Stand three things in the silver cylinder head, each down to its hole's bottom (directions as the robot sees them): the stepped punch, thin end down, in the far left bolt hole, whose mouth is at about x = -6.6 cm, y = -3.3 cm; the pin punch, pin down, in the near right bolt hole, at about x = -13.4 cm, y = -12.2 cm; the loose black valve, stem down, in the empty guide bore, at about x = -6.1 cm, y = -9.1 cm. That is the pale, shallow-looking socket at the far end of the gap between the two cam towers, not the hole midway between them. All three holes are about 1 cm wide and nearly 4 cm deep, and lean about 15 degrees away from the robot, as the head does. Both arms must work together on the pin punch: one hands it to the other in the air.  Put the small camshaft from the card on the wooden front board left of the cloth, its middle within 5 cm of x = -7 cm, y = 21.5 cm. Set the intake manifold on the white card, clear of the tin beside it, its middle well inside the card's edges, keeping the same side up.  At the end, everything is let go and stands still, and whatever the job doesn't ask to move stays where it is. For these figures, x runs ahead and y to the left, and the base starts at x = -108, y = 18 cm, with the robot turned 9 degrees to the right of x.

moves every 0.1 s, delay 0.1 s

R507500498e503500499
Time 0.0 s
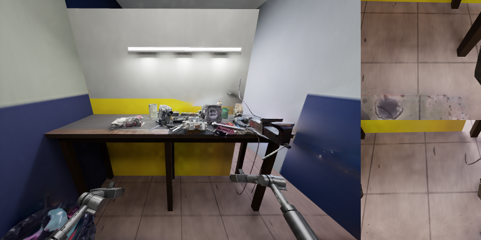C519 R601670417500568573600501499078e606632271 L391681400501569573600498500078e384634254 E500519

R530500493499502497500e514499495 L497501499
R558502484497505495500e528498489 L497501499
R586500474496508493500e541496482 L498500499
R607495462495509490500e552492474
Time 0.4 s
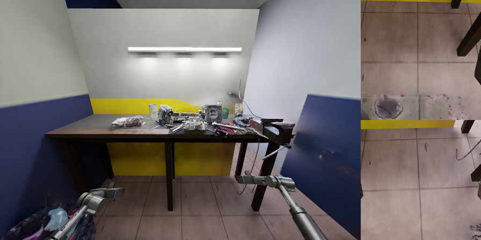C519 R621671410508571570600496493078e617631265 L391682400501569572600498500078e384634254 E500519

R619486450494509488500e562486467
R625476440493509486500e569477460
R623464432492508484500e572466455
R615452426490506482500e573454452
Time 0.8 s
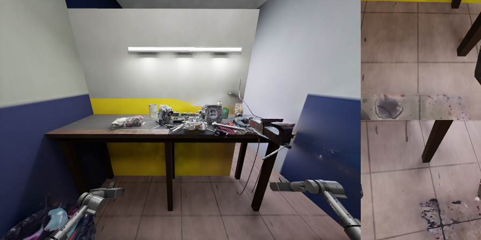C519 R664664389527574562596480483078e639624253 L391682400501569572600498500078e384634254 E500519

R602441424488504480500e571441451
R584434425486502479500e567428454
R564430430484500479500e559417459
R544431436482498479500e550409467
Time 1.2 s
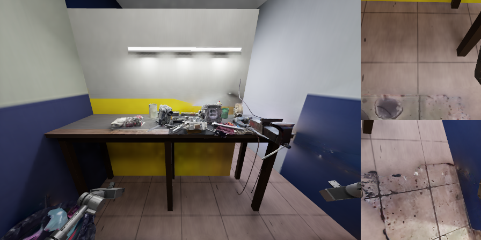C519 R703640357550574545586451485078e666599234 L391682400501569573600498500078e384634254 E500519

R526436443480495480500e541403477
R510444450477493481500e531401489
R498453456476493482500e522403502
R489463461475492483500e513409512
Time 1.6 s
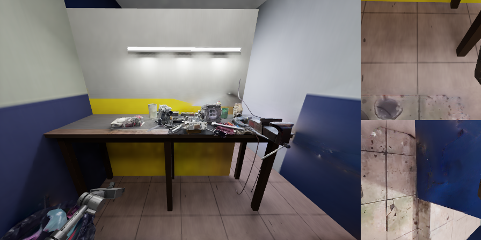C519 R711616333567569527570429509078e682561225 L391682400501569573600498500078e384634254 E500519

R484473464475491484500e505418521
R482480467476492486500e500428526
R482486470478492489500e496440530
R483490475481493491500e494453529
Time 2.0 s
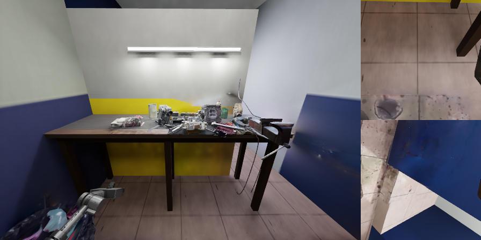C519 R704605317578561512551425542078e684529233 L391682400501569573600498500078e384634254 E500519

R486494479483495492500e494465528
R490495486488496494500e495476523
R495497493493497497500e496485512
R499499498497498499500e498494504
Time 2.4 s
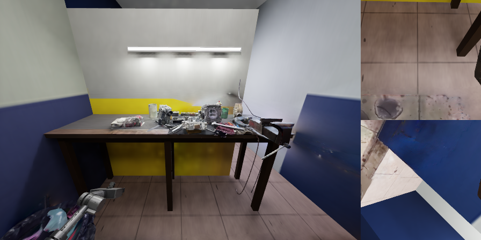C519 R699603309583555505541432560078e683516243 L391682400501569573600498500078e384634254 E500519

hold
R500500502
R500500503
R500500503
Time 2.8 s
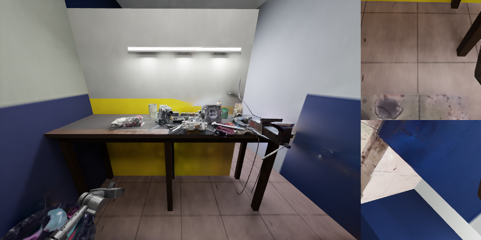C519 R698603308584555504541432561078e682514243 L391682400501569573600498500078e384634254 E500519

hold
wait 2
R500497506502500500500e500499502
R498489520506502500500e498494512
R495478540511504501500e496487526
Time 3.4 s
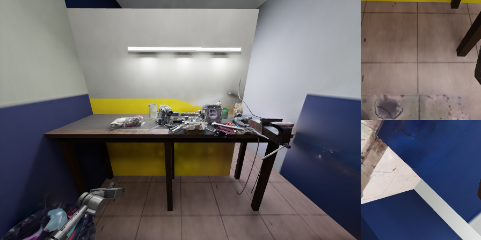C519 R699602310584554505541431560078e682513246 L391682400501569573600498500078e384634254 E500519

R487467561516504503500e492480538
R473460577520504505500e486476548
R455456587522505508500e480474558
R432454594523504513500e473474565
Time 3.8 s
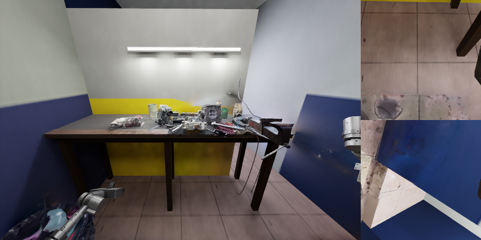C519 R691587337581557513549421537078e677505262 L391682400501569572600498500078e384634254 E500519

R405452598525503518500e463473567
R379453592523501523500e455476568
R357459578519500527500e448480566
R341464559515500530500e442485562
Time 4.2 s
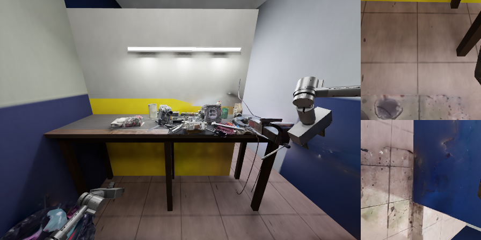C519 R649568376564570531572431506078e663496288 L391682400501569572600498500078e384634254 E500519

R404481528507499518500e464492535
R402484515503498518500e464495530
R363478509502499527500e448496539
R340475497499497530500e440498540
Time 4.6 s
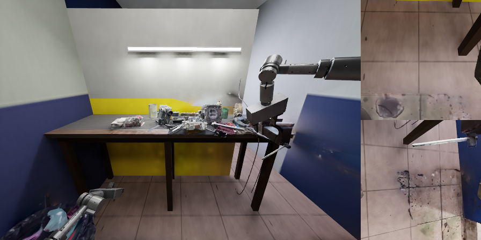C519 R598557390537584540592460499078e644492306 L390682400501569572600499500078e384634253 E500519

R362479483495498527500e445501532
R388484476493498522500e455502523
R419487477494498515500e465502515
R453492485496499509500e479502509
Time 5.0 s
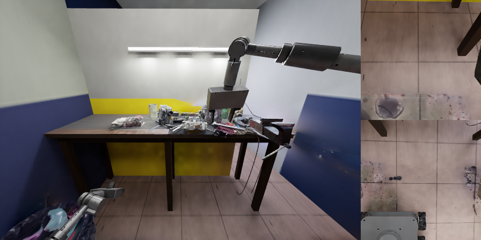C519 R544549383503593536600496503078e624492319 L390682400501569572600499500078e384634254 E500519

R482498494498500503500e492501503
R497500499
hold
hold
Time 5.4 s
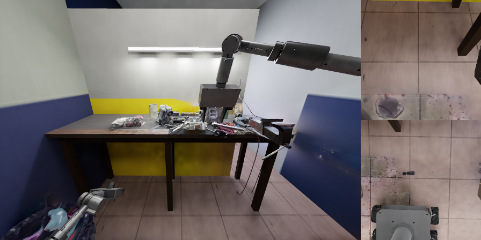C519 R536547381498594533600501503078e619492321 L390682400501569572600499500078e384634255 E500519

hold
L500499502e499500503
L499495507499499498500e496499510
L500489514497498495500e493498521
L501481522496498492500e490496533
L503472529495498490500e488493542
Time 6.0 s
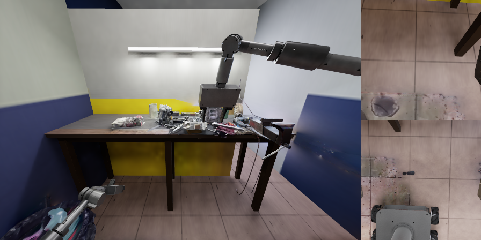C519 R536548381498594533600501503078e619492321 L391679403503571570600493502078e382633260 E500519

L506463533494498488500e486489551
L511451535493498486500e485483558
L515438535492500485500e485477563
L520424533492502484500e486469566
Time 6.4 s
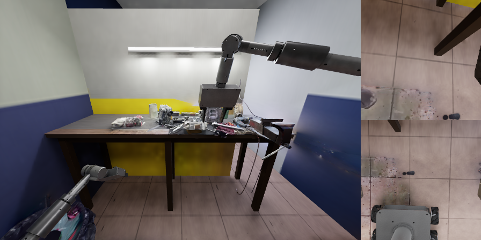C519 R536548381498594533600501503078e619492321 L394663416516577562597475507078e377627281 E500519

L525411528493503483500e488462566
L528398519493506483500e489455565
L530387508493509483500e490448563
L529377496494512484500e491441558
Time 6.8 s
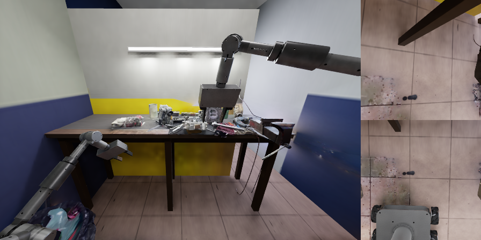C519 R536548381498594533600501503078e619492321 L405626424539577550588452505078e372611307 E500519

L526373483495515486500e492437552
L520372470496517488500e493434545
L513376458498518490500e494434537
L506383448500519492500e494436528
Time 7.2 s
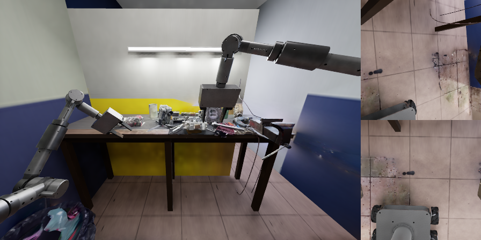C519 R536548381498594533600501503078e619492321 L415575414563571531576436492078e368586327 E500519

L499395443502519494500e494440521
L492409441503518496500e494444515
L487424443504517498500e494450510
L485439449504515500500e495457506
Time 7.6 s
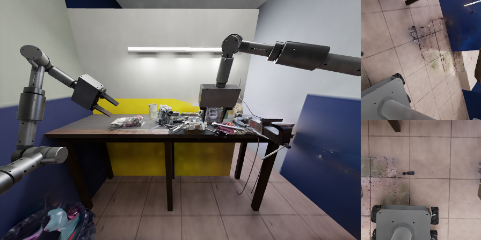C519 R536548381498594533600501503078e619492321 L413530387575565511565431469078e366561336 E500519

L486454458504511500500e496466503
L488468469504508500500e497477501
L492482482503505500500e498486500
L497493493e499494500
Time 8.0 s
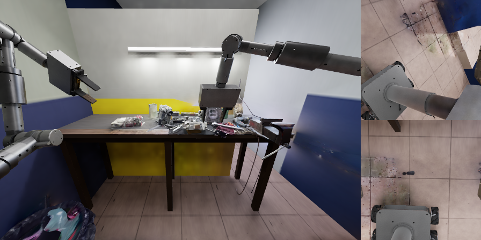C519 R536548381498594533600501503078e619492321 L408517374576565505561433458078e364550337 E500519

hold
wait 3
B505500501
B510499502
B514499502
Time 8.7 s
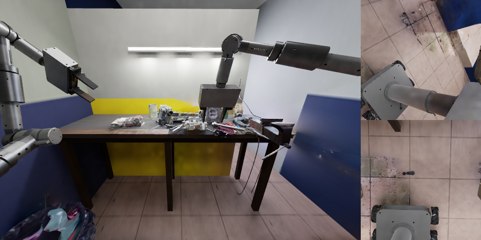C519 R536548381498594533600501503078e619492321 L408516374576565505560433457078e364549337 E500519

B517498502
B518498501
B518498501
B519498502
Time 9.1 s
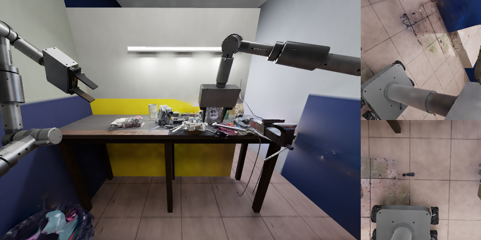C519 R537548384498594533600501503078e619492323 L408516377576565505560433457078e364550341 E500519

B519497502
B519497502
B518497502
B518497501
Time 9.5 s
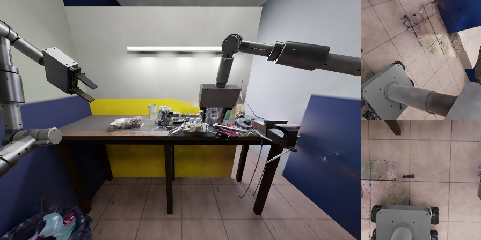C519 R540547380498594533600501502078e623491319 L411515373576565504560433456078e367548337 E500519

B518498501
B518498502
B518498502
B518497502
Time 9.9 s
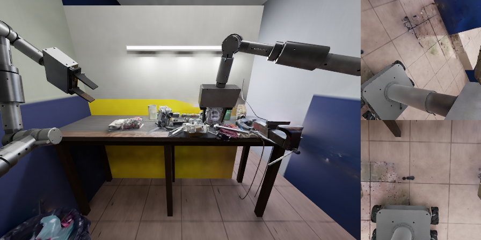C519 R537545383498594533600501503078e620490322 L408514375576565505560433457078e365547338 E500519

B518497501
B518497501
B519497502
B519497502
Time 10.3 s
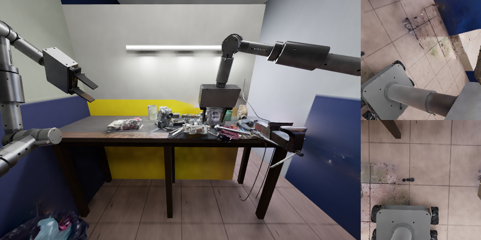C519 R537547385498594533600501503078e620492325 L408516377576565505560433457078e365549340 E500519

B519497502
B518498502
B518498501
B518498501
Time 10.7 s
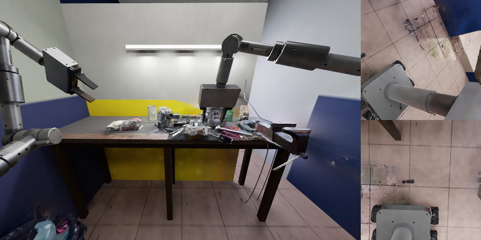C519 R535542385498594533600501503078e618486325 L406510377576565505560433457078e363544341 E500519

B518497502
B518497502
B518497502
B518497502
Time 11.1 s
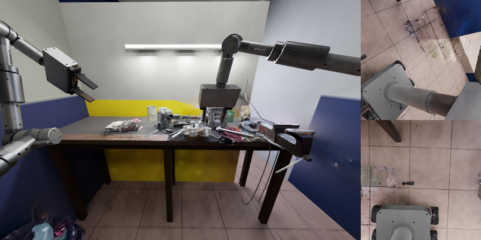C519 R538546384498594533600501503078e621490324 L409514376576565505560433457078e366547339 E500519

B518498502
B519498501
B519498501
B519497502
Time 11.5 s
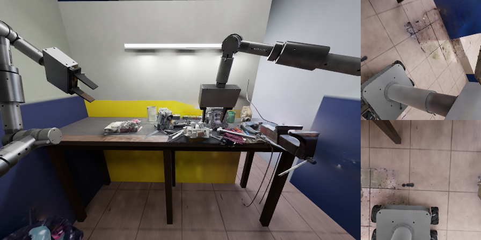C519 R538547382498594533600501503078e621491321 L410515374576565505560433457078e366548338 E500519

B518497502
B518497502
B518497501
B518497501
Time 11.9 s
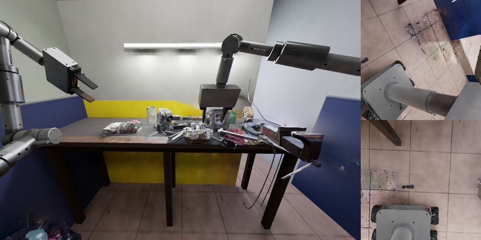C519 R538548382498594533600501504078e621492322 L409516373576565506561433457078e366549336 E500519

B518497502
B518498502
B518498502
B518498502
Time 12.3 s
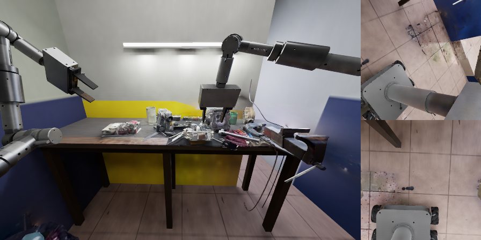C519 R538546386498594533600501503078e622490325 L410514378576565505560433457078e366547341 E500519

B518497501
B519497501
B519497502
B519497502
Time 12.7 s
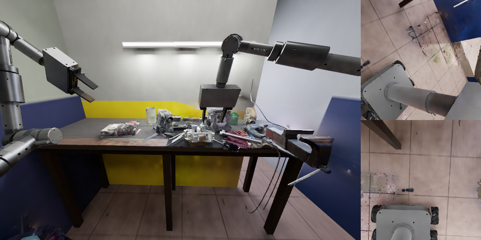C519 R539546388498594533600501502078e622491327 L411515382576565504560433456078e367548346 E500519

B518498502
B518498502
B518498502
B518497502
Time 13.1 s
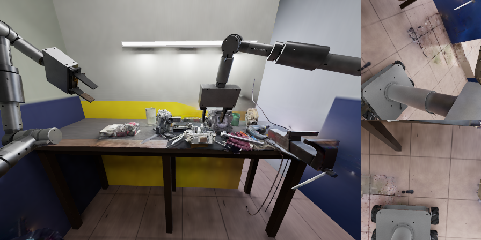C519 R538546384498594533600501503078e621491323 L409514376576565505560433457078e365548339 E500519

B518497501
B518497501
B518497501
B518498502
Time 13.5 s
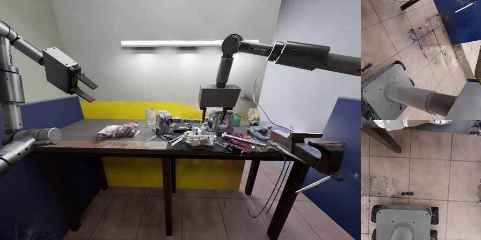C519 R539547382498594533600501503078e622492322 L410516375576565505560433457078e367549338 E500519

B519498502
B519498502
B519497502
B518497502
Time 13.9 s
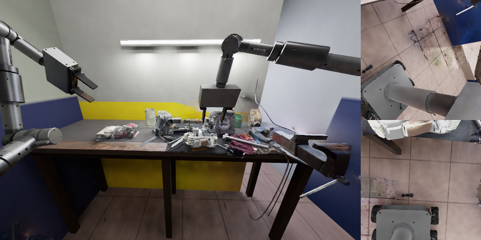C519 R539545384498594533600501504078e623489324 L410513375576565506561433457078e367546339 E500519

B518497502
B518497501
B518497501
B518497502
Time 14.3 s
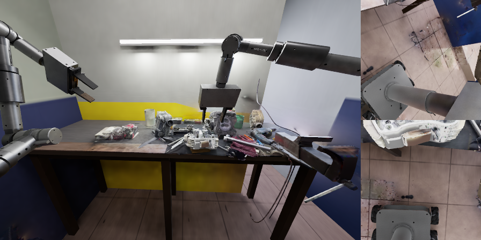C519 R538548384498594533600501503078e620493323 L409517377576565505560433457078e365550340 E500519

B518498502
B518498502
B518498502
B519498501
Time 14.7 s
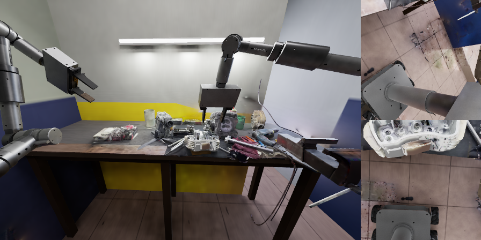C519 R539548383498594533600501503078e622493323 L410517375576565505560433457078e367550339 E500519

B519497501
B519497502
B518497502
B518497502
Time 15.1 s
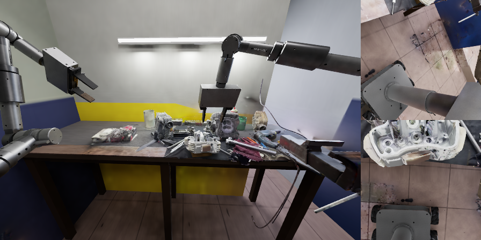C519 R538548383498594533600501504078e621492323 L409516375576565505561433457078e366549338 E500519

B518497502
B518498501
B518498501
B518498502
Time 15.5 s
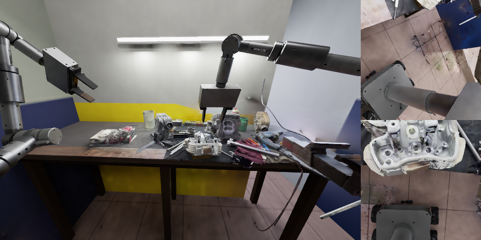C520 R537548383498594533600501503078e620492323 L409516376576565505560433457078e365549339 E500519

B518497502
B518497502
B518497502
B519497501
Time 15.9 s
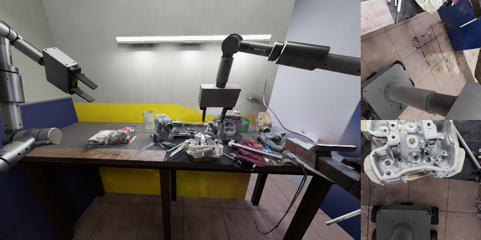C519 R538546382498594533600501502078e621490321 L409514376576565504560433456078e366547340 E500519

B519498501
B519498502
B518498502
B518497502
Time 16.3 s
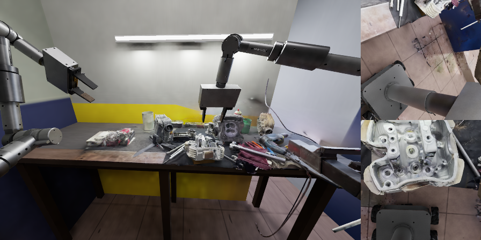C519 R540547380499594533600501502078e622491319 L411515374576565504560433456078e367548338 E500519

B518497502
B518497501
B518497501
B518498502
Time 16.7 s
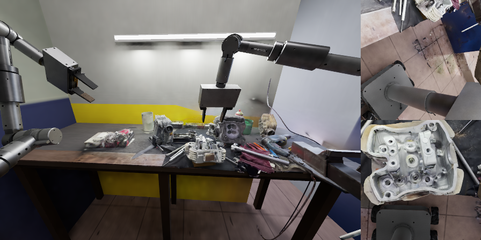C518 R542546382498594533600501503078e625491322 L413515374576565505560433457078e370548337 E500519

B518498502
B518498502
B519497502
B519497502
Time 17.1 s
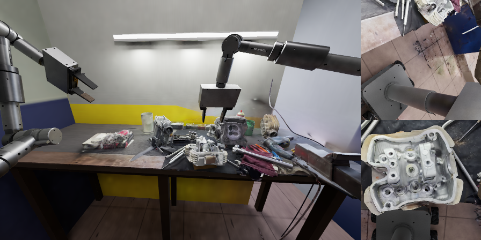C519 R538547384498594533600501504078e622491324 L409515375576565506561433458078e367548338 E500519

B519497501
B518497501
B518497501
B518498502
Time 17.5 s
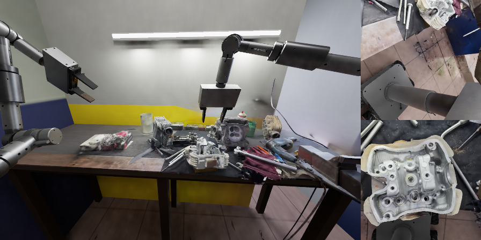C520 R539550383498594533600501504078e622494324 L410518374576565506561433458078e367551337 E500519

B518498502
B518498502
B518498502
B518497501
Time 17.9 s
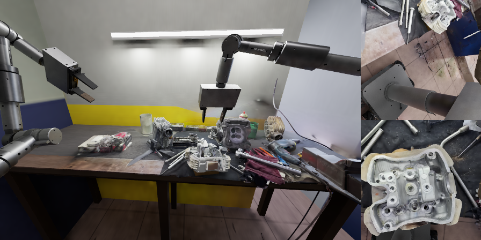C519 R537547383498594533600501503078e620492323 L408516376576565505560433457078e365549339 E500519

B518497501
B519497502
B519497502
B518498502
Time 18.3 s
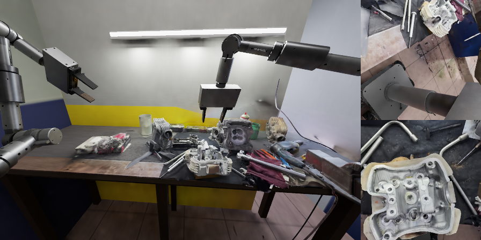C519 R539547380498594533600501502078e622491319 L410515374576565504560433456078e366548338 E500519

B518498502
B518498502
B518497502
B518497501
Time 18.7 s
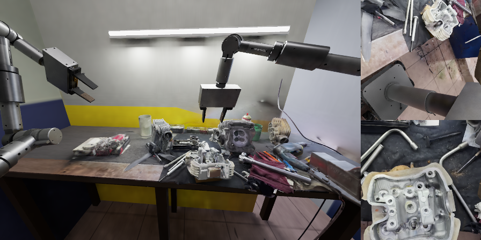C519 R539548383498594533600501503078e622492323 L410516376576565505560433457078e366549340 E500519

B518497501
B518497502
B518498502
B519498501
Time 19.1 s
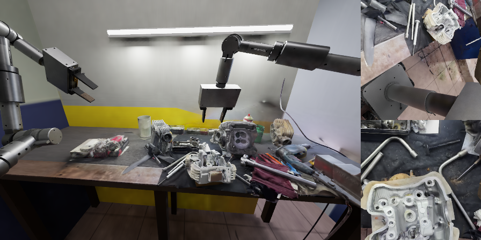C519 R542548382498594533600501503078e625492322 L413516374576565505560433457078e370550337 E500519

B519498501
B519498502
B518498502
B518497502
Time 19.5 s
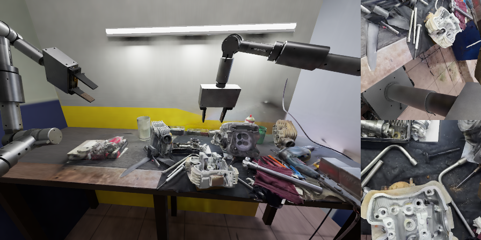C519 R540546383498594533600501503078e623490323 L411514376576565505560433457078e368547339 E500519

B518497502
B518497501
B518497501
B518498502
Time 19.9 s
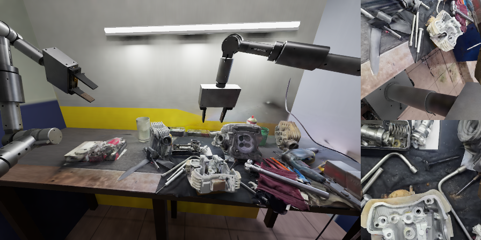C519 R539547383498594533600501503078e622492322 L410516375576565505560433457078e367549339 E500519

B518498502
B518498502
B518498502
B518498501
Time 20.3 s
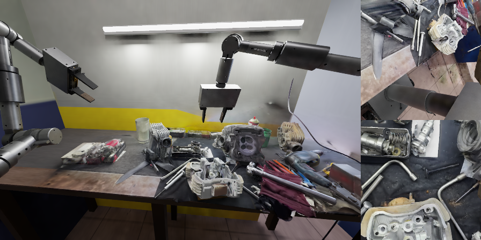C519 R537546383498594533600501503078e620491323 L408515375576565505560433457078e365548339 E500519

B519498501
B519498502
B519497502
B518497502
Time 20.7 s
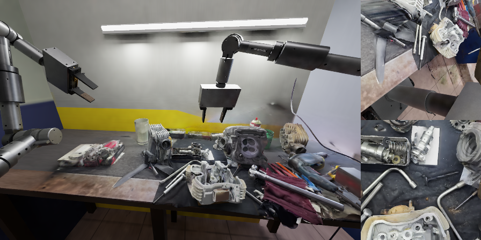C520 R538546379498594533600501503078e621491319 L410515371576565505560433457078e366548335 E500519

B518497502
B518498501
B518498501
B518498502
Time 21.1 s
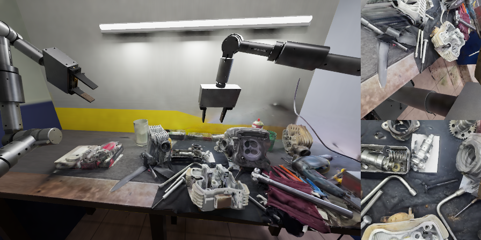C519 R539546386498594533600501503078e623491326 L411515378576565505560433457078e367548341 E500519

B518498502
B518498502
B518498502
B518498501
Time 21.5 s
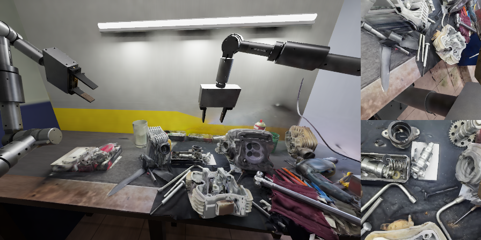C519 R538544385498594533600501503078e621489325 L410513378576565505560433457078e366546342 E500519

B518498501
B519498502
B514498501
B509499501
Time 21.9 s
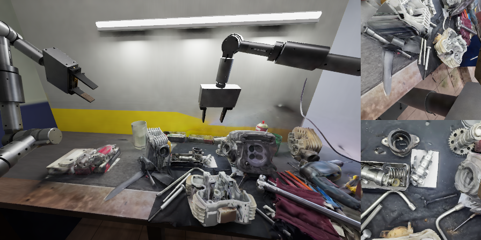C518 R540546383499594533600501501078e622491320 L411515377576565504560433456078e367548341 E500519

hold
hold
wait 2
R500506502498502500500e498503503
R500522507494508500500e488510510
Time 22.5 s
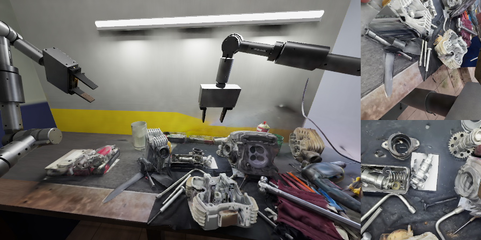C518 R540546382499594533600501501078e621492321 L411515376576565504560433456078e367548341 E500519

R500543512488516498500e476520519
R502560513484522496500e466529525
R503571510482524495500e463537526
R504574505482524494500e463541524
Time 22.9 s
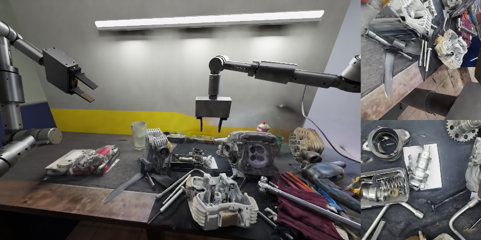C518 R540565387508599515597496475078e611500328 L411515376576565504560433456078e367548341 E500519

R504569499484523493500e466541519
R503555495488518493500e472535514
R502535495493511496500e484522507
R500514497497504499500e494509503
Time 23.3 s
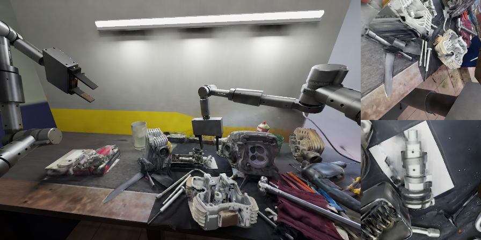C518 R542591387517598491584481450078e599515336 L411515376576565504560433456078e367548341 E500519

R500502500
hold
hold
hold
R503502498500500499460
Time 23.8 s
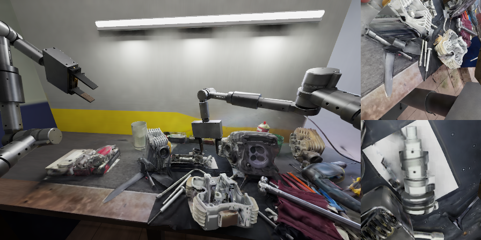C518 R542593387517598489583480448078e598516336 L411515376576565504560433456078e367548341 E500519

R506504496500500499460
R504502497500500500477
R502500500500500500494
R501515500
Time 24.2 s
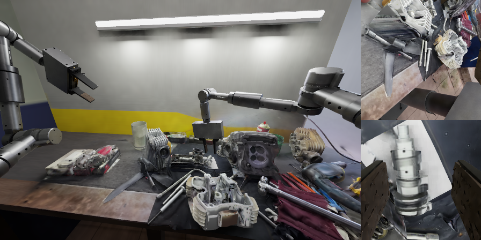C518 R544593385518598489583479449040e600517337 L411515376576565504560433456078e367548341 E500519

R500530500
R501528500
R500518500
R500510499
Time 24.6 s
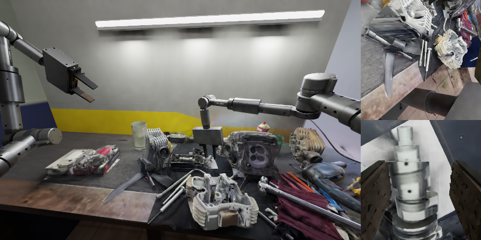C518 R544602386518598488583479449038e600520338 L411515376576565504560433456078e367548341 E500519

R500505499
R500502500500501500462
R500501500500501500462
R500500500500500500473
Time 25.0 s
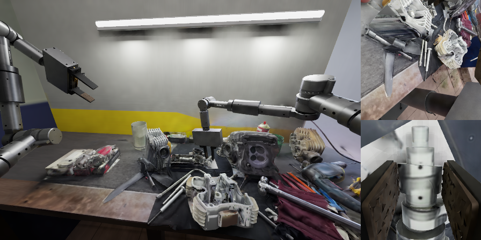C518 R544604386517598489583479448027e600521338 L411515376576565504560433456078e367548341 E500519

R500500500500500500473
R500500500500500500473
R500483500
R500467500
R499460501
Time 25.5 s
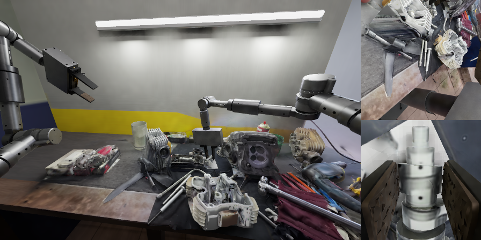C518 R544601385518598489583478448028e600520337 L411515376576565504560433456078e367548341 E500519

R499459501
R499476500
R500493500
hold
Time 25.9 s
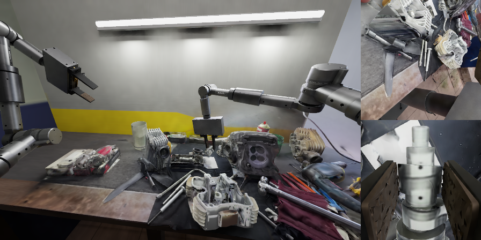C518 R544588386518598489583479448028e599514336 L411515376576565504560433456078e367548341 E500519

hold
hold
hold
R491495495500496501490e496498499
R468482482500484502490e485491496
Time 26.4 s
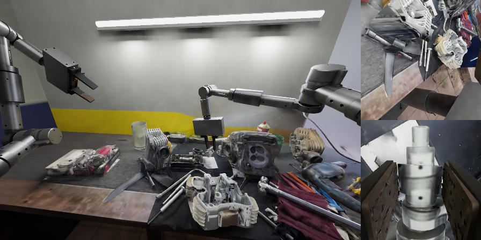C518 R544588386518598489583479449028e598514335 L411515376576565504560433456078e367548341 E500519

R443466464500471503490e471483491
R426455445500461503490e462477486
R424451432501455501490e457474481
R430454425502453500490e457474477
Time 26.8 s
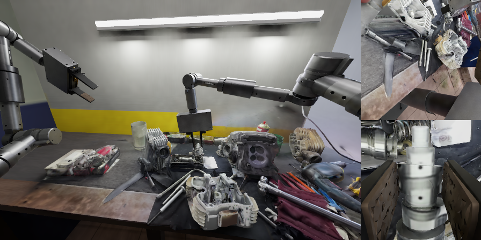C518 R515571365518598499598482501028e585506331 L411515376576565504560433456078e367548341 E500519

R443461427502457499490e462476476
R460471439502467497490e469481479
R477484461501480497490e480489486
R491494485500492499490e493496494
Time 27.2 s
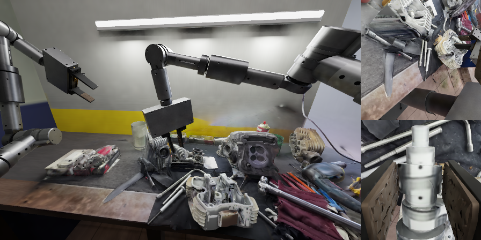C518 R496558340518598510586480548028e572498324 L411515376576565504560433456078e367548341 E500519

R499499498
hold
hold
hold
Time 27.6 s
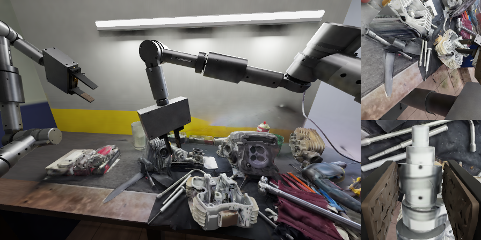C518 R496559340518598510585479548028e570498322 L411515376576565504560433456078e367548341 E500519

hold
R489509499500497500490e492504499
R462531497500488501490e470516496
R434559490499477501490e447531490
R419579481499470500490e434543481
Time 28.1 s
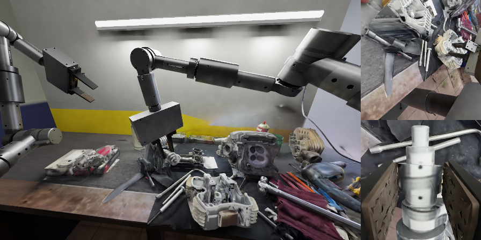C518 R486567340516598512578480559028e563502321 L411515376576565504560433456078e367548341 E500519

R421585473500469499490e434548474
R436575471501473499490e447543473
R460550478501482500490e468529480
R485521489500493500490e488512492
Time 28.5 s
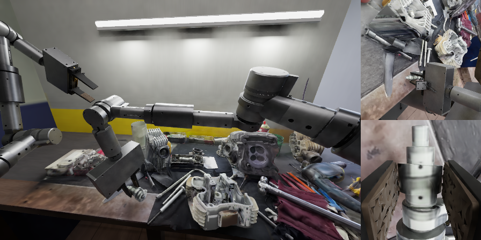C518 R456598330510598517548480586028e540519313 L411515376576565504560433456078e367548341 E500519

R498504498
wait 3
R500505500
R500511500
R500509500
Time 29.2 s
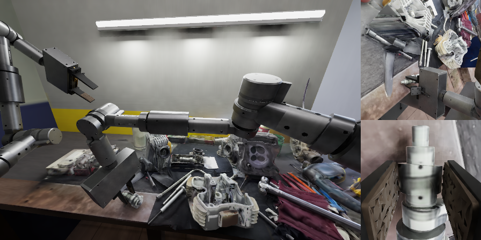C518 R454602329510598518545480587028e537522311 L411515376576565504560433456078e367548341 E500519

R500505500
R500502500501500500523
R500501500500500500523
R500500500500500500516
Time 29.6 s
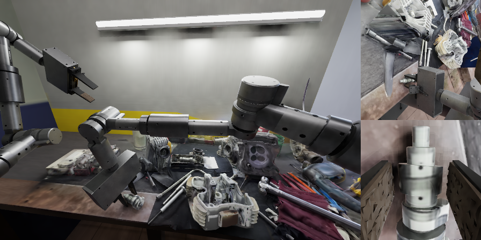C518 R455604329510598518545480587042e537523312 L411515376576565504560433456078e367548341 E500519

hold
hold
hold
R500478500500500500528
R500455500500500500528
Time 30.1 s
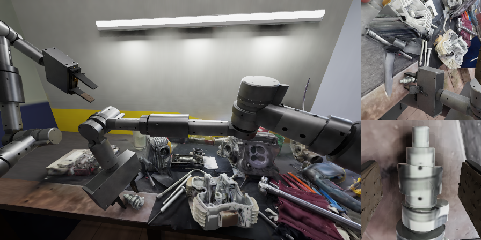C518 R454603329510598518545480587059e537522312 L411515376576565504560433456078e367548341 E500519

R499468500500500500511
R499491500
hold
hold
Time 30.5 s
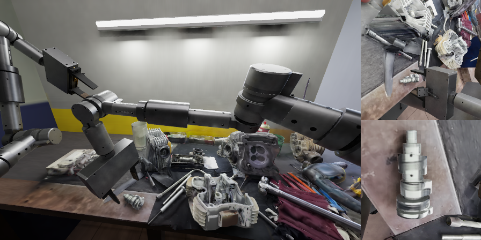C518 R454593329509598518545480587078e537517310 L411515376576565504560433456078e367548341 E500519

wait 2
R505494504500502501500e505496504
R517478514499508502500e517487512
R532458527498516503500e532476520
R548442535498522504500e547467525
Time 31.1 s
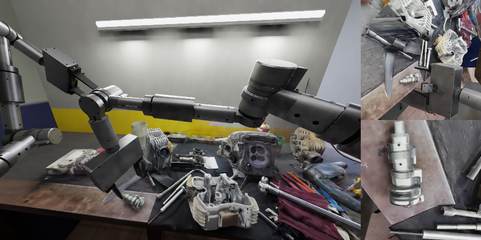C518 R459587332509598516552482583078e543513313 L411515376576565504560433456078e367548341 E500519

R561433535497525505500e560463526
R570431532497525505500e569463523
R573436525497524505500e570467517
R568446517497522504500e565473510
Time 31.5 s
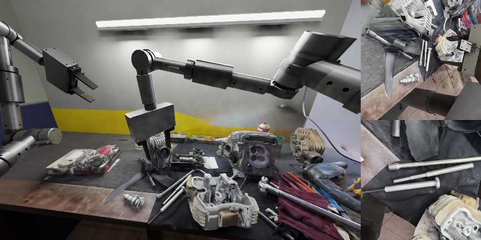C518 R485561345508599509579489560078e566500322 L411515376576565504560433456078e367548341 E500519

R556459511498517503500e552480504
R534475505499510502500e532488501
R513490502499504501500e512496500
R503498500
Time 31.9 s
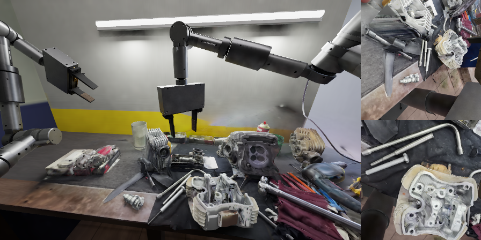C518 R505546349506600505591493542078e585493324 L411515376576565504560433456078e367548341 E500519

hold
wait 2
R501510516499503501500e501507505
R507536555497510504500e505524517
R523570596496519505500e511544528
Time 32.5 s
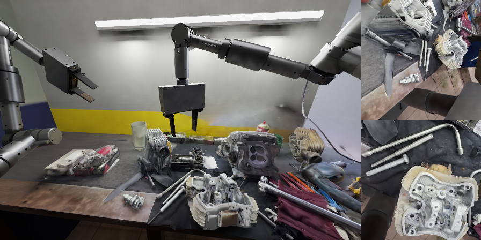C518 R505549354504600503592495539078e586496325 L411515376576565504560433456078e367548341 E500519

R545594613497523504500e516555530
R558596600498521501500e517553525
R548569563499514499500e511537515
R522530523500506499500e505515506
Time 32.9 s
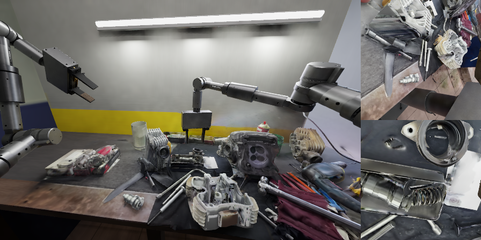C518 R525584395500600500599500510078e592514335 L411515376576565504560433456078e367548341 E500519

R503505503
hold
hold
hold
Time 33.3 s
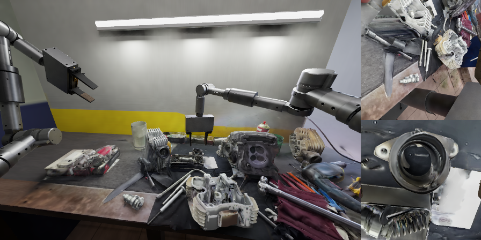C518 R528588398500600499600500508078e593517337 L411515376576565504560433456078e367548341 E500519

R499514500
R498528500
R500531500
R500527499
R500516499
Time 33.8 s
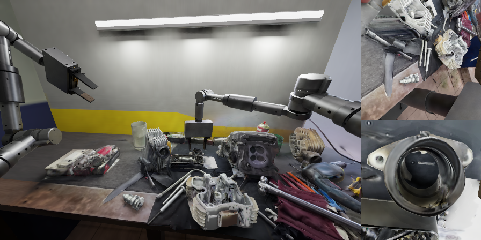C518 R527597398500600500600500508078e594521338 L411515376576565504560433456078e367548341 E500519

R500507500
R500502500499500500494
R500501500499500500494
R500500500500500500488
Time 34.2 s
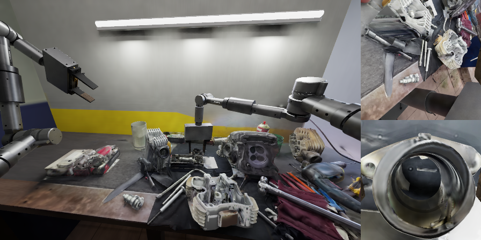C518 R527601398500600499600500508075e594523338 L411515376576565504560433456078e367548341 E500519

R500500500500500500488
R500500500500500500488
R500500500500500500488
R500500500500500500488
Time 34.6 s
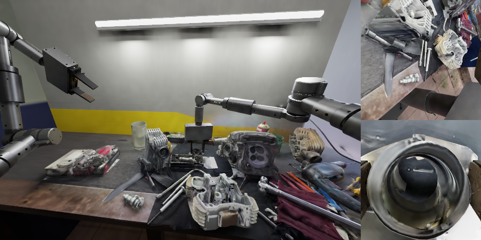C518 R527601398500600499600500507059e594523338 L411515376576565504560433456078e367548341 E500519

R500500500500500500488
R501500500500500500494
R500500500500500500494
R500495500500500500494
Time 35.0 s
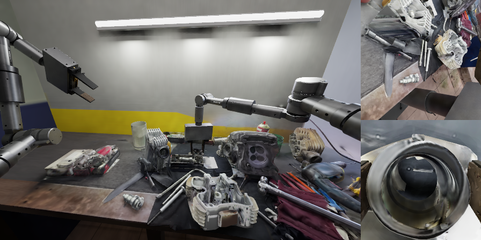C518 R527601398500600499600500508058e594522338 L411515376576565504560433456078e367548341 E500519

R500490500500500500504
R500475500
R500462500
R499457501
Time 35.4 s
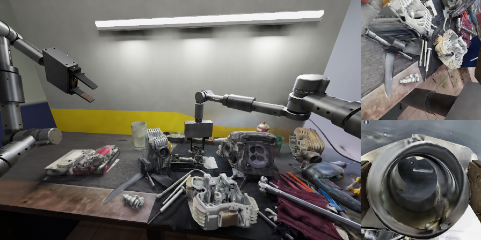C518 R527594398500600499600500508058e593520337 L411515376576565504560433456078e367548341 E500519

R499458501
R499475500
R499493500
hold
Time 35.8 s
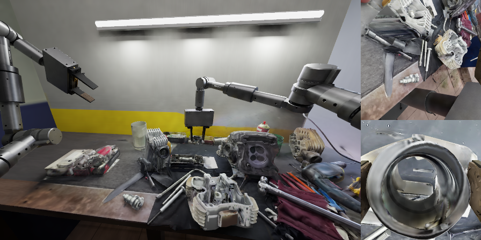C518 R526580398499600500600501508059e591514335 L411515376576565504560433456078e367548341 E500519

hold
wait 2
R504500497500492500500
R507500494500484500500
R509500494500482500500
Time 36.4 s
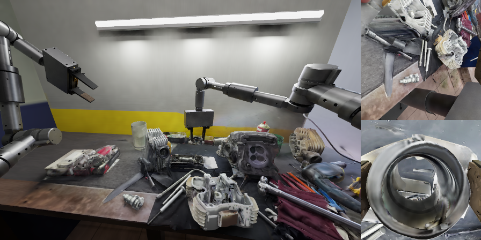C518 R527581397500600499599500517059e592514335 L411515376576565504560433456078e367548341 E500519

R509500494500482500500
R509500493500482500500
R509500493500482500500
R509500494500482500500
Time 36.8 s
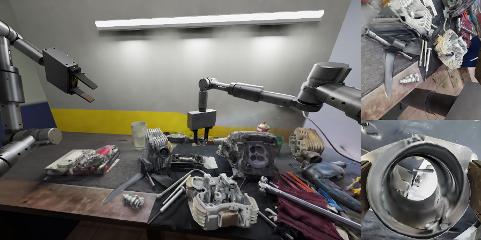C518 R531581394501600499590500543059e598513335 L411515376576565504560433456078e367548341 E500519

R509500494500482500500
R509500494500483500500
R509500494500483500500
R509500493500482501500
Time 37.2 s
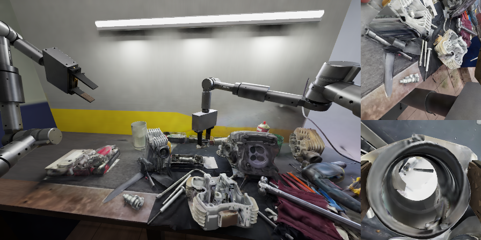C518 R535581391501600499573500569059e604512335 L411515376576565504560433456078e367548341 E500519

R509500493500482501500
R509500494500482500500
R508500494500482500500
R508500494500482500500
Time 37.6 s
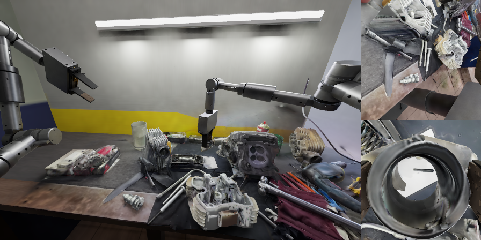C518 R538581388501600499554501584059e609512334 L411515376576565504560433456078e367548341 E500519

R509500493500482500500
R509500493500482500500
R509500494500482500500
R507509495500485500500
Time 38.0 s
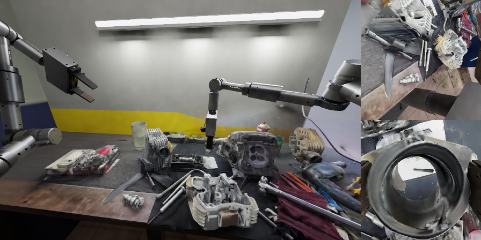C518 R542582385501600499528501596059e614512334 L411515376576565504560433456078e367548341 E500519

R506518496500488500500
R506522496500488500500
R506521496500488501500
R503527497500493500500
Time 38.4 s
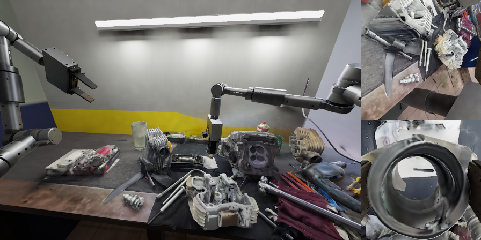C518 R543588383500600499508501600059e618515334 L411515376576565504560433456078e367548341 E500519

R501532499
R500528500
R500515500
R500506500
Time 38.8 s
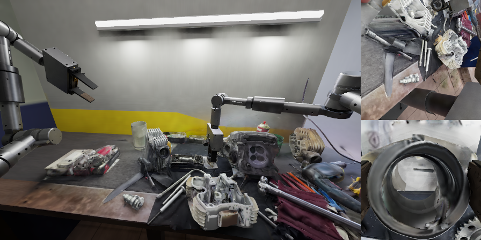C518 R545600382501600499505501600059e620519335 L411515376576565504560433456078e367548341 E500519

R500502500500501500514
R500501500500500500514
R500500500500500500506
hold
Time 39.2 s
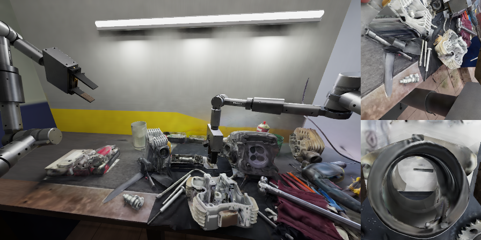C518 R545600382501600499505501600072e620518335 L411515376576565504560433456078e367548341 E500519

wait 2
R500477500500500500506
R500455500500500500506
R499468501
R499491501
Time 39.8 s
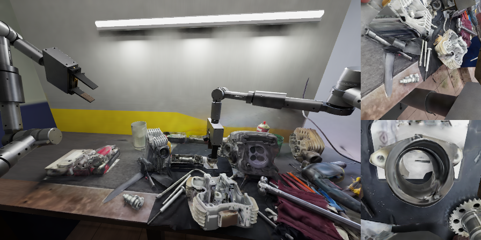C518 R544589383500600500505500600078e619515334 L411515376576565504560433456078e367548341 E500519

hold
hold
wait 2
R501500494500497502500e508499498
R504499480500490504500e523498494
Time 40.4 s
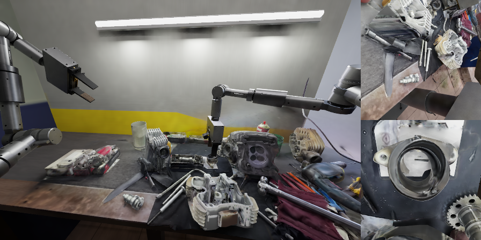C518 R544589382500600499504501600078e621514333 L411515376576565504560433456078e367548341 E500519

R509498465499484507500e537496488
R511498455499481508500e543495483
R513498456499482507500e540496482
R509499469500488504500e526497487
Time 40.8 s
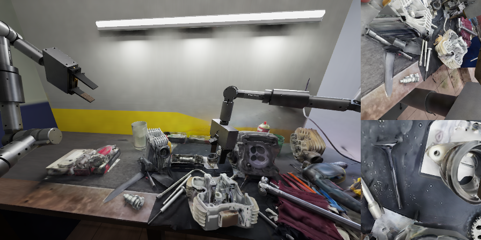C518 R547589366491600497480501598078e633513328 L411515376576565504560433456078e367548341 E500519

R504500488500496502500e511499494
R501499498
hold
hold
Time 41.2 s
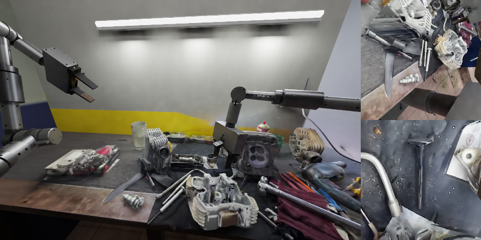C518 R548589361489599496473501596078e639513325 L411515376576565504560433456078e367548341 E500519

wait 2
R502503500500501499460
R504507501500501499460
R503513501500500500460
R501520500500500500472
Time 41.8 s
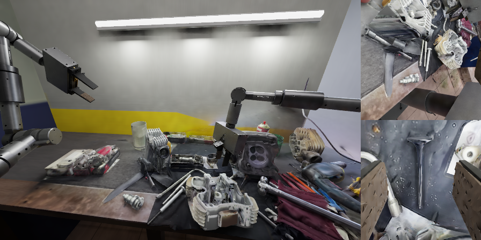C518 R549591361489599496473501596029e639513325 L411515376576565504560433456078e367548341 E500519

R501513500500500500485
R501503500500500500494
hold
hold
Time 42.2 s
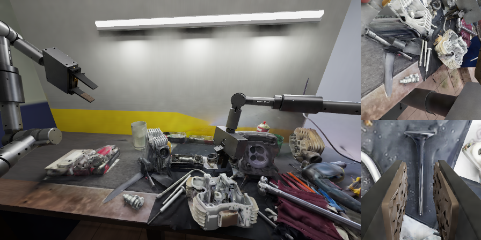C518 R550595361489599496474501596016e640515326 L411515376576565504560433456078e367548341 E500519

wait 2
R500516500
R500530500
R501534499
R500520500
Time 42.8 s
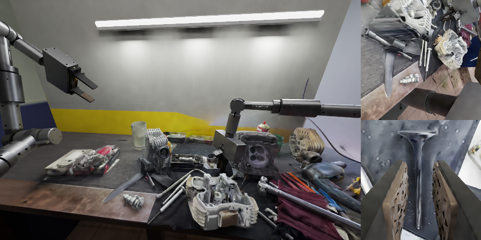C518 R550602362489599497473500596015e640517326 L411515376576565504560433456078e367548341 E500519

R500508500
R501502500500501500485
R500500500500500500485
hold
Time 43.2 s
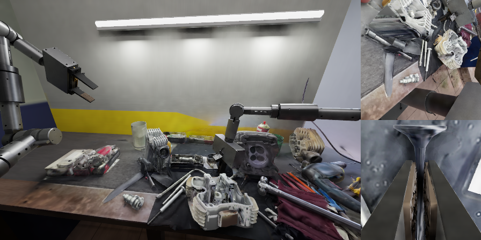C518 R550606361489599496474501597003e640519327 L411515376576565504560433456078e367548341 E500519

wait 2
R500490500
R500480500
R481472494
R464469489
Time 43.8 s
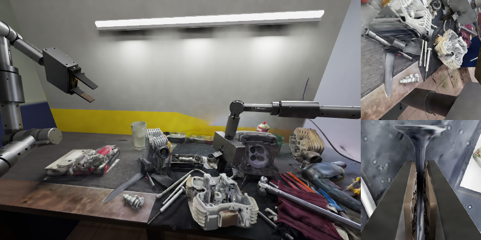C518 R548599361490599496475501597003e638516327 L411515376576565504560433456078e367548341 E500519

R474458492
R492449498
R499468501
R499491500
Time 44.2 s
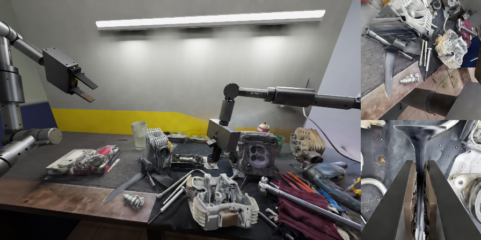C518 R540584359488599497474500596003e633512328 L411515376576565504560433456078e367548341 E500519

hold
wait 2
R501498498499501502498e506499497
R504492493497502509498e523497488
R507484486495504518498e544494475
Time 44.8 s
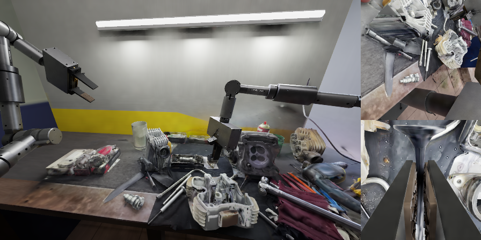C518 R540582358485599495474501597003e636510325 L411515376576565504560433456078e367548341 E500519

R509474482494507524498e558491461
R510465481494510527498e562490449
R511457483496514529498e560490439
R512454488497516528498e554491434
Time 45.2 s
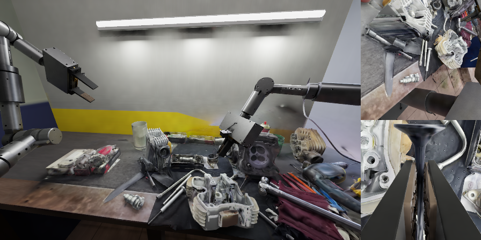C518 R543570350450587492484500599003e657507309 L411515376576565504560433456078e367548341 E500519

R513456495498516525498e541492437
R513464500499515519498e528494447
R510478501499510511498e516496467
R504492500499504504498e505498487
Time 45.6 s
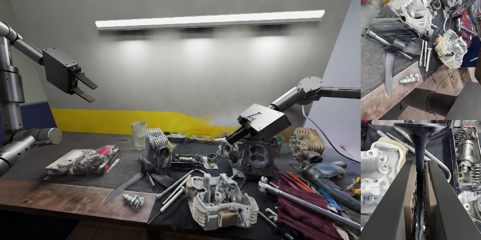C518 R547554347425566504505500600003e672504286 L411515376576565504560433456078e367548341 E500519

hold
hold
hold
hold
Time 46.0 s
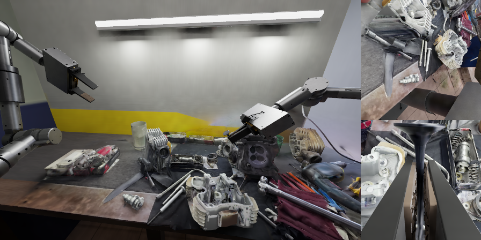C518 R548553347424565505508501600003e673504283 L411515376576565504560433456078e367548341 E500519

L503499501e501498500
L512496501502502501500e502496501
L524491501506505501500e504493502
L536487501509507501500e506490502
L547484500510508502500e509487503
L557484497512510502500e511485503
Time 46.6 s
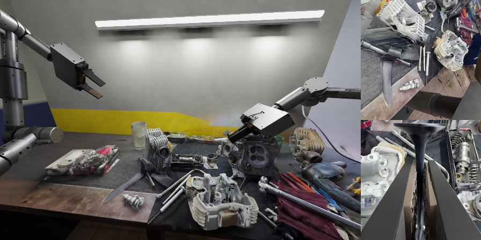C518 R548553347424565505508501600003e673504283 L422511377575566504557438446078e369544341 E500519

L566485494514512502500e512484503
L573487492514514502500e514481503
L579491488514515502500e516479503
L583496484514516502500e517478502
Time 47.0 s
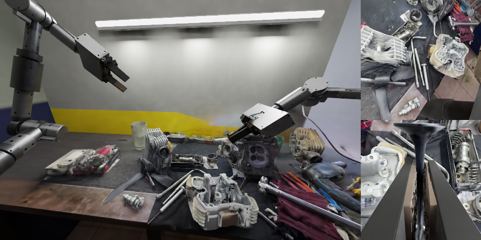C518 R548553347424565505508501600003e673504283 L451505374575566504546453425078e374537342 E500519

L584502480514516502500e518478501
L584509478514516502500e519477500
L581516476513516502500e520477500
L577522476512515502500e521477499
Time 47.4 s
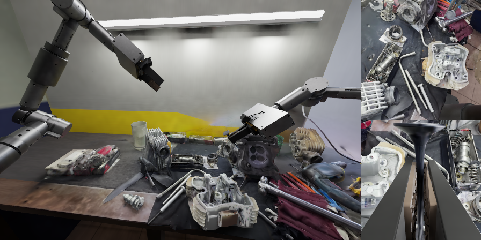C518 R548553347424565505508501600003e673504283 L486507365574568500526471408078e381528343 E500519

L572528476510514502500e521478498
L565532478509513502500e521478497
L558535481509511502500e520480496
L550536484508510502500e519482496
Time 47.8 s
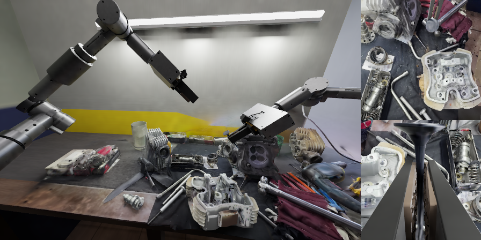C518 R548553347424565505508501600003e673504283 L515519355572569496507486401078e390519342 E500519

L542535487507508502500e518484496
L535532492506506501500e515486496
L528529494505506501500e513488496
L520524496503504501500e511490497
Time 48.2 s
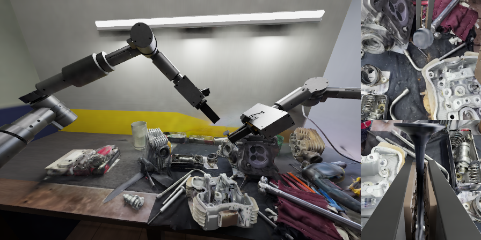C518 R548553347424565505508501600003e673504283 L532533350570571495496497400078e396513340 E500519

L514517497502502501500e508493497
L508510499e505496499
L503504500e501499499
hold
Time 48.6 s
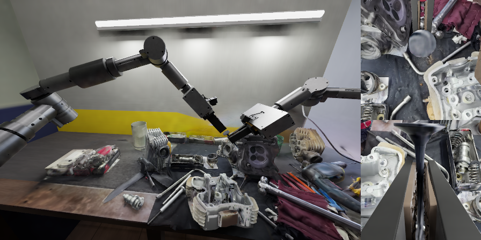C518 R548553347424565505508501600003e673504283 L537539349569572495493499400078e399511339 E500519

hold
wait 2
L506506498501501500495
L511511497501501500495
L511512496500501500492
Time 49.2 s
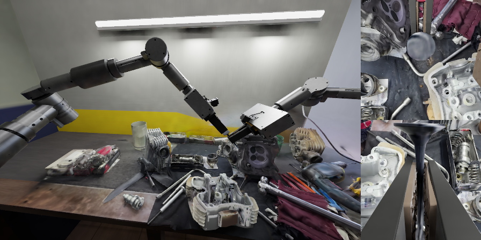C518 R548553347424565505508501600003e673504283 L539541349569572495492500400075e400511339 E500519

L507507498500501500492
L505506499500500500492
L506506499500500500492
L505506500500500500492
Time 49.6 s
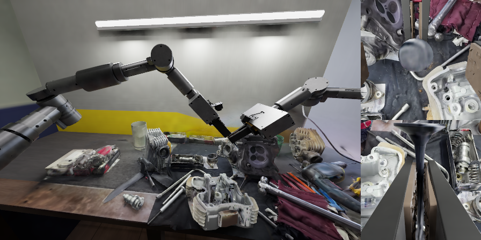C518 R548553347424565505508501600003e673504283 L542544348569572494491500400064e403512339 E500519

L504505500500500500492
L504504500500500500492
L504503500500500500492
L503503500500500500492
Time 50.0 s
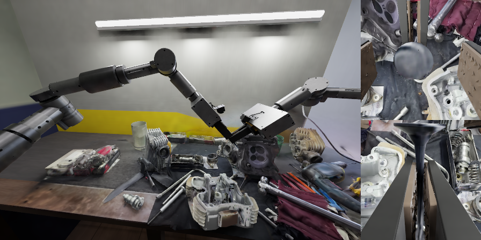C518 R548553347424565505508501600003e673504283 L544546347569572494491500400053e404513340 E500519

L503503500500500500492
L503503500500500500492
L501502500500500500492
L500501500500500500492
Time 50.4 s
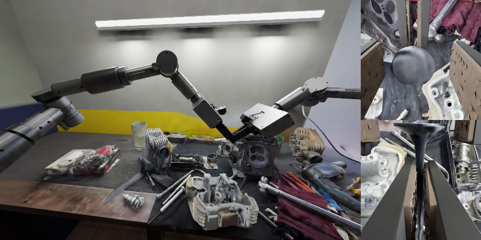C518 R548553347424565505508501600003e673504283 L545547347569572494491500400041e405513340 E500519

L500500500500500500492
L500500500500500500492
L500500500500500500492
L500500500500500500492
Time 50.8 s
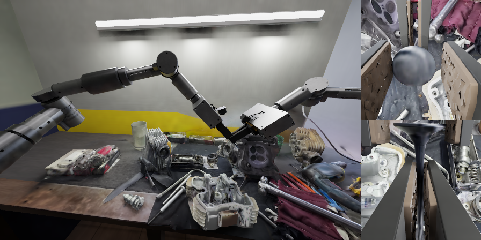C518 R548553347424565505508501600003e673504283 L545547347569572494491500400029e405513340 E500519

L500500500500499500492
L500500500500500500492
L500500500500500500492
L500500500500500500495
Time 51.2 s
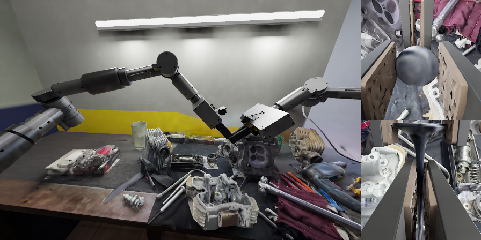C518 R548553347424565505507501600003e673504283 L545547348569572494492500400025e405513340 E500519

L500500500500500500506
hold
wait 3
R500500500500500500518
R500500500500500500518
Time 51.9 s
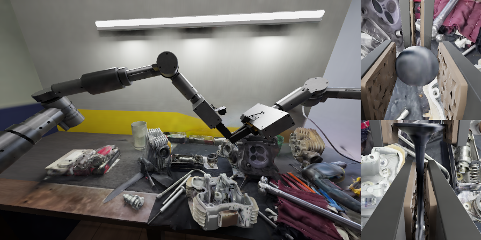C518 R548553347424565505507501600008e673504283 L545547348569572494492500400025e405513340 E500519

R500500500501500500507
hold
hold
hold
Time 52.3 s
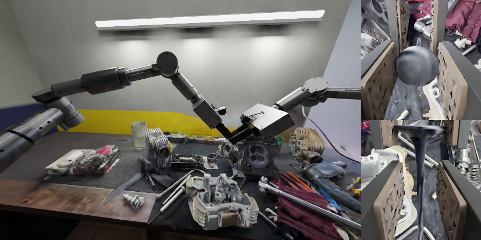C518 R548553347424565505508501600021e673504282 L545547348569572494492500400025e405513340 E500519

R516487499500500500540
R531474498500500500540
R521481500500500500540
R506495500500500500518
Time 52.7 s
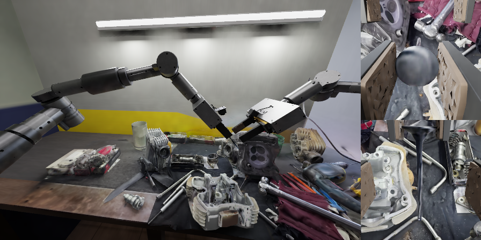C518 R556546347424564506508500600073e675503277 L545547347569572494491500400025e405513340 E500519

R500500500500500500505
hold
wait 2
L500503501499500502500e503499500
L500512502498499506500e513498499
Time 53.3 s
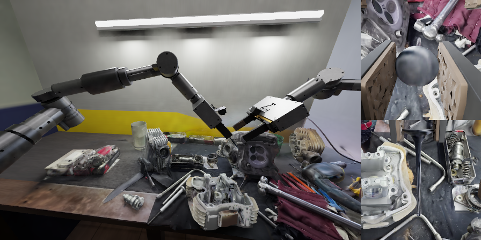C518 R555546347424564506508500600078e675503277 L545548348569572494492499400025e407513339 E500519

L500522503496499512500e525497497
L498530501495499518500e537495494
L495532498494499521500e545495490
L492531493493500523500e550495486
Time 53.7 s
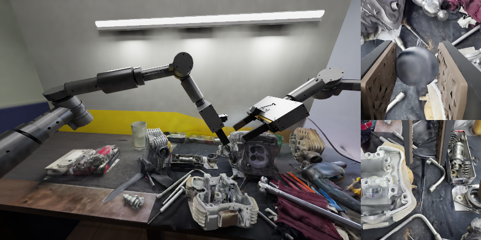C518 R555546347424564506508500600078e675503277 L544557349553584491495492400025e417512337 E500519

L489526488492500524500e554496481
L487519483492500524500e553497478
L486511480493501522500e550499476
L487505479494501519500e543500476
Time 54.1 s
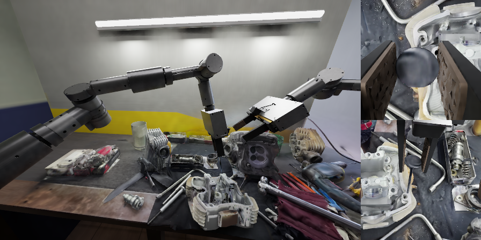C518 R555546347424564506508500600078e675503277 L538567344521596481500480402025e438510329 E500519

L488500480495501515500e535501478
L491498484497501511500e526501483
L495498490498501507500e516501489
L499499496e507501495
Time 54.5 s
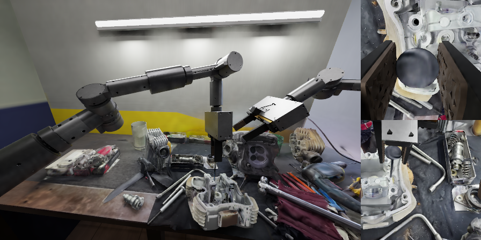C518 R555546347424564506508500600078e675503277 L533567338501597475503475403025e451511321 E500519

hold
hold
hold
hold
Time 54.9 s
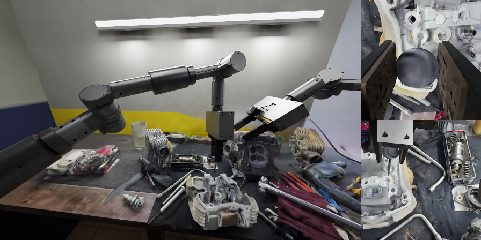C518 R555546347424564506508500600078e675503277 L533567337500597474503474403025e451511321 E500519

L499504498501499497500
L498506497501499496500
L496505498501500496500
L498505500
L499504500
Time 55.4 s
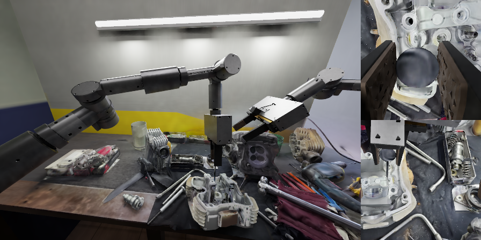C518 R555546347424564506508500600078e675503277 L533570335504597475502475403025e446509324 E500519

L500504500
L500505499
L500505499
L500502499
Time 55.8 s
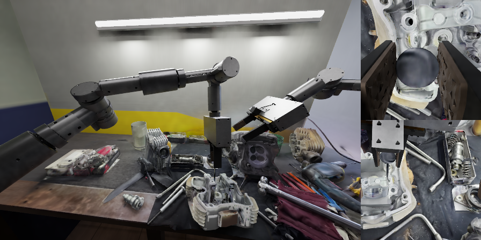C518 R555546347424564506508500600078e675503277 L533572335504597475502475403025e445510325 E500519

hold
hold
hold
L500502502499499501500
L500503503
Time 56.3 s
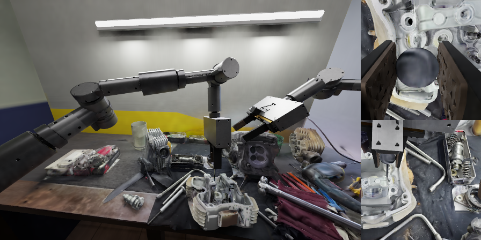C518 R555546347424564506508500600078e675503277 L533572335505597475503475403025e444510326 E500519

L499506501
L500509498
L499512497
L499514496
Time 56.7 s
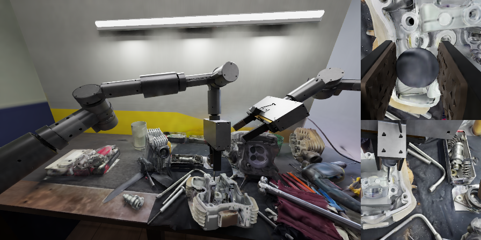C518 R555546347424564506508500600078e675503277 L532575335504597474503474403025e444511326 E500519

L499513496
L499510498
L499508498
L499507498
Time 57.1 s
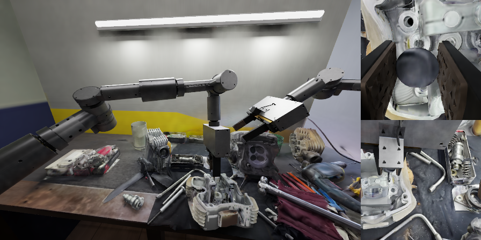C518 R555546347424564506508500600078e675503277 L532580333504597474503474403025e443513328 E500519

L499505499
L500505499
L500504499
L500504499
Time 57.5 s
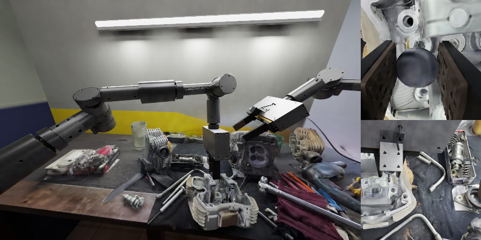C518 R555546347424564506508500600078e675503277 L532582333504597474503474403025e442513329 E500519

L500504499
L499503499
hold
hold
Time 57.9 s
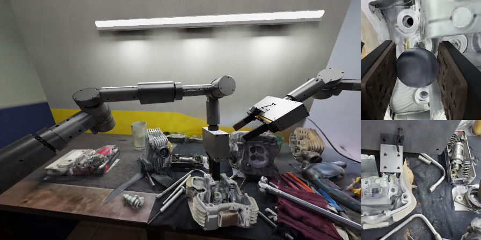C518 R555546347424564506508500600078e675503277 L532583333504597475503474403025e441514329 E500519

hold
hold
L500500500500500500515
L500500500500500500515
L500500500500500500506
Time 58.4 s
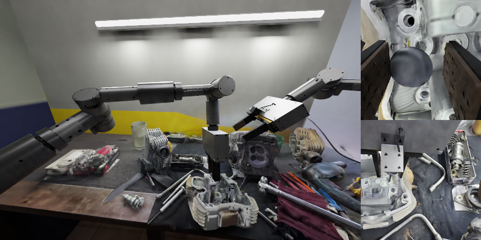C518 R555546347424564506508500600078e675503277 L532583333504597475503474403037e441514329 E500519

hold
hold
hold
L502484504
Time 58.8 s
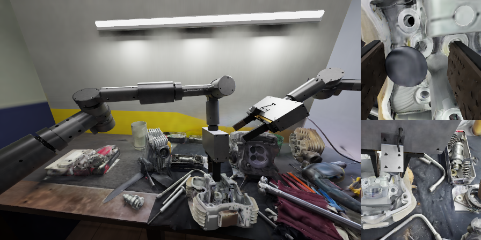C518 R555546347424564506508500600078e675503277 L532583333504597475503474403040e442513329 E500519

L503468508
L503462509
L503463509
L502479505
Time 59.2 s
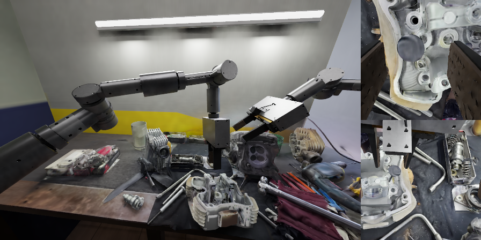C518 R555546347424564506508500600078e675503277 L532571337504597475504475403040e445511326 E500519

L501494500
hold
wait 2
L499501502500498500500e499500501
L495505507501493502500e494499503
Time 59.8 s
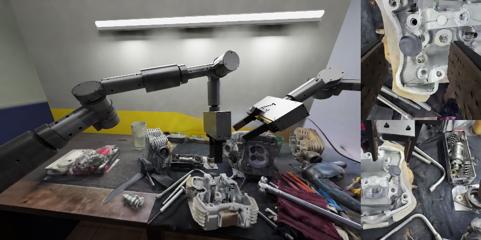C518 R555546347424564506508500600078e675503277 L533567337504597475504475403040e447509324 E500519

L490510513502487504500e490499506
L485513519503482505500e484498509
L480517523504478506500e479497510
L475520525504475506500e476497511
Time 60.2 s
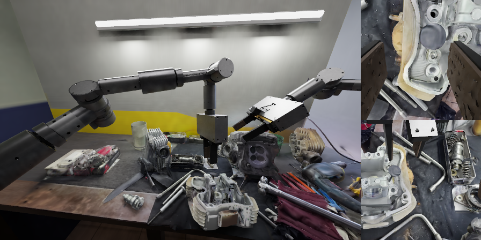C518 R555546347424564506508500600078e675503277 L528572343503598479526479406040e442509326 E500519

L472522525504474506500e474497511
L471523523503474506500e475498510
L472523520502476505500e478499509
L475520516502480504500e480499507
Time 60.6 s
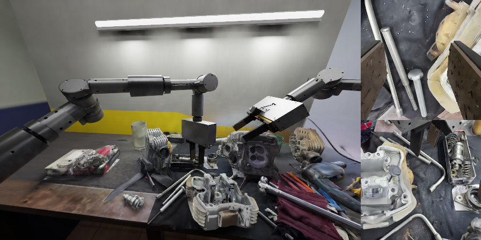C518 R555546347424564506508500600078e675503277 L517582353501599485562487422040e433508331 E500519

L480516512502485504500e486500505
L488510507501491502500e492500503
L495504502500497501500e497500501
hold
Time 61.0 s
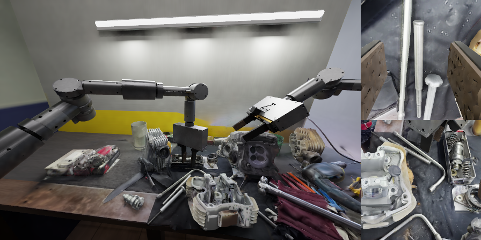C518 R555546347424564506508500600078e675503277 L510587357499599487576492435040e427508333 E500519

hold
hold
hold
L500513494500500500477
L499527488500501499477
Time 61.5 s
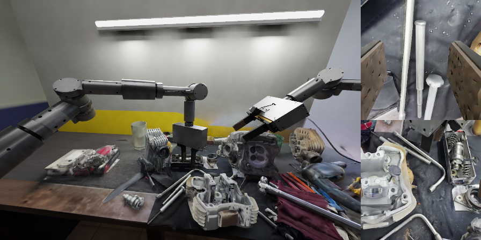C518 R555546347424564506508500600078e675503277 L510588357500599487576492436033e427508333 E500519

L498521490500501500491
L498522497
L500531500
L499533500
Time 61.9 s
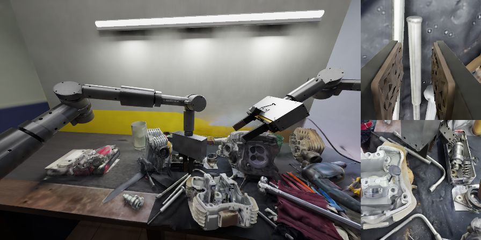C518 R555546347424564506508500600078e675503277 L510598354500599487576492435018e425510335 E500519

L500520499
L500508499
L500503500500500500483
L500502500500500500483
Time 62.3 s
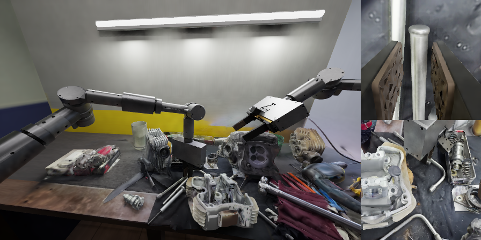C518 R555546347424564506508500600078e675503277 L510604354500599487576492435014e425513336 E500519

L500502500500500500491
L500502500500500500491
L499501500500500500491
L499479500
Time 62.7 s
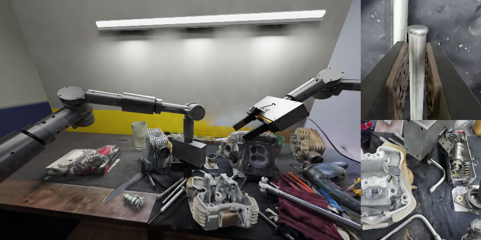C518 R555546347424564506508500600078e675503277 L510604354500599488576492435010e425512335 E500519

L500457500
L500469500
L501490501
hold
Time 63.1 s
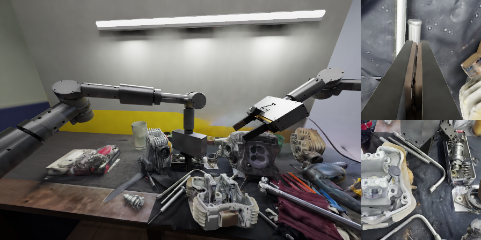C518 R555546347424564506508500600078e675503277 L510594354500599487576492435000e426509334 E500519

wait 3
L498514501497501504500
L496528503495503507500
L497525501497502505500
L499515499
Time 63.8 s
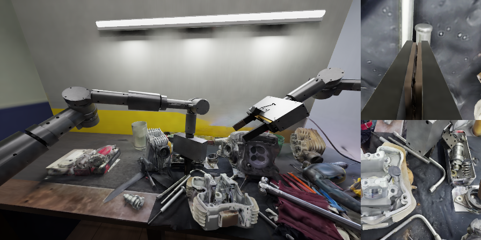C518 R555546347424564506508500600078e675503277 L509601355494598484574494434000e430513334 E500519

L504506496499500499500
L507501494497500497500
L509500493497500496500
L509500492497500496500
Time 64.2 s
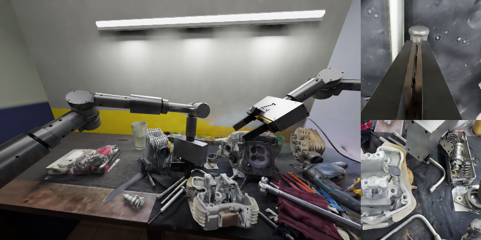C518 R555546347424564506508500600078e675503277 L510603353495598481574491434000e431516335 E500519

L507499494498500498500
L505499496
L503494497
L501489499
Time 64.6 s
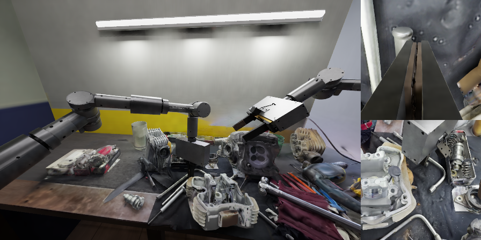C518 R555546347424564506508500600078e675503277 L513603351498598479574487434000e431516335 E500519

L497483502505500499534
L494480504510499499534
L495486504506499499520
L499495502
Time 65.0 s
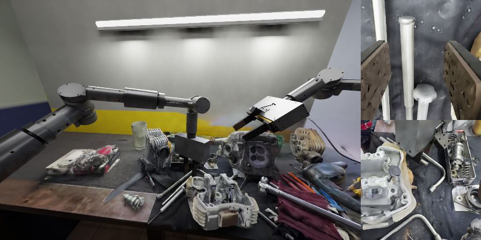C518 R555546347424564506508500600078e675503277 L512596351499599486574492433034e428511334 E500519

hold
hold
hold
hold
L498505500501502500482
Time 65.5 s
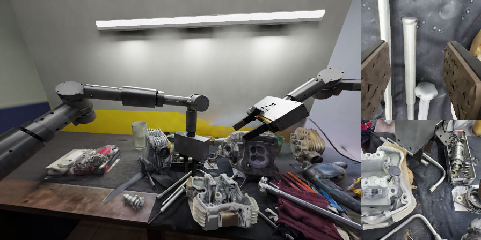C518 R555546347424564506508500600078e675503277 L512596351499599486574492434034e427510334 E500519

L497509500501503500482
L497509500500503500493
L498508500
L500507500
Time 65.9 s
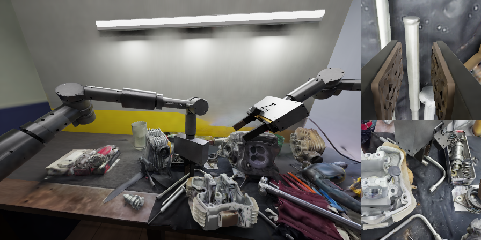C518 R555546347424564506508500600078e675503277 L511599351499599487572492431018e427511334 E500519

L500505500
L500505500
L500505500
L500505500
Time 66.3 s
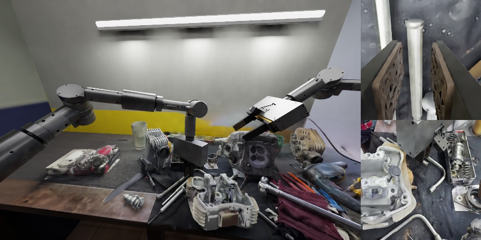C518 R555546347424564506508500600078e675503277 L511601352499599487572492431018e426512335 E500519

L500504500
L500502500
hold
hold
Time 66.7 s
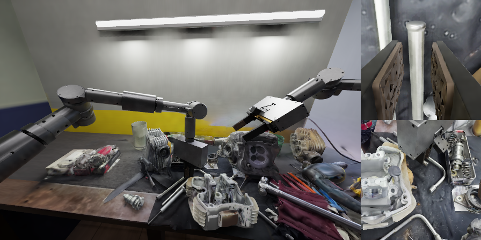C518 R555546347424564506508500600078e675503277 L510602352499599487572492431017e426512335 E500519

hold
L500503499
L501504499500499500500
L501506499
L500508500
L500507500
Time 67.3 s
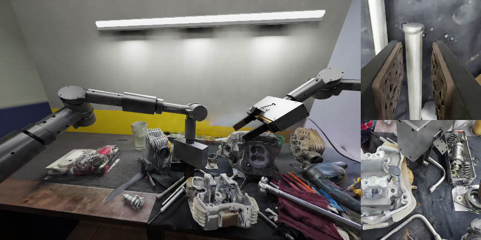C518 R555546347424564506508500600078e675503277 L511604351499599487572492432017e426513335 E500519

L500505500
L499502500500500500483
L498501501500500500483
L499500501500500500489
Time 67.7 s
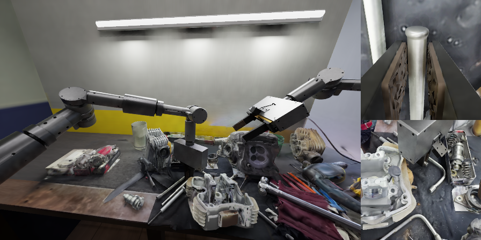C518 R555546347424564506508500600078e675503277 L511606351499599487572492431012e427513335 E500519

L500500500500500500489
L500496500500500500489
L499492501
L499477501
L499462501
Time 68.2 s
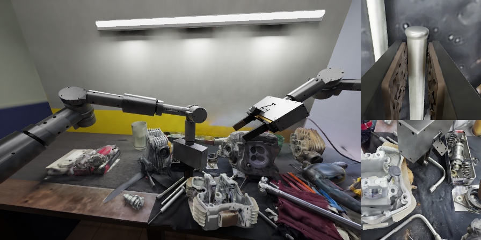C518 R555546347424564506508500600078e675503277 L510604351499599487572492431012e426513335 E500519

L500473501
L501492500
hold
hold
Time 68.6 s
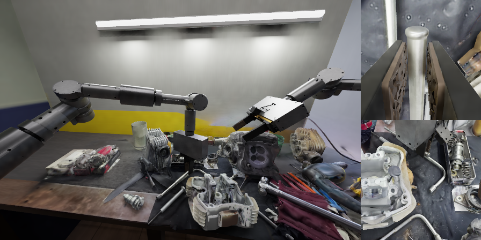C518 R555546347424564506508500600078e675503277 L510595352499599487572492432012e424508334 E500519

hold
L505481500506500494490
L510463500511500488490
L511455501512500484490
L509457501512499484490
L508459501513499485490
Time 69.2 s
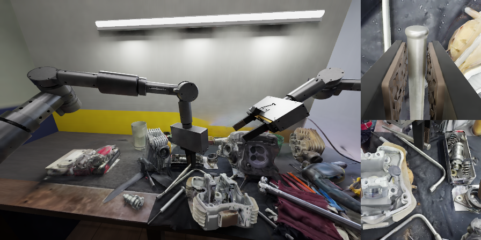C518 R555546347424564506508500600078e675503277 L514582351516599501571489430012e414500332 E500519

L507461500513500485490
L506463499513500485490
L504465500513500485490
L503467501513500485490
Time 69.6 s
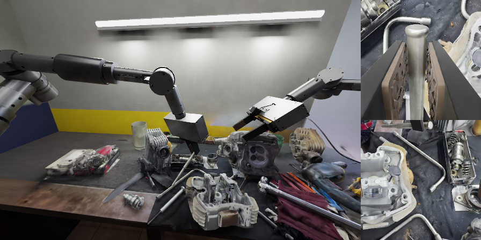C518 R555546347424564506508500600078e675503277 L517567351537591519569486429012e398492328 E500519

L502469502512500485490
L502473499512500485490
L501476497513500485490
L503480492513500485490
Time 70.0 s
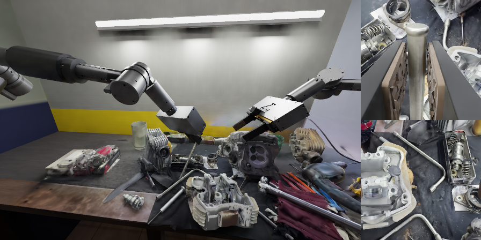C518 R555546347424564506508500600078e675503277 L518555350556575534566484427012e385488324 E500519

L506483489513500485490
L507487487513501485490
L506489487513501486490
L503495487512500487490
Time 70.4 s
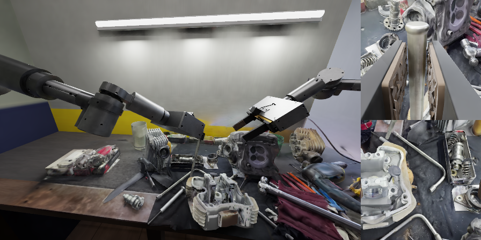C518 R555546347424564506508500600078e675503277 L521548346571553546562482424012e378488323 E500519

L501500488510500489490
L500503490508500491490
L500502494504500495490
L500505498
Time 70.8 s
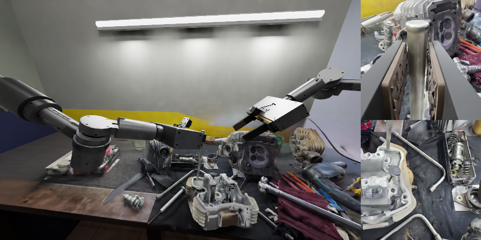C518 R555546347424564506508500600078e675503277 L521548342578536552560483422012e378496328 E500519

L500505499
L500505499
L500505498
L499505498
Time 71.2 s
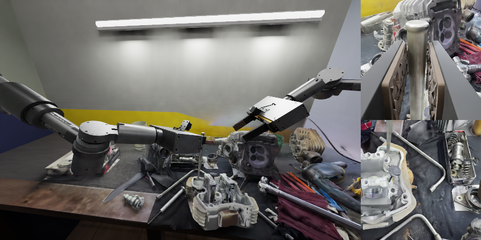C518 R555546347424564506508500600078e675503277 L521549341578535552560483422012e378498330 E500519

L499505499
L500504500
L500502499
hold
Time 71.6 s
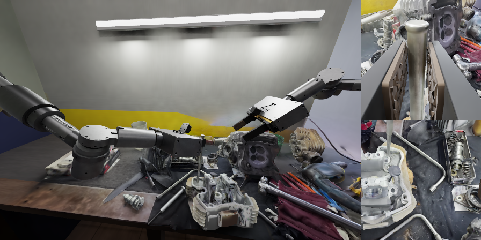C518 R555546347424564506508500600078e675503277 L520551341578535552560483422012e379500330 E500519

hold
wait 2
L500504496501500499490
L500508493501500498490
L500507494
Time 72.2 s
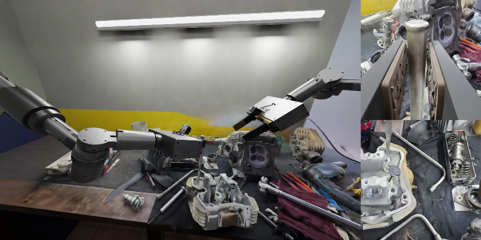C518 R555546347424564506508500600078e675503277 L520552340578534553560483422012e379501331 E500519

L500507497
L500507498
L499507499
L499505499
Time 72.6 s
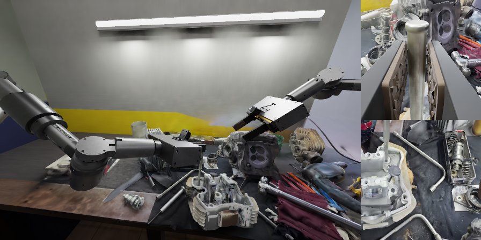C518 R555546347424564506508500600078e675503277 L520555338578533553560483422012e381503333 E500519

L500504499
L500504499
L500504498
L500505499
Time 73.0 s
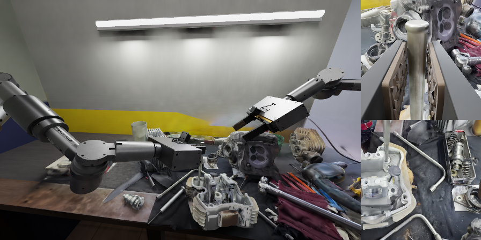C518 R555546347424564506508500600078e675503277 L520557338578533553560483422012e381504334 E500519

L500503499
hold
hold
hold
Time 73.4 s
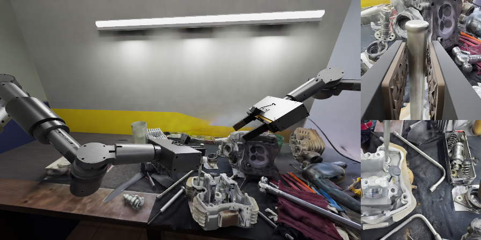C518 R555546347424564506508500600078e675503277 L520558338578533553560483422012e382506334 E500519

hold
L499512497
L498521495
L498519495
L499510497
L500506499
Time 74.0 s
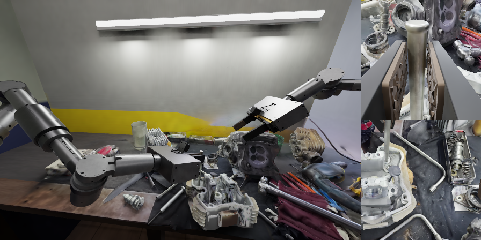C518 R555546347424564506508500600078e675503277 L519564336578533553560482422012e384509337 E500519

L500503499500500499523
L500501500500500499523
L500500500500499500512
hold
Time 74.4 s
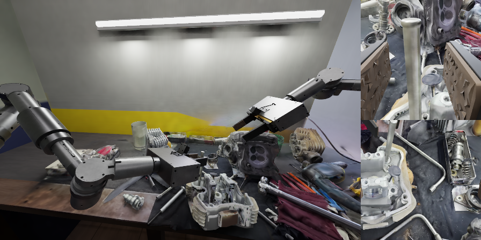C518 R555546347424564506508500600078e675503277 L519565336578532553560482422034e384511337 E500519

hold
hold
L495498497
L491497494
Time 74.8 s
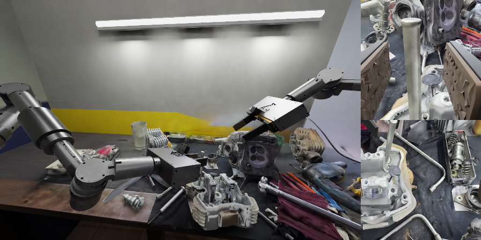C518 R555546347424564506508500600078e675503277 L519565335578533553560482422034e385511337 E500519

L492497494
L493497496
L494497497
L496498497
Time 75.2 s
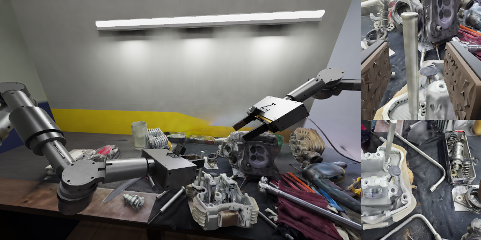C518 R555546347424564506508500600078e675503277 L516564333578533553560482422034e382510337 E500519

L497498497
L496498497
L496498497
L496498498
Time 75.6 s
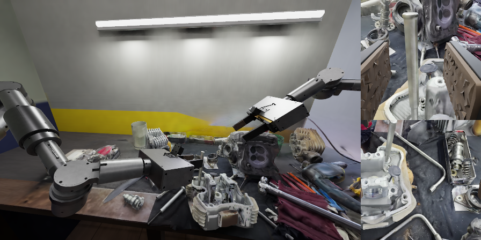C518 R555546347424564506508500600078e675503277 L514564331578533553560482422034e381510336 E500519

L498499499
hold
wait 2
R491494491500497498500 L493507499496500507500
R483487482500494497500 L485515497492500514500
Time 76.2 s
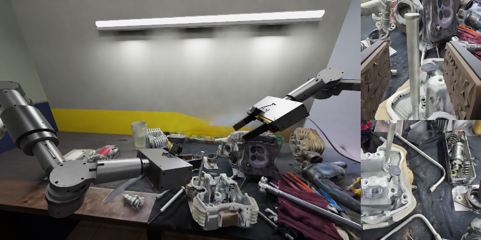C518 R555546347424565505507500600078e675503277 L513564331578535552560483422034e380508335 E500519

R479484479501493497500 L483514496490499515500
R479484479501494497500 L483514496490499515500
R479484479501494497500 L483514496490499515500
R479484478501493497500 L483514496490499515500
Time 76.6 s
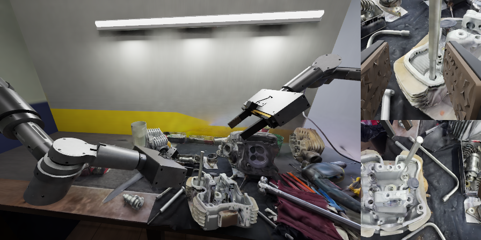C518 R545539337427569498498500600078e671502285 L505573329564562545565487425034e376497328 E500519

R479484478501493496500 L483514495490499515500
R479484479501493496500 L483515495490499515500
R478484479501493497500 L483515495490499515500
R479484478500493497500 L483515496489499516500
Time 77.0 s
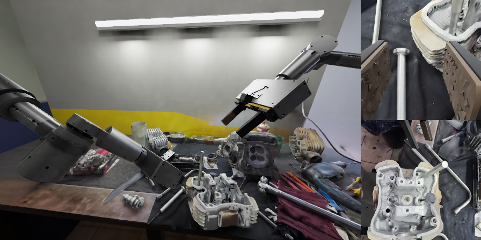C518 R537533330431572492489500599078e667500292 L498578328550578537568491427034e377490324 E500519

R488491487500496498500 L491509497494499509500
R489492489501497499500 L493508497495499507500
R487490487500496498500 L489510497494500510500
R487490487500496498500e486501518 L489510497494499510500
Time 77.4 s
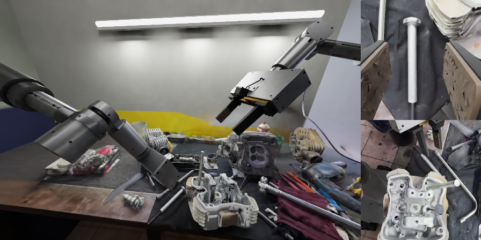C518 R532529324434574488483500598078e662499298 L493582327536589529570495428034e380489324 E500519

R493495493e492504513 L494506497496499505500
R495497495500498499500 L496505498497500504500
R494496494500497499500 L495505498497500505500
R493495493 L494505498497500505500
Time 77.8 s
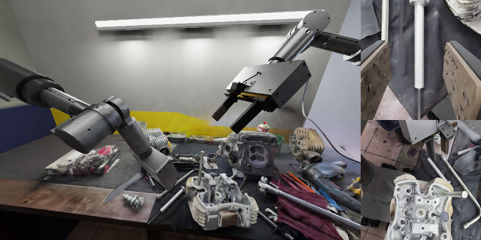C518 R528526320436575486479500598078e658499303 L490585326528593524570497429034e383489325 E500519

R495496495500499499500 L495504499497500504500
R496497496 L496504499498500503500
R496498496500499499500 L497503499498500503500
R497498496 L498503499498500503500
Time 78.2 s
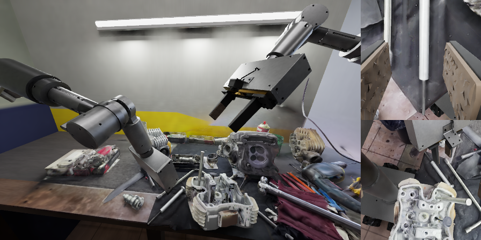C518 R526525318437576484477501597078e655498305 L488586326523595521571499429034e385489325 E500519

R497497497501498500500 L498503499
R497497497e495503507 L497503499499500502500
R497498498e495504508 L498501500499500502500
hold
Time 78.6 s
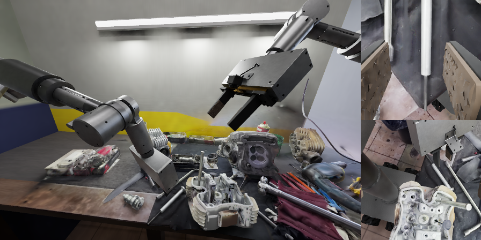C518 R524523317437576484475499597078e654498307 L487587325520596519571499429034e386490326 E500519

hold
hold
hold
L502515497497500503500
L504530495494500505500
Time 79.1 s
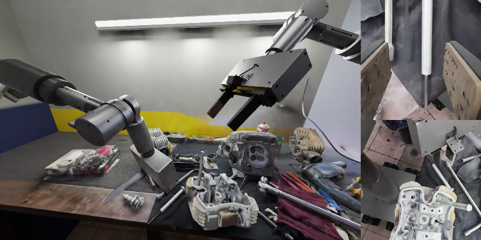C518 R524523317437576484475499597078e653499307 L488588325519597518571500429034e388490326 E500519

L505536494493500506500
L503522497496500504500
L501521498
L500528499
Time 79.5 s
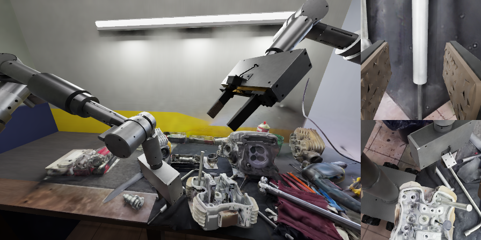C518 R524523317437576484475499597078e653499307 L489600324512599512571500429034e396494330 E500519

L499521500
L499509500
L500502499500500500466
L500500500500500500466
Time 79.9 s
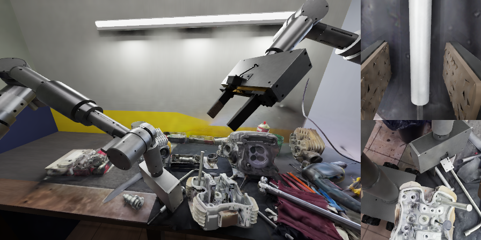C518 R524523317437576484475499597078e653499307 L489606324512599511571499429025e398496331 E500519

L500500500500500500484
L500500500500500500489
L500501500500500500489
L500500500500500500489
L498498500
L498497499
L488495496
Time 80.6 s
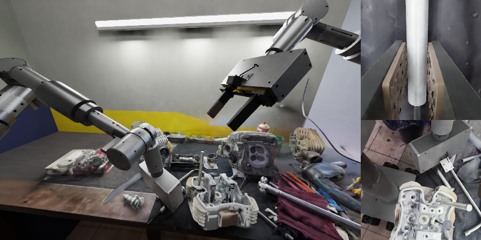C518 R524523317437576484475499597078e653499307 L489606324512599511570500429012e397496331 E500519

L477494493
L484475488
L494457483
L499450481
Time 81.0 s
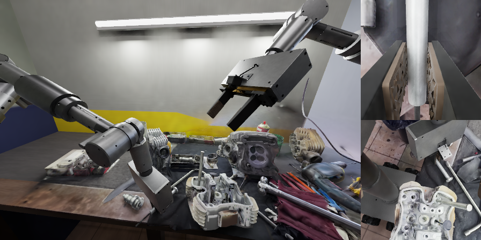C518 R524523317437576484475499597078e653499307 L482599319511599511571500429012e390493329 E500519

L498451481
L500471490
L501491497
hold
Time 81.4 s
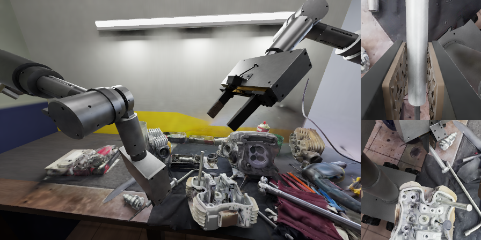C518 R524523317437576484475499597078e653499307 L481584313512599511570500429012e386488324 E500519

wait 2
L504498502501501497490e496501500
L514492507505505490490e486505501
L527482512509509482490e475510501
L535470513512513476490e466513500
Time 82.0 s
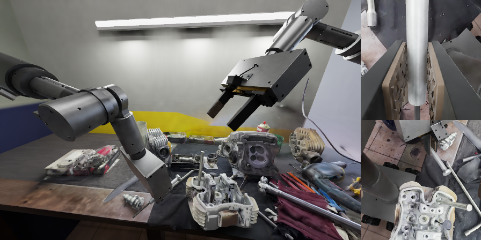C518 R524523317437576484475499597078e653499307 L486582315522596515566496425012e382489324 E500519

L537458509514517473490e460516497
L534449502516518472490e457517494
L528445494517518473490e459517492
L519448487516517477490e464516490
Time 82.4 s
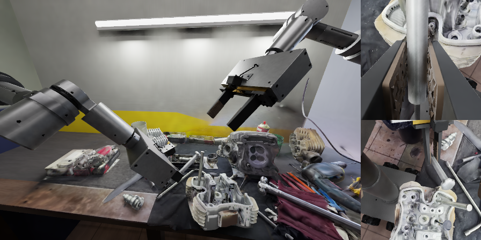C518 R524523317437576484475499597078e653499307 L502560316566571523539492408012e366496323 E500519

L510458486513514483490e472512491
L504475490509508490490e483507494
L501491496503503496490e494503498
L500498499
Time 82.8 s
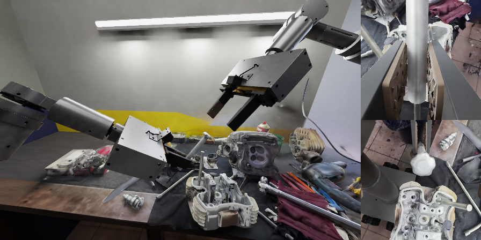C518 R524523317437576484475499597078e653499307 L505549312580556521526499403012e357500320 E500519

hold
hold
hold
R494510498499500499462
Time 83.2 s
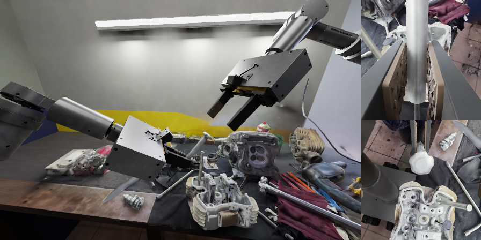C518 R524523317437576484475499597078e653499308 L505549312580556520526499403012e356500320 E500519

R489518497499500499462
R489518497500499499480
R492514498500500500495
R495508498
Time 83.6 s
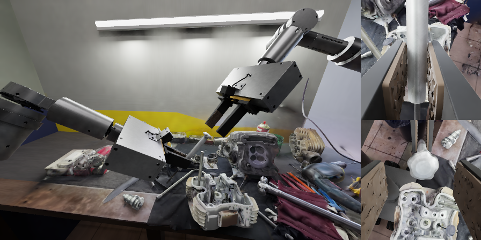C518 R521529316439577483474500597043e651499310 L505549312580556520525499403012e356500320 E500519

R496506499
R495507499
R495507498
R496505499
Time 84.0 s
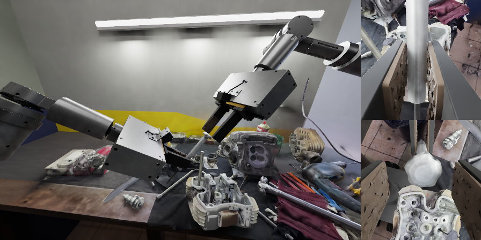C518 R519532315438577483475501597041e651500311 L505549312580556520525499403012e356500320 E500519

R496504499
R496505499
R497504499
R498503500
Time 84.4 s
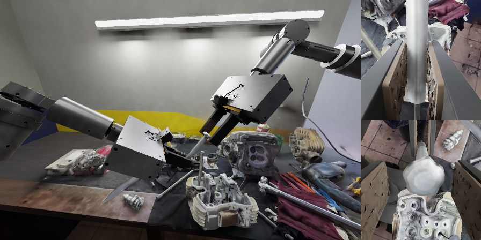C518 R517534315438577483475501597041e650500312 L505549312580556520525499403012e356500320 E500519

R498502500
R499501500500500499460
R500501500500500499460
R500501500500500500476
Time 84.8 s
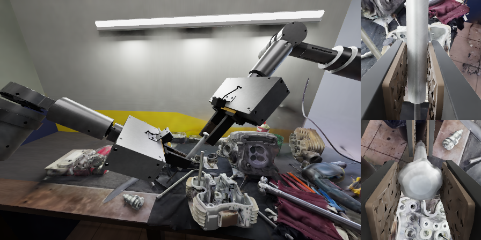C518 R517535315439577483475501597025e649500312 L505549312580556520525499403012e356500320 E500519

R500500500500500500476
R500500500500500500476
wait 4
L500500500500500500520
L500500500500500500520
L500500500501500500510
hold
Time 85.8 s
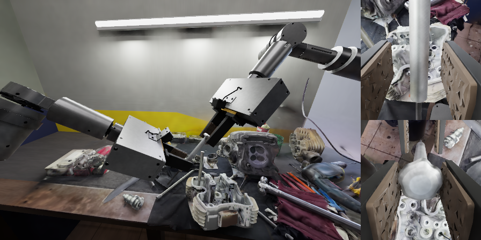C518 R517536315439578483475501597025e649500312 L505549312580556521525499403031e356500320 E500519

hold
hold
L484489495500500500540
L468478491500500500540
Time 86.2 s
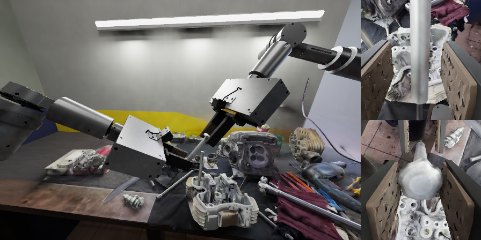C518 R517536315439578483475501597025e649500312 L504548312580556520525499403040e355500319 E500519

L479483495500499500529
L494495499500499500508
hold
hold
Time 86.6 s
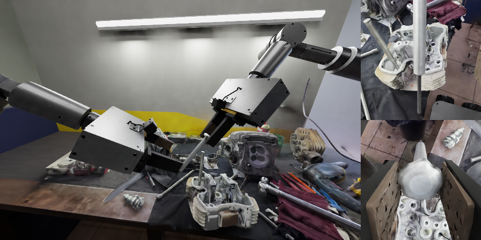C518 R517536315439578483475501597025e649500312 L497543310580556521526499403078e347501314 E500519

hold
R502502501500500498490e498500501
R509508504499500493490e493499504
R518515508497500486490e487497507
R526519510496500481490e481495509
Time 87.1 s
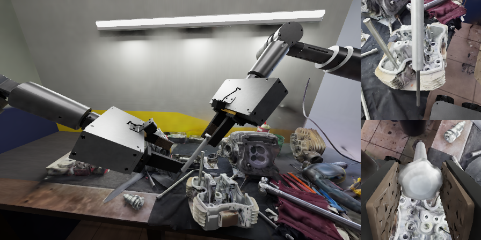C518 R519537316445581482475504597025e647500314 L497543310580556521526499403078e347501314 E500519

R532519512496501477490e477494510
R537516513497501475490e474493510
R538511512497501475490e474492509
R534505510497502477490e476492507
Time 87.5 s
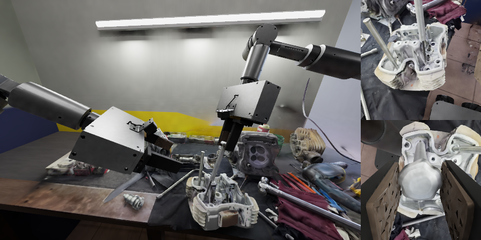C518 R534545321475594477480518596025e638497318 L497543310580556521526499403078e347501314 E500519

R527501507498502482490e481494505
R516500504499501489490e489496503
R506500502500500496490e495498501
hold
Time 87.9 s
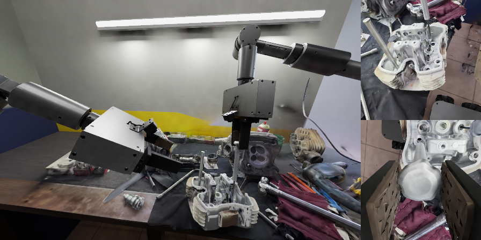C518 R544546324495597475487525596025e631495320 L497543310580556521526499403078e347501314 E500519

hold
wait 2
R501503498
R501506496
R501506496
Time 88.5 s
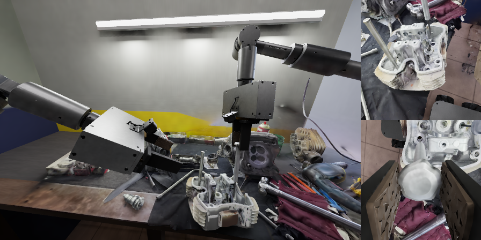C518 R544546323496597475487525596025e631495320 L497543310580556521526499403078e347501314 E500519

R500505497
R500505499
R500505499
R500505499
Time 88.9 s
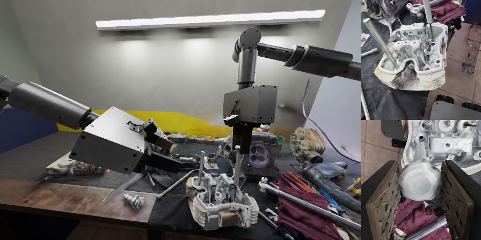C518 R544549322496597475487524596025e632496320 L497543310580556521526499403078e347501314 E500519

R500504499
hold
hold
hold
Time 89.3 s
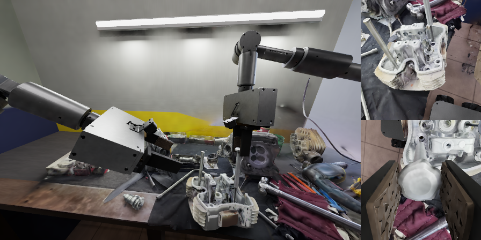C518 R544550321496597475487524596025e632496320 L497543310580556521526499403078e347501314 E500519

hold
R499502500
R498505501
R498506500
R499506499
R500505499
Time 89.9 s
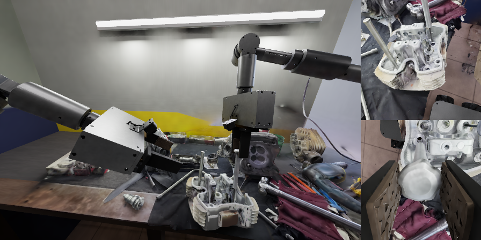C518 R544552322496597475487524596025e633496320 L497543310580556521526499403078e347501314 E500519

R500505499
R500505498
R500504499
hold
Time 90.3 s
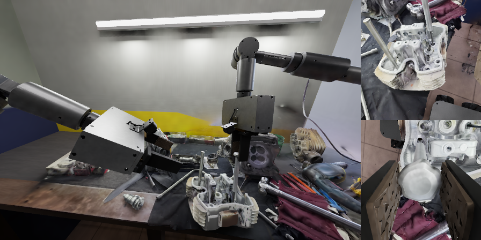C518 R544554321496597475487524596025e633497320 L497543310580556521526499403078e347501314 E500519

hold
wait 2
R498506500498500500490
R496512501497500499490
R497513502496500498490
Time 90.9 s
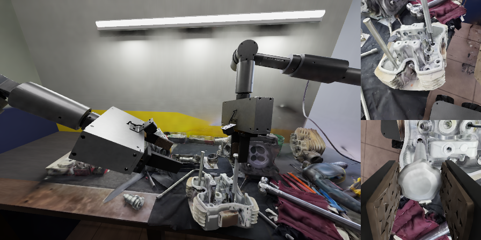C518 R543556321496596473487526596025e632498321 L497543310580556521526499403078e347501314 E500519

R497510501497499498490
R498508500498499499490
R498506500498500499490
R498505501
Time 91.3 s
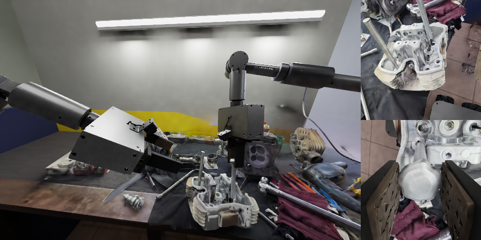C518 R542560322498595469487530594025e630500324 L497543310580556521526499403078e347501314 E500519

R498506501498500499490
R499504500
R500503499
R500504499
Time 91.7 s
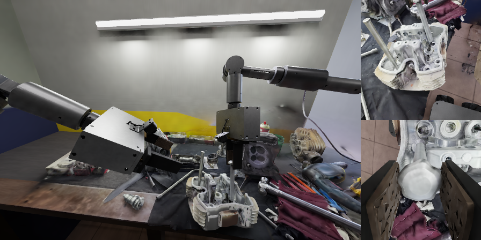C518 R541561322499594467488533594025e629501325 L497543310580556521526499403078e347501314 E500519

R500503500
hold
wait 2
R500500500500499500518
R500500500500500500518
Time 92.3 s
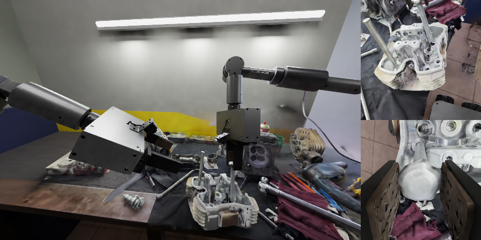C518 R541562321499594467487532594030e629501325 L497543310580556521526499403078e347501314 E500519

R500500500500500500512
hold
hold
hold
R500477508500500500536
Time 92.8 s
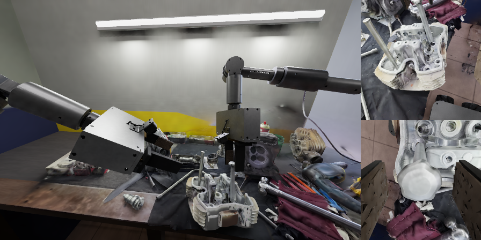C518 R541562321499594467487532594042e628501324 L497543310580556521526499403078e347501314 E500519

R500454516500500500536
R499468510500500501518
R499491502
hold
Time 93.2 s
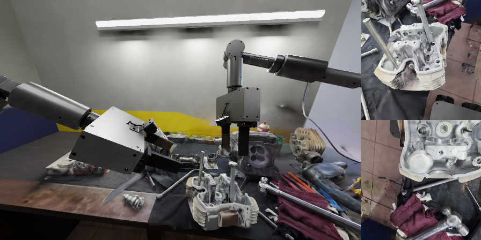C518 R541550325498594467487532594078e626498324 L497543310580556521526499403078e347501314 E500519

hold
hold
hold
hold
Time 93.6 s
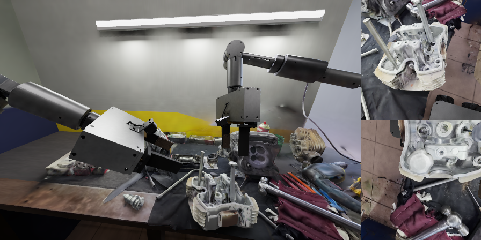C518 R541550325498594467487532594078e626498324 L497543310580556521526499403078e347501314 E500519

hold
hold
hold
hold
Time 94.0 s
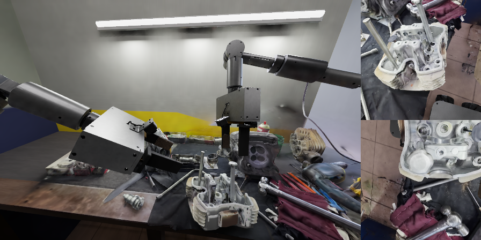C518 R541550325498594467487532594078e626498324 L497543310580556521526499403078e347501314 E500519

hold
hold
hold
hold
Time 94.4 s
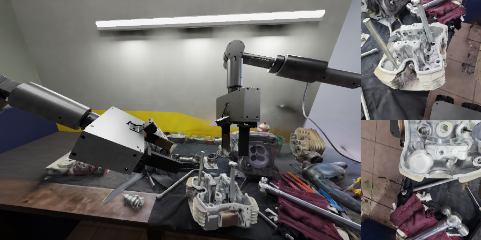C518 R541550325498594467487532594078e626498324 L497543310580556521526499403078e347501314 E500519

done
